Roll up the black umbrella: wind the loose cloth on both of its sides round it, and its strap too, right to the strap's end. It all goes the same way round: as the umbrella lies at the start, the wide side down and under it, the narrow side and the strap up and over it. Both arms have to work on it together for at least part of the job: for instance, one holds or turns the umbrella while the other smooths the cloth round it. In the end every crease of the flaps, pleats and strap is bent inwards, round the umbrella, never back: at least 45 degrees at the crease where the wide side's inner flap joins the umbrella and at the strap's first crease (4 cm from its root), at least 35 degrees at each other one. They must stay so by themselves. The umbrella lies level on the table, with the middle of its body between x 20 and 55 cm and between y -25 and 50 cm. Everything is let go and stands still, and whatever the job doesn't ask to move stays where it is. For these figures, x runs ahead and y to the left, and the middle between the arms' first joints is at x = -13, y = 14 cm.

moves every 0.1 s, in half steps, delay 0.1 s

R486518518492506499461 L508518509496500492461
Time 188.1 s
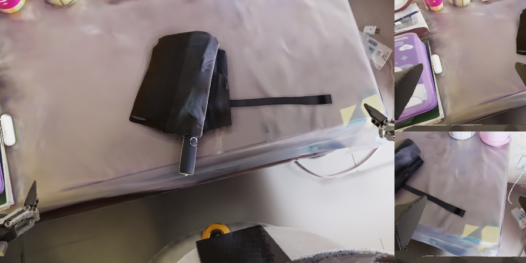C576 R585711322462557573589502545099e614660177 L418710282504559581600504493099e454661138

R472536539485510499461 L513536517490502484461
R456536551485508499471e583516586 L516546522490502480472
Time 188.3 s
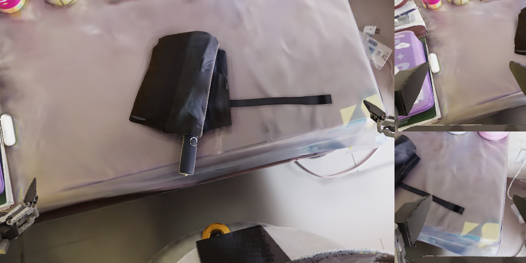C576 R584715325466562571591504540070e618663182 L420713284507561579600498492069e451663139

R472522533492504499490e586480564 L508530513494502487491e450496511
R468532515487504496500 L510528509494502487500e444486509
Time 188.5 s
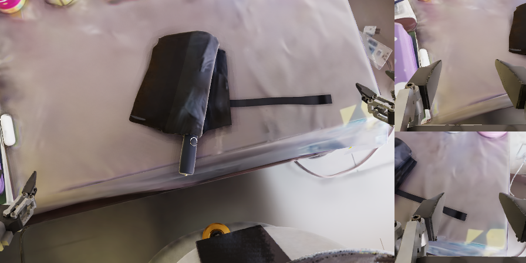C576 R580717330468564570592505538061e626663190 L421717286511562577599492492061e446664141

R461544521482512498500 L518538510489502484500
R444550524480508498500 L520544515487500481500
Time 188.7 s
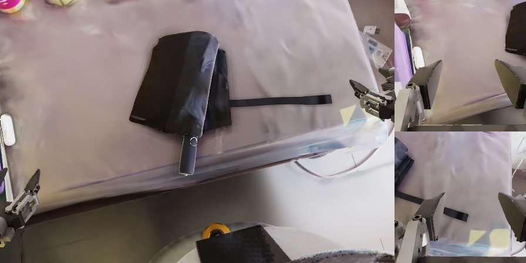C576 R577721332472568567594507532061e636659201 L424720286516565575599486492061e441664143

R466532514488504498500e562474605 L511526512493500489500e451488513
R462528506489504496500e533496591 L512524508493502489500e441476512
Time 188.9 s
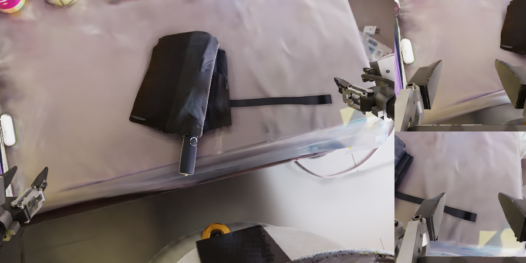C576 R573724333473572564595508530061e643657212 L425723288519565573598481492061e436664145

R453540503480512496500 L523534506489504484500
R435542506480510498500 L524538510487502481500
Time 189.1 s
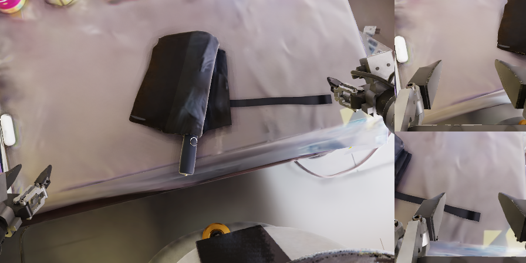C576 R571727333477575562596508526061e645658219 L427725289522566571597477491061e432663146

R456524506490504499500e504512583 L512524508493500489500e455484517
R457522496490506499500e488526561 L515522505494500487500e444470515
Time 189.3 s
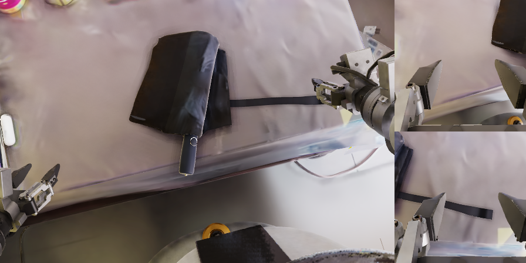C576 R564731333479579557597509522061e644663231 L430728290527567569595470492061e427663149

R449530487484510497500 L525530502489502484500
R427532484481510500500 L528534505489502482500
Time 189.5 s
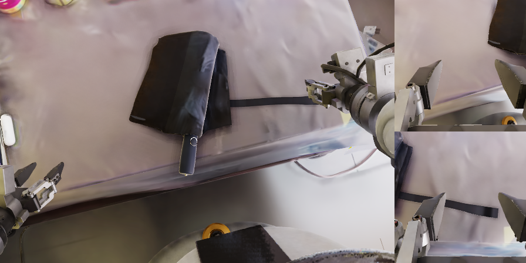C576 R560734331483583553598509517061e641668236 L433731290532568566593464493061e423662151

R454518493489506501500e475530555 L515520505493502489500e460482520
R455516489491506501500e474524546 L516520501491502489500e449470521
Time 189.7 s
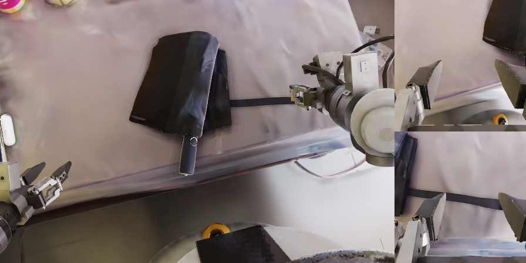C576 R553736330484585550598511514061e637673242 L436733291536568564591459493061e419661154

R451522477486510498500 L525522502490502484500
R430524470484510499500 L531528502489502482500
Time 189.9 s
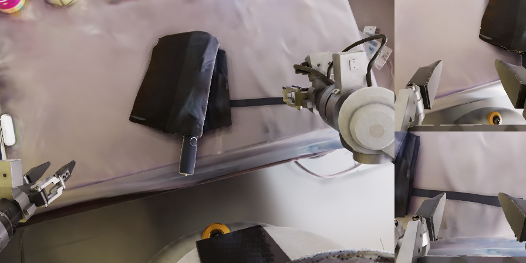C576 R550739327487588546599510509061e632678245 L439734291540568562588454494061e415660156

R455514483492504499500e471520543 L518518502493502489500e460478525
R456514479491504501500e482506549 L518514502493500489500e451466528
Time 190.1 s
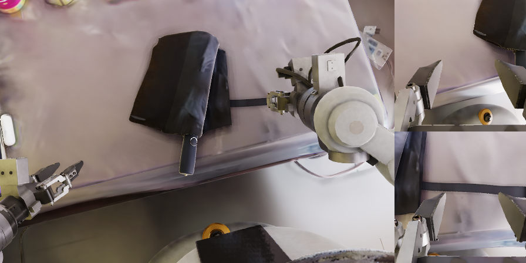C576 R543740325488589543599511507061e627681249 L441736292544567560586449494061e412659159

R454518472489508496500 L528520497489502484500
R432518463485508499500 L535522497487502481500
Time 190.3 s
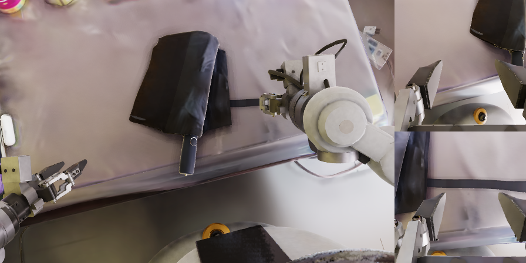C576 R540742322491591540600509503061e623684252 L445737291548566557582444496061e408657161

R457512477491504501500e474510540 L516514501493502489500e465480529
R461510477492504499500e507470589 L521512501493502489500e458470530
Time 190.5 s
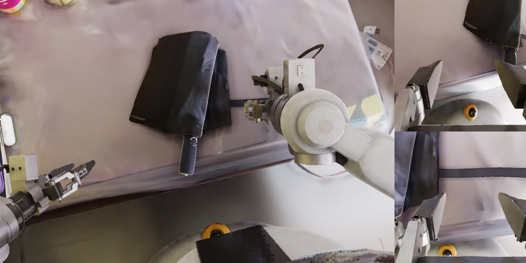C576 R534743318490593536599510501061e619685257 L448738291552565555579439497061e405656164

R458512469491506497500 L528516497490502484500
R442514460489506496500 L537516495489502482500
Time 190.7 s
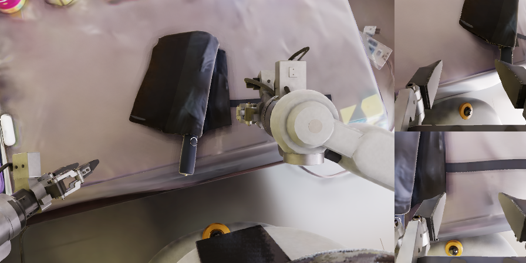C576 R529744315491594533599510497061e619681269 L451739291556564553576435498061e403656167

R470510477493502496500e489444610 L520512498493500489500e472482529
R472508482496500494500 L522508499493500489500e464472532
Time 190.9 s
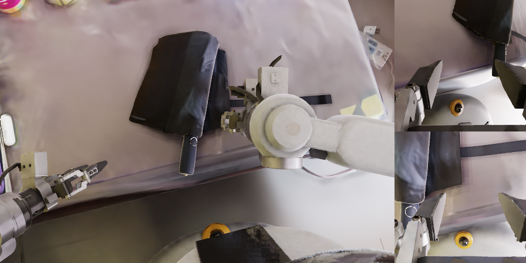C576 R524745311493595530599509495061e617676281 L455740291559562551572431500061e401655170

R457512465491506497500 L530510493490502486500
R442510458490506499500 L538510494489502482500
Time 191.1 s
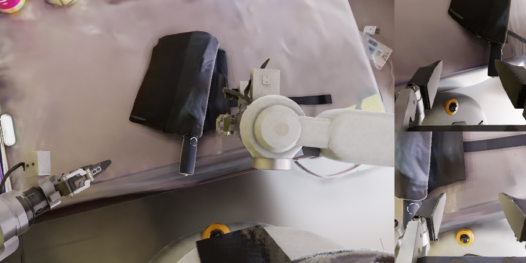C576 R520746307494596526599508492061e613672289 L458741290563561549569428502061e399654172

R468506477 L522506497494502487500e480492527
R468506475494502498500e455472553 L522504499494502487500e475484532
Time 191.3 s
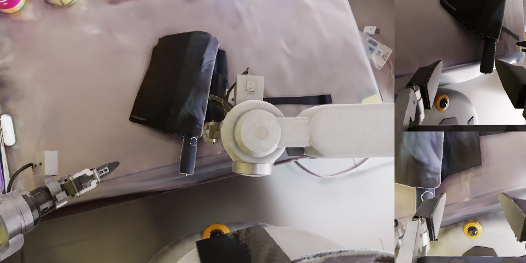C576 R516746304495597524599508491061e608670295 L461741290567558547564423503061e397654175

R456508462492506497500e438470562 L529506495490502484500
R447506462494504498500 L537506491489502484500
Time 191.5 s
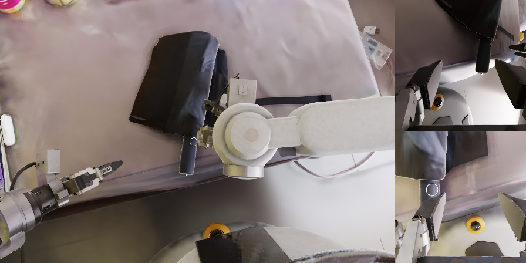C576 R511747300495598521599507487061e603668300 L464741289570556544560420505061e396655177

R468506475494502498500 L523504495491502489500e486496523
R475504479494502498500e461482529 L518502497495500490500e479484527
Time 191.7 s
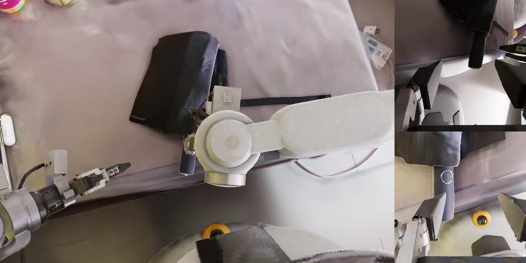C576 R507747296496598519599507487061e598667304 L468741289573553542556417508061e395655179

R475502479496504499500e457476534 L514502496494500492500
R472502482498502499500 L519502494494502492500
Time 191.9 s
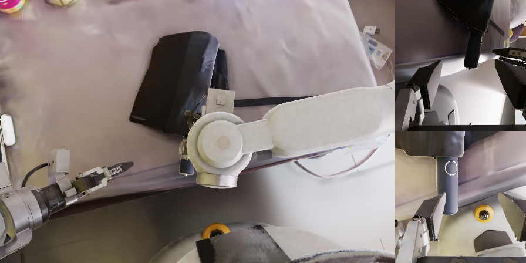C576 R504747294497598517599506485061e594665306 L470741288575552541553416509061e394654181

R480504483496502499500 L513500498496502492500
R484502486e470480522 L512502496496500494500e482482523
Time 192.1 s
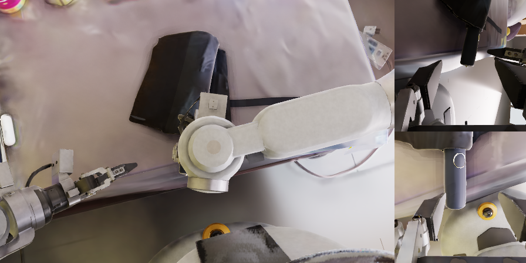C576 R502748292497599516599506484061e591664308 L471740288577550540551415510061e394654182

R487502489498502499500e472468529 L509502497497500497500e476472528
R491502497 L506502496497502497500
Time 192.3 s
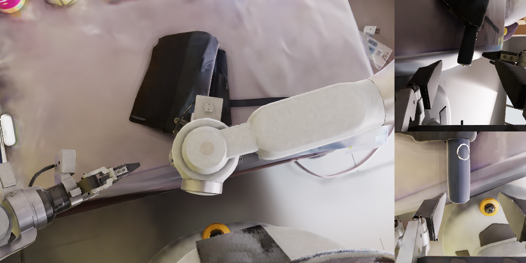C576 R501748290497599515598505484061e588662310 L472741287577550539550414511061e393653184

R493502496499502497500 L509500499
R490502491e477474520 L505502497499500497500e489488515
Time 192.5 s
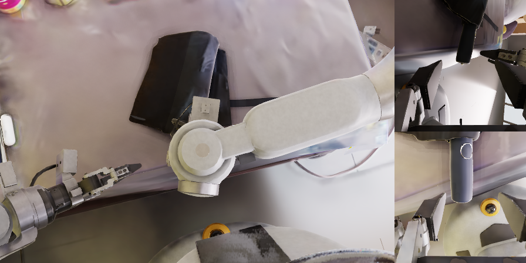C576 R500748290498599515598505483061e586661311 L473740287578549539549413511061e391652186

R488500492e475464525 L508500496497500495500e487484521
R492500499500500500500 L505502497
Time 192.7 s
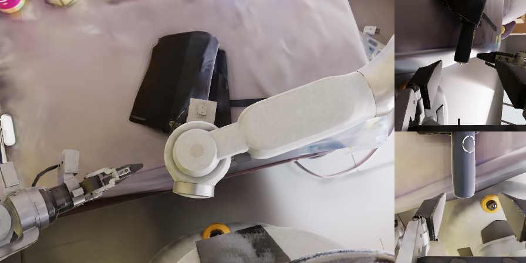C576 R499748288498599514598505482061e584659313 L474740287579548538547413512061e391651187

hold
Re496488507
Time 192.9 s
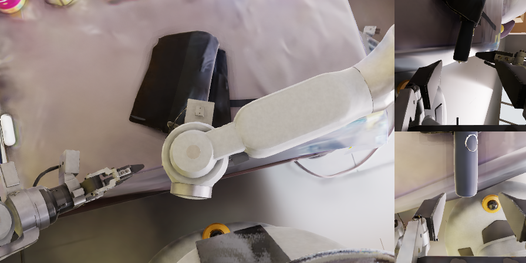C576 R498748288498599514598504482061e583657314 L474740287579548538547413512061e390651187

Re496488507
hold
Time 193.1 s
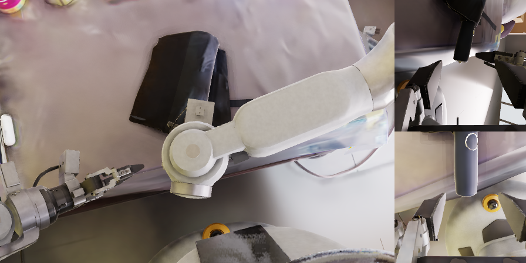C576 R498748288498599514598504482061e583656315 L474740287579548538547413512061e390651187

hold
hold
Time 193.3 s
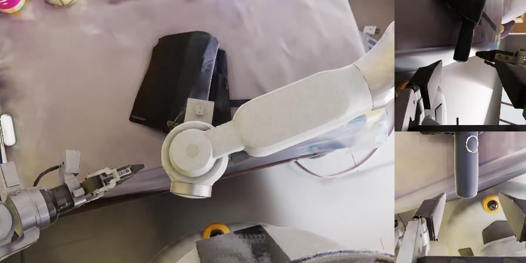C576 R498748288498599513598504482061e582656315 L475740287579548538547412512061e390651187

hold
R498524506
R494542511500498500500
R499546510
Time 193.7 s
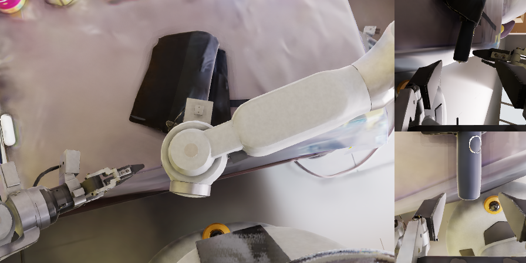C576 R497752289497599514598505483061e582657314 L475740287579548538547412512061e390651187

R500526506e488486511
R501520504e487480513
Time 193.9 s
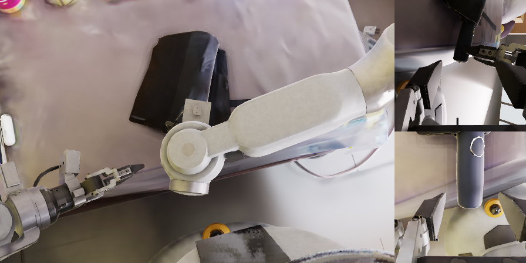C576 R497755289498599513598504483061e581657314 L475740287579548538547412512061e390651187

R499520510503496499500
R500522506
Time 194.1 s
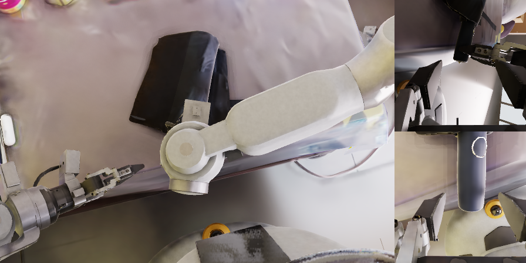C576 R497757291498599514599504484061e580656315 L475740287579548538547412512061e390651187

R498518506
R499516504
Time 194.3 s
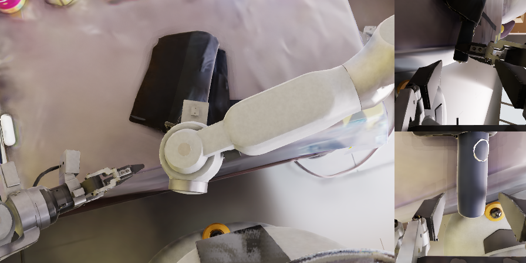C576 R497759291498599514599504484061e580656315 L475740287579548538547412512061e390651187

R499514502
R499514502
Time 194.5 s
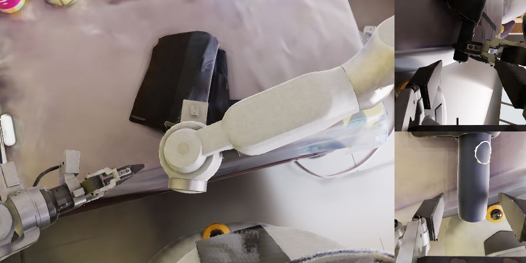C576 R497760292498599514599504484061e580657315 L475740287579548538547412512061e390651187

R499514502e497494503
R499512502e497494503
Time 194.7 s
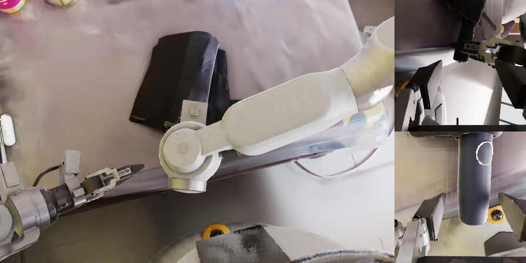C576 R497761292498599514599504484061e579657315 L475740287579548538547412512061e390651187

R501506504500498500460
R499502502500498500460
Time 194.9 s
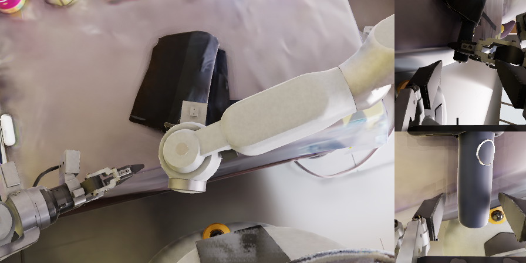C576 R496762292498599513599504485050e579657315 L475740287579548538547412512061e390651187

R502500501500500500460
R501500503500500500469
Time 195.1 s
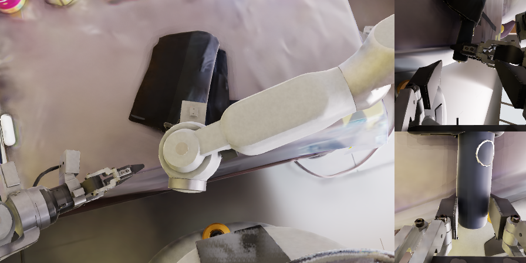C576 R496762292498599513599504485027e579657315 L475740287579548538547412512061e390651187

R501500503500500500474
R501500503500500500475
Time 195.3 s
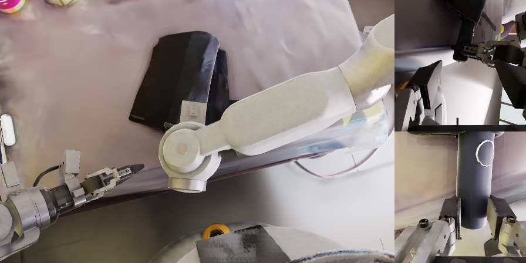C576 R496762292498599513599504485026e579657315 L475740287579548538547412512061e390651187

R501500503500500500475
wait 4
R508498494501492515490 L498498506
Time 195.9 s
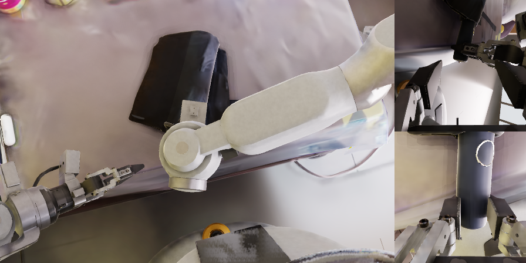C576 R496762292498599513599504485026e581656315 L475740287579548538547412512061e390651188

R514496490503484530490 L499494510501500498500
R522496478499482534490 L506496502502500494500
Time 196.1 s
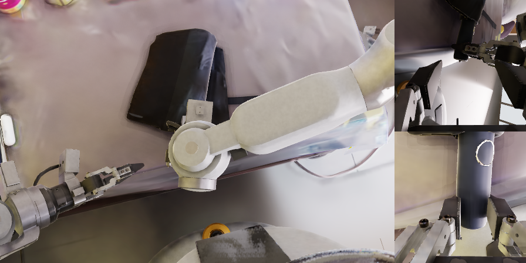C576 R497762293486598515598516490026e588655314 L474740288579547538546412512061e390651188

R516494470498482533490 L509502492503500492500e492492510
R516492470497482535490 L509510484501500492500e492490512
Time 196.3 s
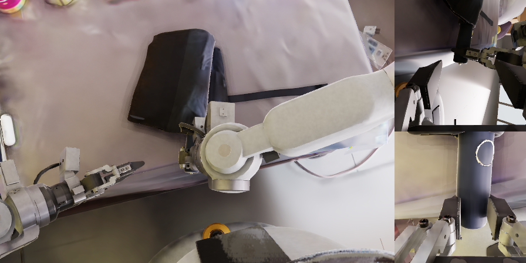C576 R498762292473595514596528497026e599654311 L476740288581544539543411511061e390651189

R516494471496482537490e606490453 L506510483501502490500
R516494476495484534490e597490448 L502512486504500489500
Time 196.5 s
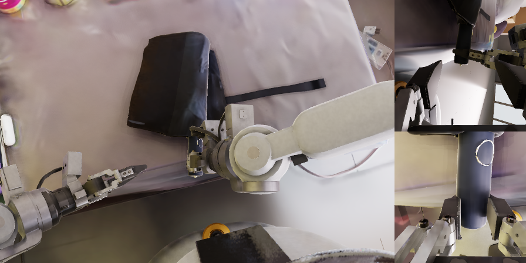C576 R499761290459591511591541503026e610652307 L477740286583541539540409510061e390651189

R514492477494486536490 L502516486504500487500
R511490480496488539490 L503518484502500486500
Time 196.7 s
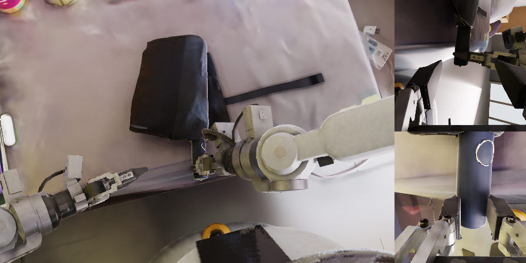C576 R500760288447584507585553507026e619651302 L478741285585536540535407508061e391653189

R514492484494490536490 L502520488503500484500e504518512
R515494488495492534490 L516524495504500482500e511532518
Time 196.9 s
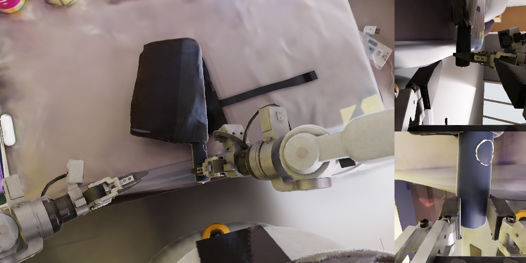C576 R500759287435576503576564509026e626649297 L479742284587529540529405507061e392656190

R512492489496492537490 L527530502503500484500
R512494489494496536490 L544528513503498484500
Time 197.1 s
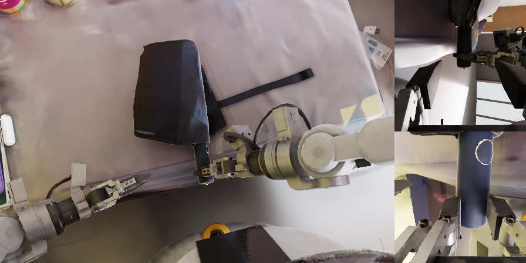C576 R500757285425566500566575511026e629648294 L482744284589523540523403505061e394661192

R511496493494498536490e520518465 L554528520505498485500
R508500494498498520490e512516477 L538516513504500489500
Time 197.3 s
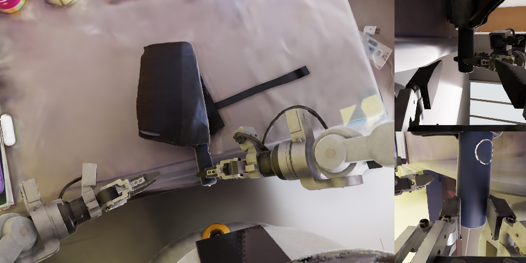C576 R501756284417555497555583510026e632649291 L488746286589517541517402503061e397667193

R507500498496500518490 L535514514503500491500
R501490498495500528490 L547514522503500491500e523538531
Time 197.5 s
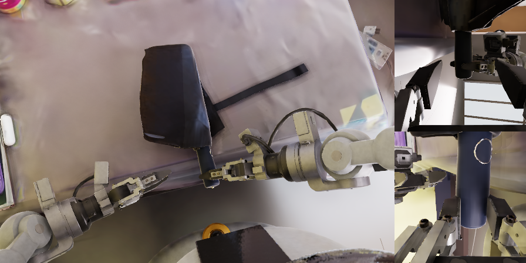C576 R501756284415552497551585509026e632651290 L491747287590515542515401503061e400671195

R504496499494500523490 L553510519501500490500e521534532
R501496498494500523490 L548508520503500492500
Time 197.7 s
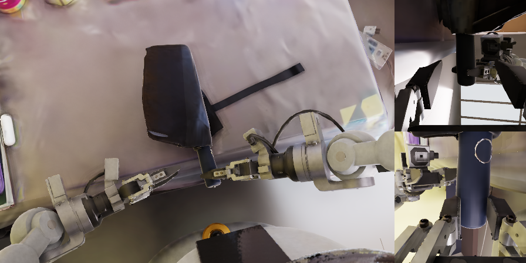C576 R501755284409542496541591507026e632653288 L498748290590510541510401502061e403675198

R499492497494502530490 L554508526503500491500
R501496498494502523490 L553502519503502491500
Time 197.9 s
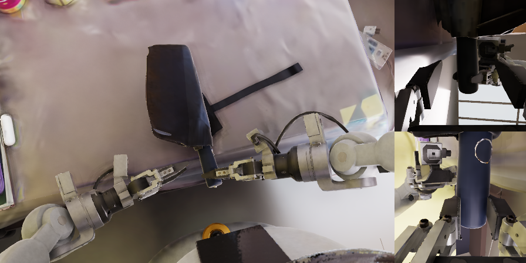C576 R501753283405531495531595505026e631655288 L504749292591506542507400500061e406679200

R502496501493502527490 L544502519503500492500
R499490502491504535490e475556479 L549502523503500492500
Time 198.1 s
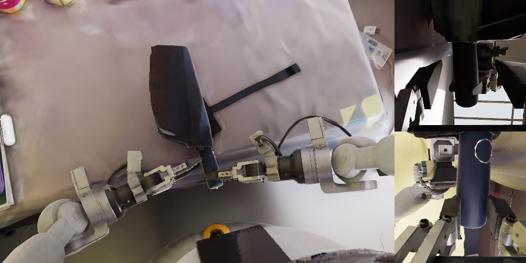C576 R501753283403525495525597503026e630658287 L507749294591504542504400499061e409682202

R500496500490504537490e466566474 L547498518502500494486
R501494504490502537490 L529498514501500496486e508510521
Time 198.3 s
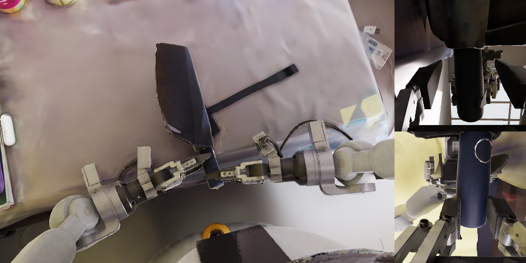C576 R501751282401512495512599499026e627663285 L513749296591501542502400499059e411685204

R498498506494502523490 L511500506500500500460e492496516
R497502508499502510490 L504500499499500504460
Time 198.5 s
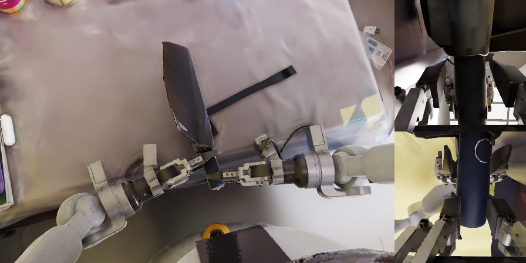C576 R501750282400499496500600495026e622669283 L515749298591500542501400498038e412686206

R497496503499500508490 L499500497498500506462
R499496504500500506490 L501494498499502504475
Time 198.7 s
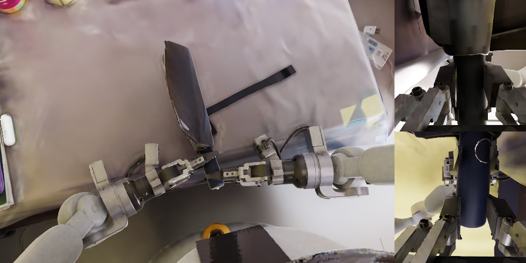C576 R500750282400497495497600494026e621671283 L515749297591503542504400499025e411685206

R498496506498502506522 L501494498499502504475
R498496506497502508522 L501494498499500504475
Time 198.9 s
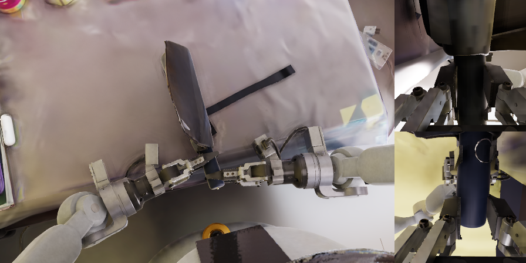C576 R501749282400495495495600494028e620672283 L515750297591505542505400500025e410684206

R498500506504502489518 L500496500494500517490
R497506501511502468506 L502496501492500529490e464466494
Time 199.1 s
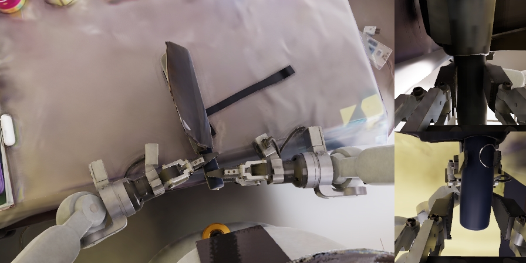C576 R501751283400499496499600495045e622670283 L515751297590512542511401503025e408683205

R499492497511500466500e563438495 L504490501494502532490e463464498
R492486491509498467500e554446490 L506490500492502531490
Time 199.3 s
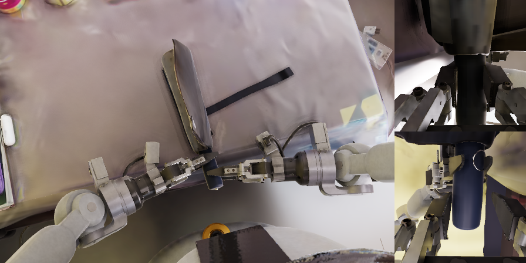C576 R502753284401514497514599500046e628664283 L514752297588524541524403506025e405679205

R491486495511500468500 L506490500492502531490
R492486497511500466500 L504492499493502534490
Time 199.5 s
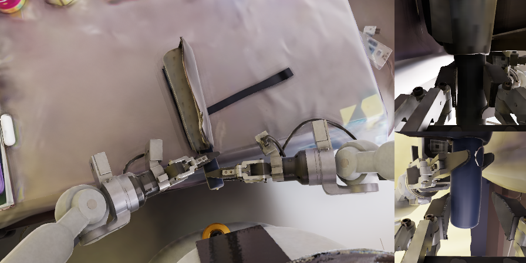C576 R503754284404528498528596504047e632659283 L514753297584537539536407510025e403677205

R493488496511500466500 L502492501493500534490
R494488494511500466500 L502492501492500531490
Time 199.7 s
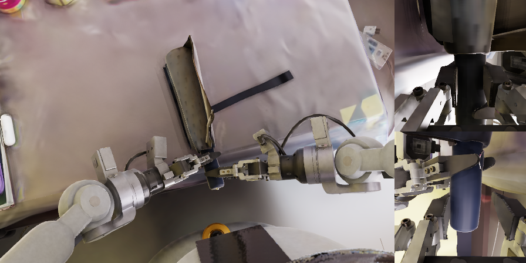C576 R504755285409541500541591508047e635654283 L514754297579548538547413513025e402676205

R495492490511498466500 L501496498491502533490
R495494490511498466500 L503498499491502533490
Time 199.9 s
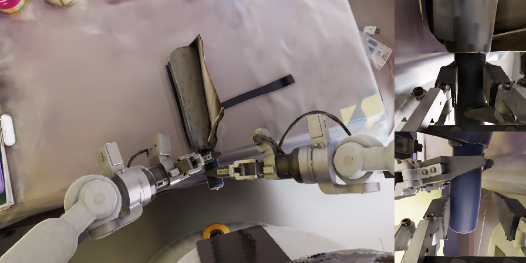C576 R505756285415553502553584512047e637651283 L513754297572559536558420516025e402676207

R498496493509500465500e504494499 L502496501491500533490
R499496491509500465500e497504501 L500498500491500533490
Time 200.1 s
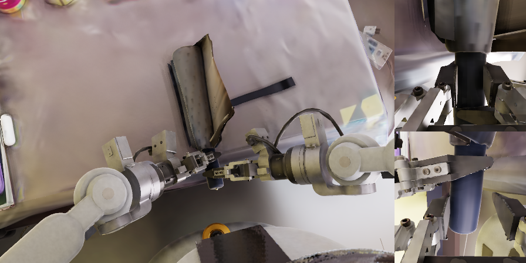C576 R506756286423564505564575515047e637650284 L513755296564569533568429519025e404678210

R500498494512500464500 L500498500491500533490
R500500494512498464500 L500496500492500531490
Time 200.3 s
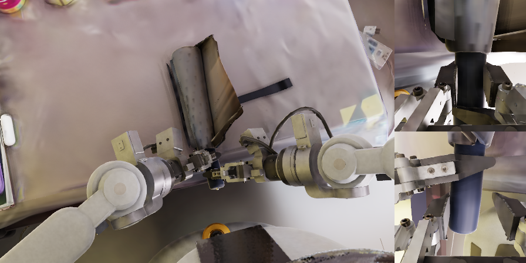C576 R507757286433574508574565517047e636650285 L512756296554578530576439522025e406681214

R499498496512498464500 L499494502492502531490
R499500497512500464500 L503494503492502531490e551538549
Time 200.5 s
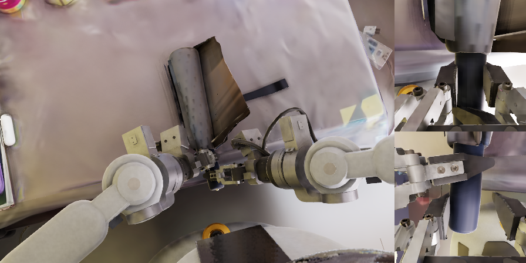C576 R509757286444582511582553521048e632653288 L510757295544586527583450524025e410684219

R497498495504500482460 L507490504496502520490e539528530
R496498492497500501460e503508492 L509490505500500506490
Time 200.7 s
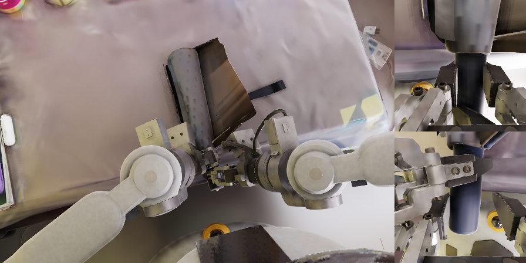C576 R509757286451586513586546522036e630654290 L511757295537590524587458525025e414687222

R501500498498500506464e512502483 L500494506501500504490
R503502499499500504474 L499496504500500506490
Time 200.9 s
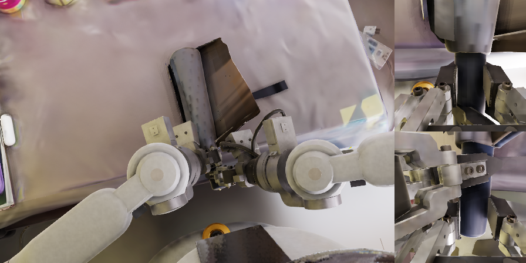C576 R508757286449585513585548521026e630655289 L511756295535590524588459525025e415688224

R503502499499500504475 L498496506500500506523
R503504499499500504475 L499496504501500504523
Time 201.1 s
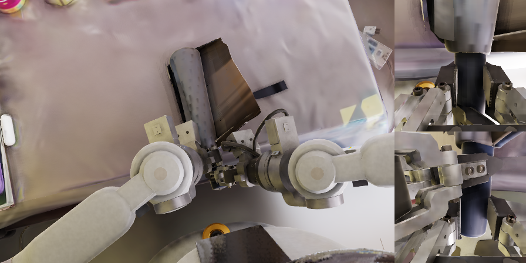C576 R508757286447584512584550521026e631654288 L511756295533591524589462525027e416688225

R501502498494500519490 L503496505504500487519
R497498497489500532490 L508496503508500469505
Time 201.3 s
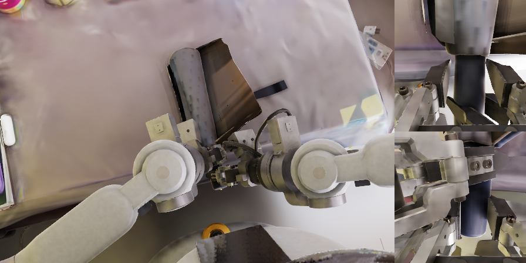C576 R507756286442581511581555520026e633653286 L512755296537589525587457525046e414687223

R503500499489500534490 L500498500510500463500
R503500499488500536490 L503498499512500464500
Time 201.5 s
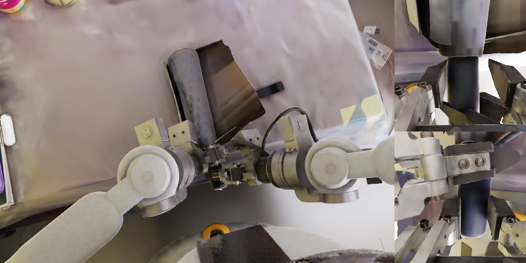C576 R506756285432573507573566518026e637651284 L513755297549582529580444522046e410684217

R503500499488500536490 L501502498512500464500
R502502501488500536490 L501502496510500463500
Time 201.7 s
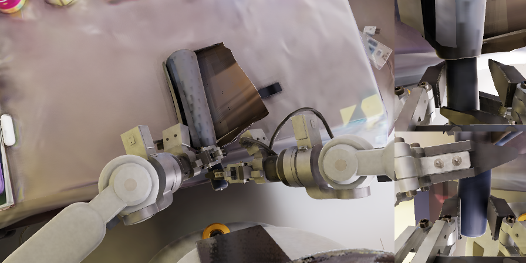C576 R506755285422563504562577515026e638650281 L515754297560573533571433519046e406681212

R500500500490500537490e502522475 L501502498510500463500
R502502501488502536490e497532478 L500502500509500465500
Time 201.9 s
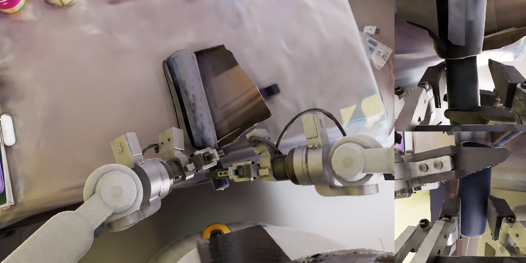C576 R505754285414551502551585512026e639652279 L516753297570562536561422516046e405679208

R498498499488502536490 L499502497509498465500
R498500499488500536490 L498502499510498463500
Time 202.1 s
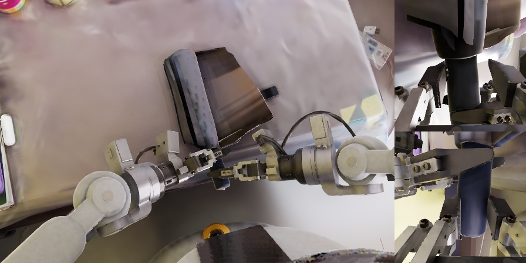C576 R504753285408539500539592508026e638655278 L517752297578550538550414512047e404678205

R499498497488500536490 L499504497508500463500
R500500500488500536490 L498504499509500465500
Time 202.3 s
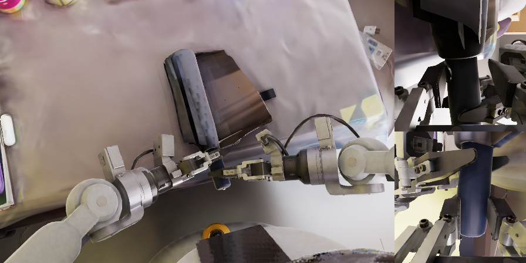C576 R504751284403526499526597504026e635659278 L518750298584537540536407509047e405679204

R500500500488500536490 L498504499509500465500
R499500502490500537490 L499504497508500463500
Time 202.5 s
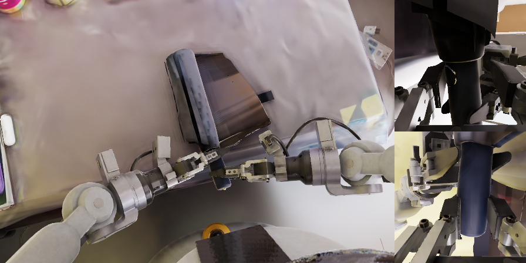C576 R503750284401512497512599499026e631665277 L519749298588523541523403504047e407681204

R501500503490502537490e450568479 L499504497508500463500
R501500503488502536490e444570473 L497506497509498465500
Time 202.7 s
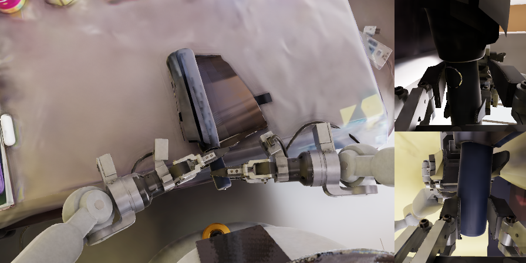C576 R503748284400498497498600496026e626672276 L520747298591508541508400500047e410684206

R501502503492502523490 L494512498503498484460
R501506503497500508490 L494518500497500503460
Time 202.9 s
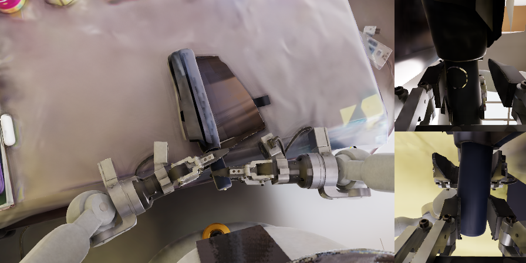C576 R503748283401488498488599492026e622676274 L520748298591500542501400499035e413686207

R501500503498500506490 L497502501498500506465
R499500502498502506490 L497496501498500506475
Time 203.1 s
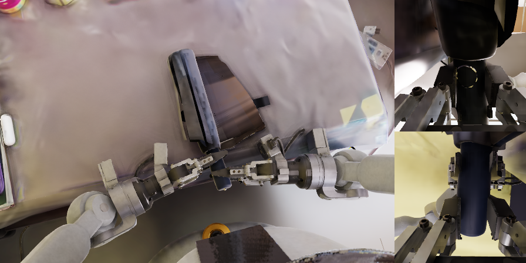C576 R503748284401487497487599491026e621678274 L520749298591503542503400500025e413686207

L496496501499500502476
L496496501502500501476e492494506
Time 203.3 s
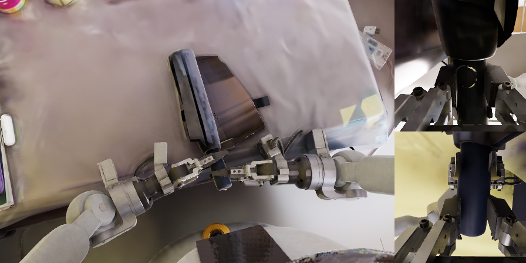C576 R503748284401485498485599491026e620678274 L520749298591504542505400500025e412686207

L497496501e494494506
L497496501
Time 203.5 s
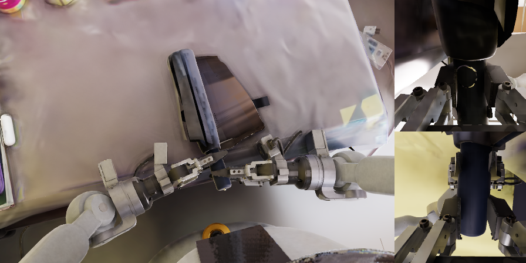C576 R503748283401485498485599491026e620679274 L520749297591504542505400500025e412686207

L497496501
L497496501
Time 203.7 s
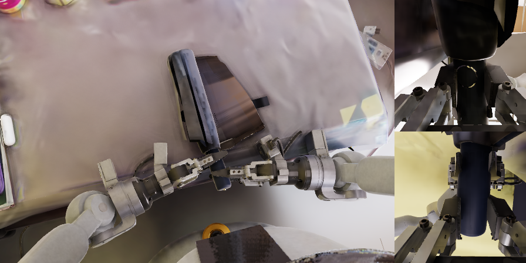C576 R503747284401485498485598491026e620679273 L519749298591504542505400500025e411685207

L499496502
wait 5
R502502501499500502522 L500500500499500502490
R502502501499500504522 L500500500499500504490
R502506501504498487519 L500504500495500515490
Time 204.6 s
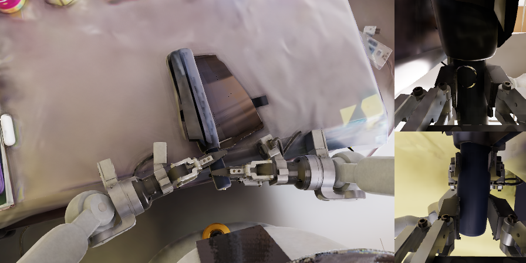C576 R503748285401484499484598491041e620678273 L519749298591506542506400500025e410685207

R496504494508498471506 L504504501491500527490
R497488497511498468500 L506498502492500529490
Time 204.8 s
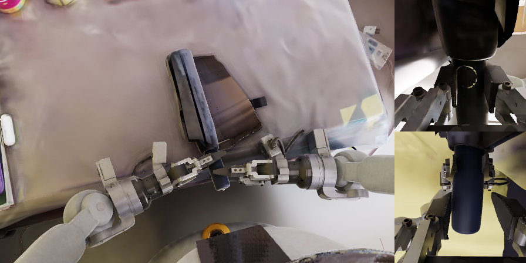C576 R504752285400497499497600494046e624674274 L519751298589516542516401504025e408683206

R492484491511498468500 L506496500492502529490
R492482493510498470500e554446490 L508492501491502528490
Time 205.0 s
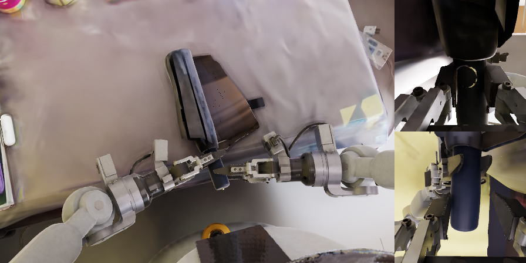C576 R505753285401511499511599498046e631668274 L518752298587528541527404507025e406680205

R492482491510498470500e546450488 L506490502492500529490
R494482494510498470500 L508490503492500529490
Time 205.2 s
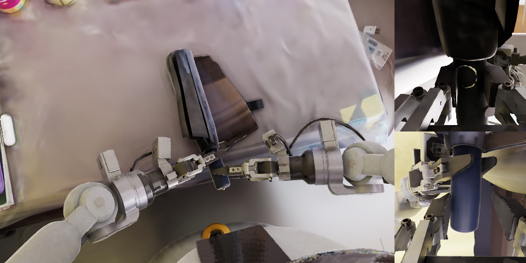C576 R506753285402521499521598501046e635663274 L518753298584536540535407510025e405679205

R492484491511498468500 L508490503492502529490
R494486494511498468500 L505490504492502529490
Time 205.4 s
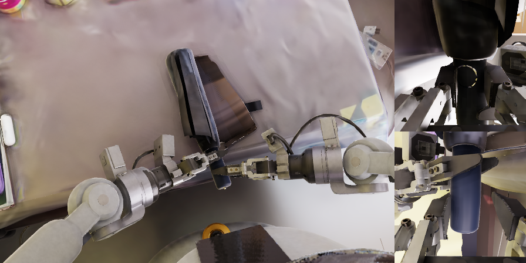C576 R507754286407537501537593506047e639657273 L518753298578549538548413514025e404679206

R494488492511496468500 L503492503492502529490
R496490492511496466500 L505492504494500530490
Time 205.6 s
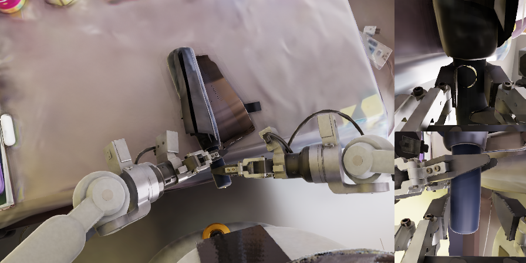C576 R508754286412548502548587509047e641653274 L517754298573559536557420516025e404679208

R496492494511498466500 L504494506492500529490
R496492492511498468500e503496497 L503492503492502529490
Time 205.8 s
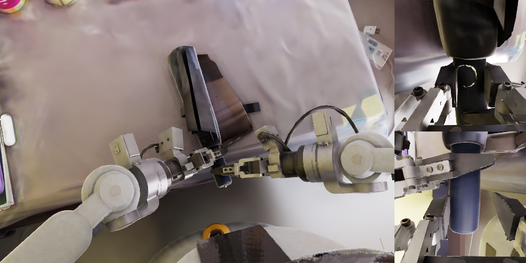C576 R509754287420560505560579513047e642651274 L517754298565568534565427519025e406680211

R498492493511498466500e496506499 L501492503492502531490
R499492491509498465500 L504492501492500529490
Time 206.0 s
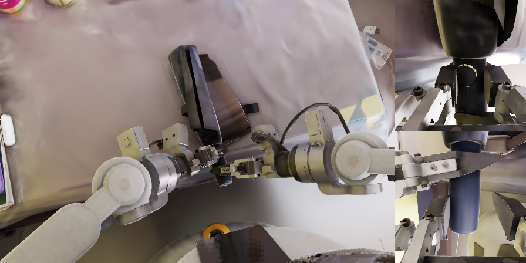C576 R511754287429570508570569516047e642651274 L516755298557576531574436522025e408683215

R498494493509496465500 L503492503492500529490
R498496493511496466500 L501490503492502529490
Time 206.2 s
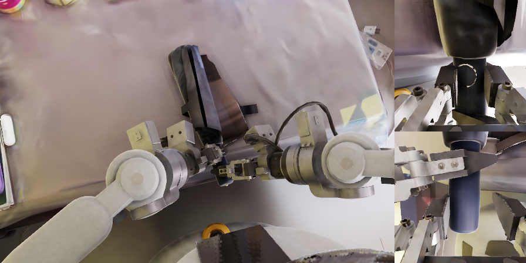C576 R512755288439579510579558518047e640653276 L515755298548583528580445524025e411685220

R498496493511498466500 L501488504494502530490
R494496492505498485460 L503490505498502520490e534520532
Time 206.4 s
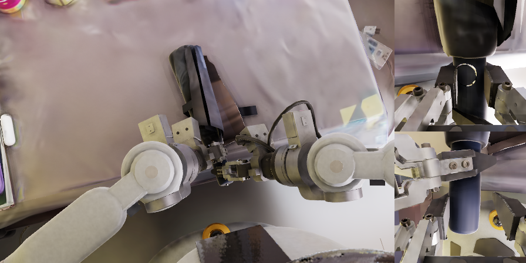C576 R513754288451586514586546521047e637656278 L514755298539589525586455525025e415687225

R492496491499496502460 L503492503499500508490e520512515
R501502496497498503464 L496498501498500506490
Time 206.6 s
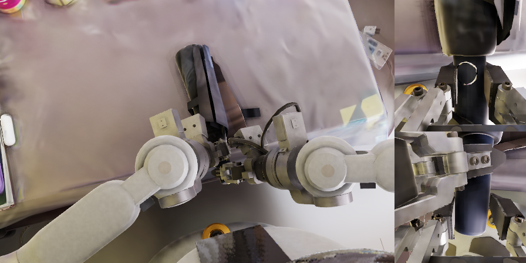C576 R512753287449585513585547521028e636657279 L515754298537590525587457525025e417689227

R503506499497500503473e508500488 L494500500497500508490
R503506499498500506474e509500486 L493500502499500508523
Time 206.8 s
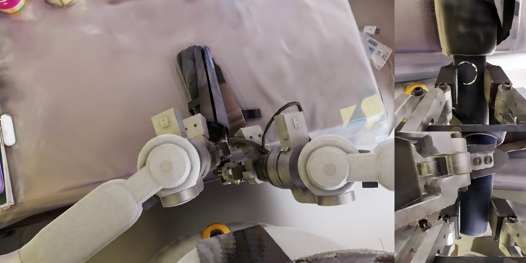C576 R512753287448585513585549521027e637657278 L515754298535590524588459525025e418689228

R505506497499498504474 L494502500499500508523
R501504496494498517490 L500498500503500491519
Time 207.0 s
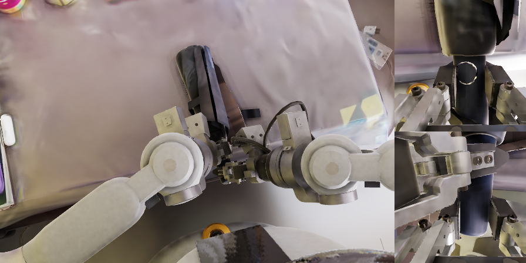C576 R513754287447584512584550521027e638656277 L515753299533591525589461525041e418689228

R495498496489500532490 L506500496508500471505e456476450
R499498497488500536490 L496504492509500465500
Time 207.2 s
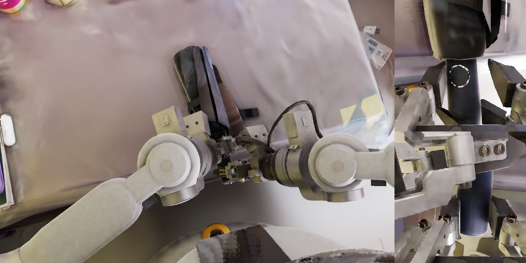C576 R511753287437577509577561519027e641653275 L517752300544585528583449523046e415687225

R499500496489498534490 L496502492509500467500
R501502496491498535490 L496504492509498467500
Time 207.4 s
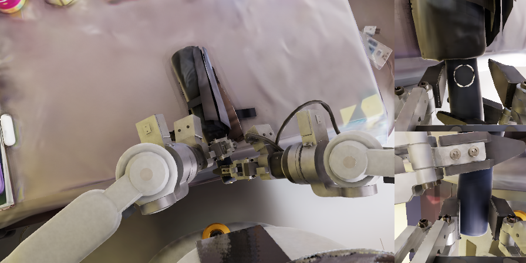C576 R510752287427568506568571516027e643651273 L518751300556577532575437520046e410684218

R499502496490500537490 L498506493507500466500
R500502494488500536490 L499506491507500466500
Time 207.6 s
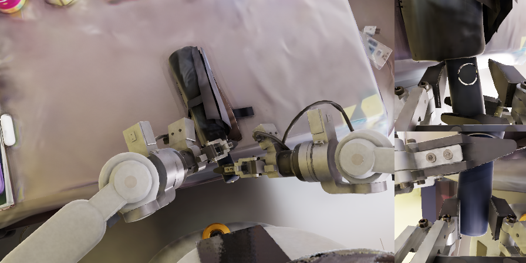C576 R509751287419558504558580513026e644651271 L520750300566567534566427517046e407681213

R500502494489498534490 L498506493509500465500
R498502493488498536490e489538484 L499508491507500465500
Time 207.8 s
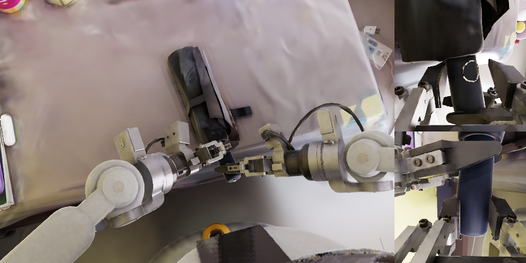C576 R509750287412547502547588510026e643652270 L521748300575555537555417513046e405680209

R496500492488498536490e482546484 L498510493507500466500
R496502492488498536490 L500510494507498466500
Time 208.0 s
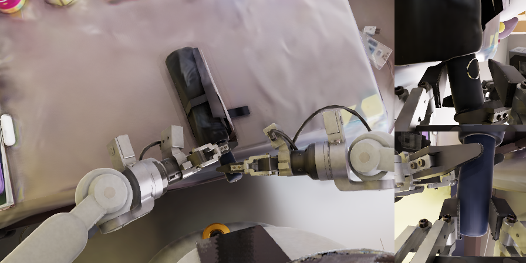C576 R509749287406535501535593506026e642656269 L521747300581543539543410510047e405679207

R496502492488498536490 L500510494507498465500
R496502494487500538490 L502512494507500465500
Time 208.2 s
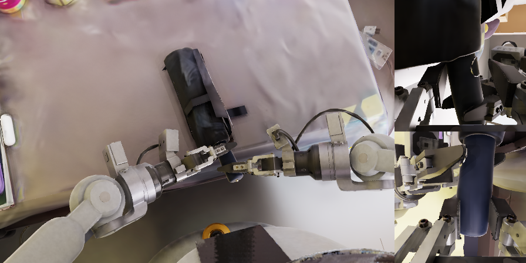C576 R508748286402522499522598503026e639661268 L522746300586530541530405506047e406681206

R496504492488498536490 L504514495507500465500
R496506492488498536490 L504514493507500465500
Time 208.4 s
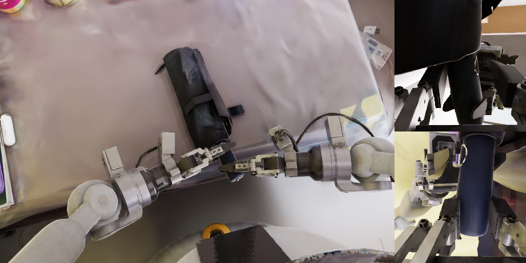C576 R508747286400508499508600499026e635667268 L522746300590515542516401502047e409683206

R498506493488498536490 L504514493507500465500
R498508493492498523490 L502518494501500484460
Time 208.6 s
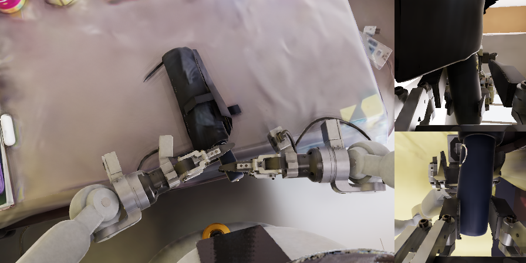C576 R507746286400494498494600494026e629673268 L523744300591500542502400498047e412686207

R498510493497498509490e479526487 L501520498497500503460
R499504496e489516488 L503506499498502506464
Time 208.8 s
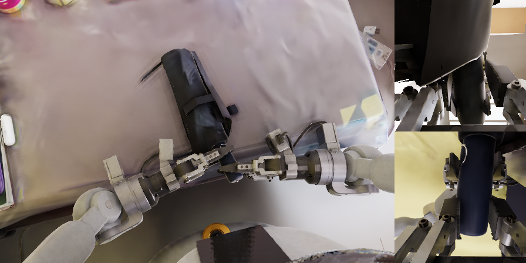C576 R507746286401490498490599493026e627676267 L523747299591502542502400499026e414687208

R501504498498500506490 L503500499498502506475
R499504496498500506521 L503500499498500506475
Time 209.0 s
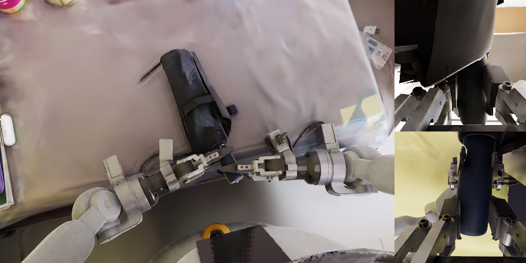C576 R507746286401488498489599493026e625677267 L523747299591503542504400499025e413687208

R499504496496500505521 L503500499498500506475
R522508499499500497540 L504506499494500519490
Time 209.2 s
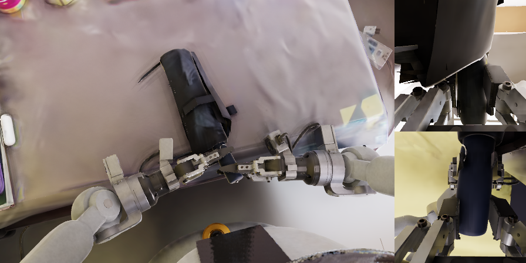C576 R507747286401487498487599492041e625678266 L523748299591505542506400500025e412686207

R539512498503498491529 L504510501489500532490
R551514498504498487518 L500512500490500537490
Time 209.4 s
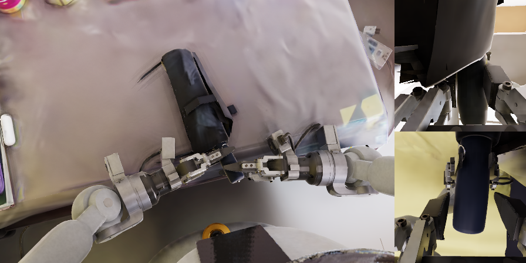C576 R511748286400491498491599493065e627676266 L523749300589517541517402504025e410684207

R549508497504498489506 L501512498490500537490
R546504494504498489500 L501512496490500537490
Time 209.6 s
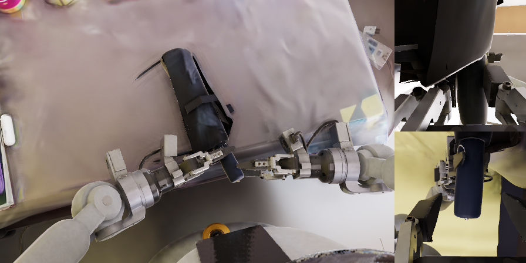C576 R517750287400496498496600495070e630673266 L523751300586531541530405508025e408682206

R544504495502500488500e533472483 L501510496490502537490
R540500501502500488500e530472485 L501508498490502537490
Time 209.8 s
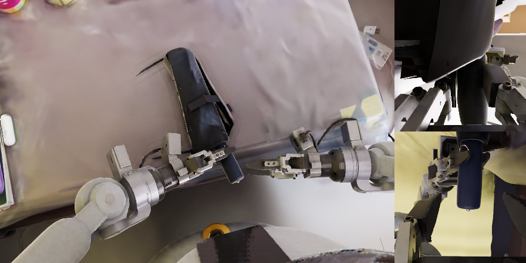C576 R522751287400501498501600496070e634670265 L522754299581544539543410512025e407682207

R535494509503498491500 L501508498490500537490
R529490520504498489500 L503508497490500537490
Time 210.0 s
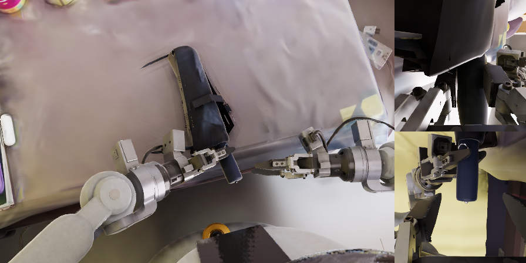C576 R527751288400505498505600497070e637666264 L521755299574556537554417515025e407682209

R525492527504498489500 L502508494488502536490
R519486532503498491500 L499508496488502536490
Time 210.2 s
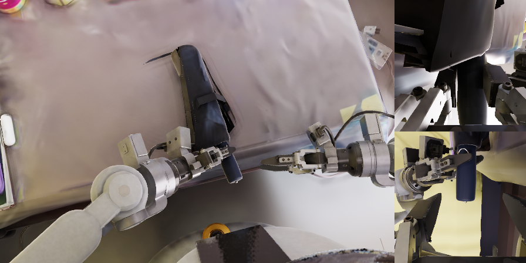C576 R530751291401510498511599498070e639663265 L521756299566567534565426518025e409684212

R514488534504500489500 L499508496490502537490
R510484533504500489500 L501504496491500535490
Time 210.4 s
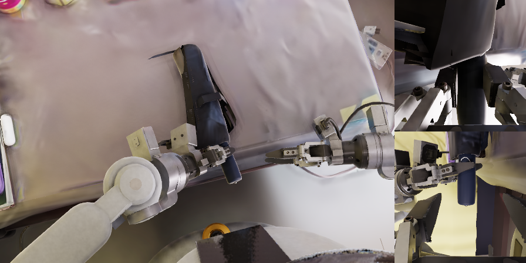C576 R532751295401516499516599500070e641660266 L520758299556576531574437521025e412686216

R504482527503498492500 L501502496491500528490
R499484521504498495500 L501502496493500521490
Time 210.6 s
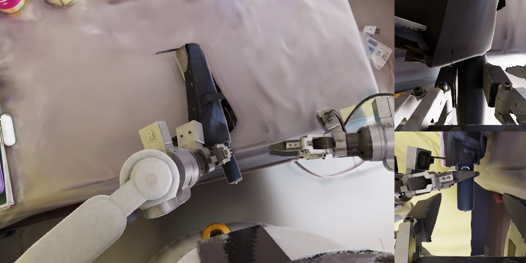C576 R534750298402519499519598501070e642657266 L519758299548583529581446523025e415688220

R497488516504498495500 L499504496493500521490
R498488512501498496500 L497504495493502521490
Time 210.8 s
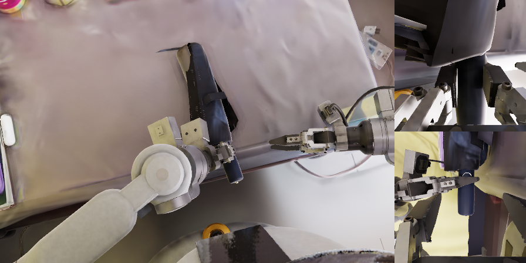C576 R534750300402522499522597502070e643656267 L519758298542587527584452524024e418690224

R497488509501500496500 L497502495494502517490e531516521
R497490508501500496500 L495504496494500517490e528514518
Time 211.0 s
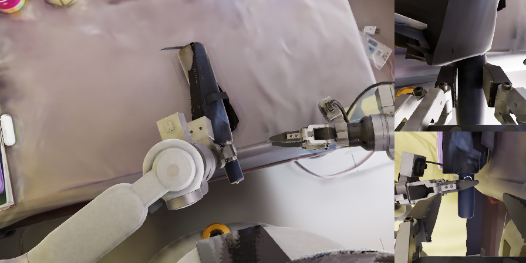C576 R535749302403524499524597503070e644654267 L519758298537590525587457524024e421692227

R495490503 L497504497496500511490
R494490504501498496500 L495506496494500517490
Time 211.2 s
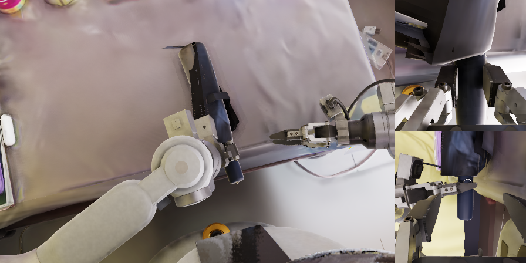C576 R535748302403525499525597503070e644653267 L519758298533591524589461525024e424693229

R496490505503498492500 L491508495491500527490
R496486505502498494500 L497504497492500525490
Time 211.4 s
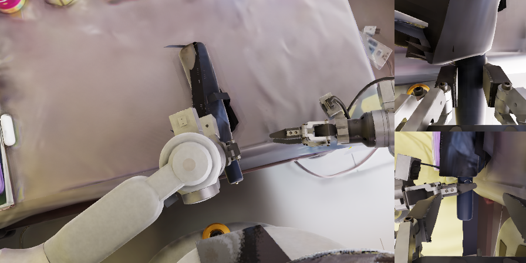C576 R535748303404529500529596504070e645652267 L518758298525594522592470526024e428694232

R494490498 L495504496496500513490
R493494496 L493504496e495492515
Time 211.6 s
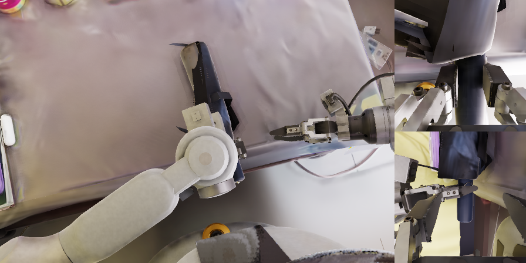C576 R535747304405530499530595505070e646650267 L518758298521596520593474526024e430694235

R495496496 L493506496e490492511
R495496496 L491506495
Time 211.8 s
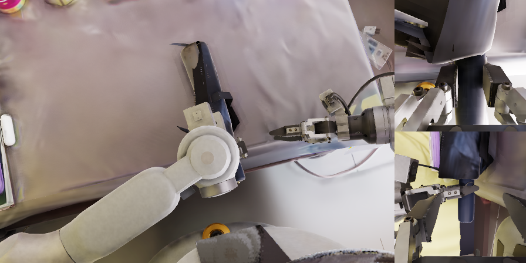C576 R535747304405530499530595504070e646650267 L518758298521596520593474526024e430694236

R495498496 L493504496
R497498497 L493504496
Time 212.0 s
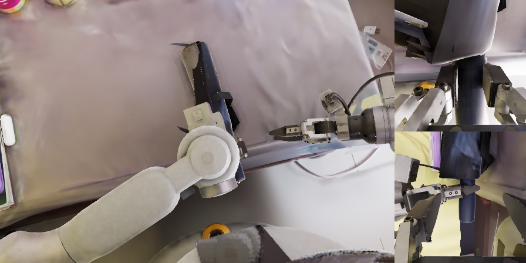C576 R535747303404529499529595504070e646650267 L518758298521596520593474526024e429694237

L493504496
L495504496
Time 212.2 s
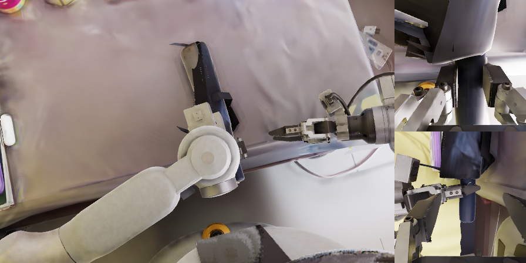C576 R534747303404529499529596504070e646650267 L518758298520596520593475526024e430694237

L495504496
L497502497
L497502497
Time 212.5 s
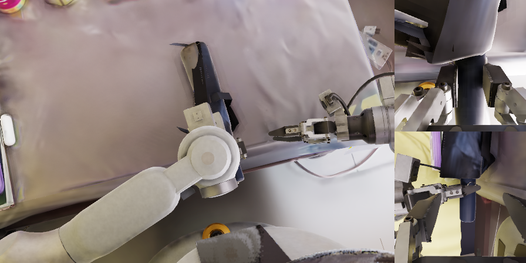C576 R534747303404529499529596504070e646650267 L517758298520596520593475527024e429694237

hold
hold
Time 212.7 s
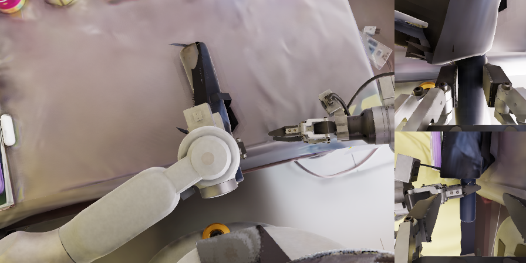C576 R534747303404529499529596504070e646650267 L517759297520596520593475527024e429694237

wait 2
L500500500500500500540
L500500500500500500540
L502500501500500500535
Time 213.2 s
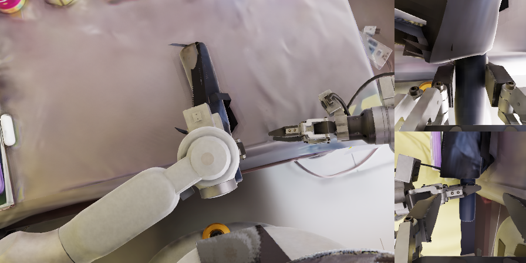C576 R534747303404529499529596504070e646650267 L517759297519596520593476527049e429694237

L504498501500500500516
L504498501
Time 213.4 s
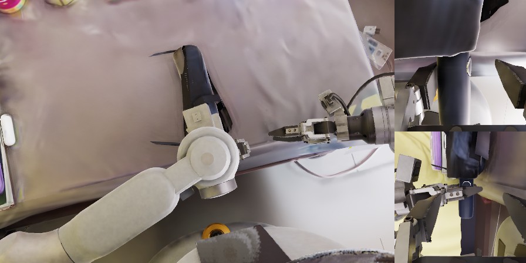C576 R534747303404529499529596504070e646650267 L517759297519596520593476527064e429694237

L503498503
hold
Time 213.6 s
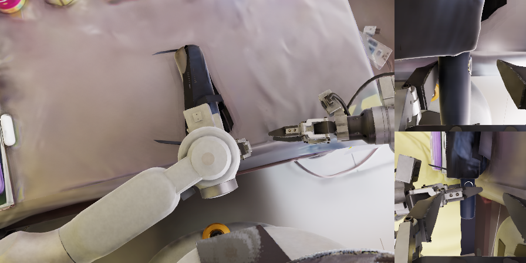C576 R534747303404529499529596504070e646650267 L517759297519596520593476527065e429694237

hold
L494468494503500491500
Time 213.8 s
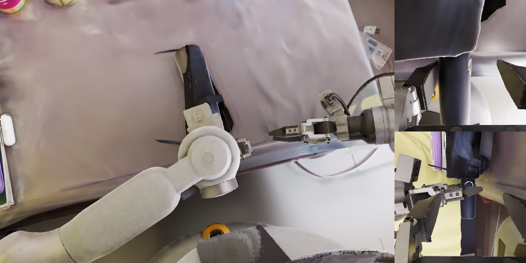C576 R534747303404529499529596504070e646650267 L517759297519596520593476527065e429693236

L485436487506500483500
L475422486509500480500
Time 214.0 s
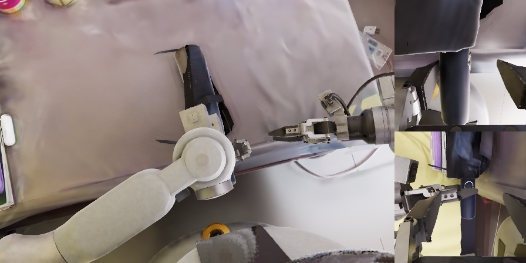C576 R534747303404529499529596504070e646650267 L515754296524595521592470527065e425692234

L478420482510502476500
L465428480508500475500e412444448
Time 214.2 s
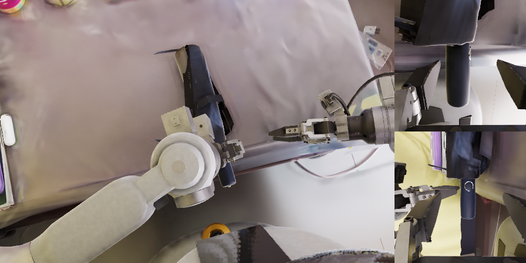C576 R534747303404529499529596504070e646650267 L513746294533592524589462526065e417688229

L456432481508500475500e408432440
L469460492506500487500
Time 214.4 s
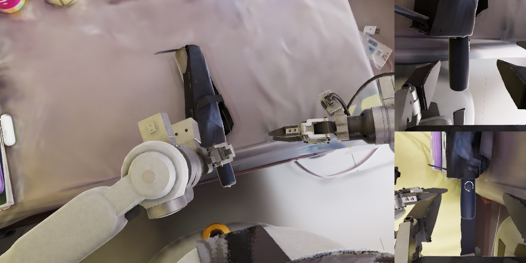C576 R534747303404529499529596504070e646650267 L509739293541587526585453525065e409683223

L492486497
L505496497
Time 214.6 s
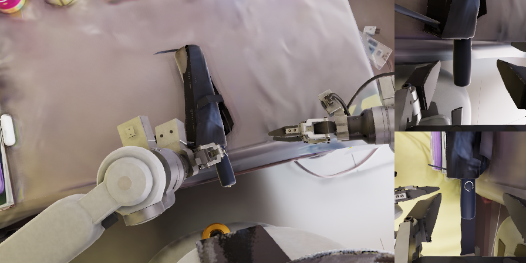C576 R534747303404529499529596504070e646650267 L508738292542587527584452524065e406680221

hold
hold
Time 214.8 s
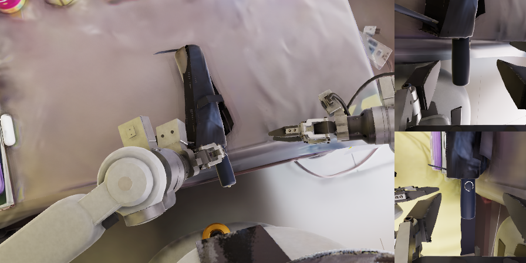C576 R534747303404529499529596504070e646650267 L508738292542587527584452524065e406680221

hold
hold
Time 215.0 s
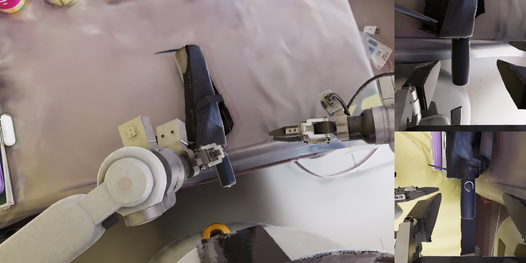C576 R534747303404529499529596504070e646650267 L508738292542587527584452524065e406680221

hold
hold
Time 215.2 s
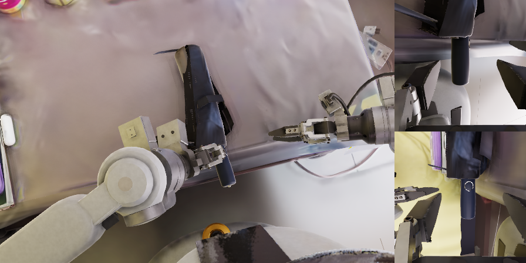C576 R534747303404529499529596504070e646650267 L508737292542587527584452524065e406680221

hold
hold
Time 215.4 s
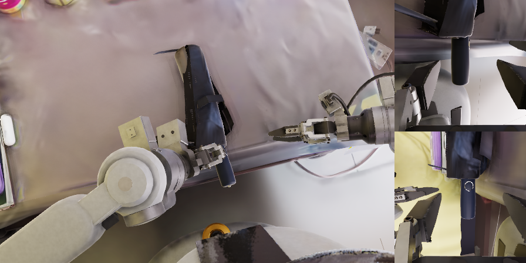C576 R534747303404529499529596504070e646650267 L508737292542587527584452524065e406680221

hold
hold
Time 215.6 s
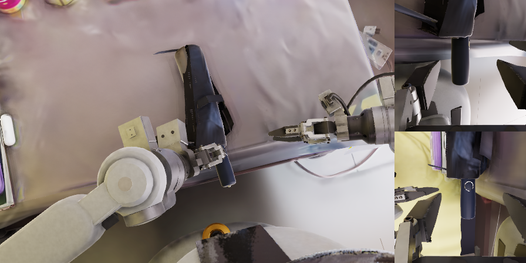C576 R534747303404529499529596504070e646650267 L508737292542587527584452524065e406680221

hold
hold
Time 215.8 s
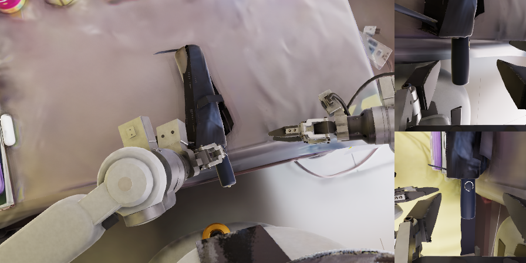C576 R534747303404529499529596504070e646650267 L508737292542587527584452524065e406680221

done
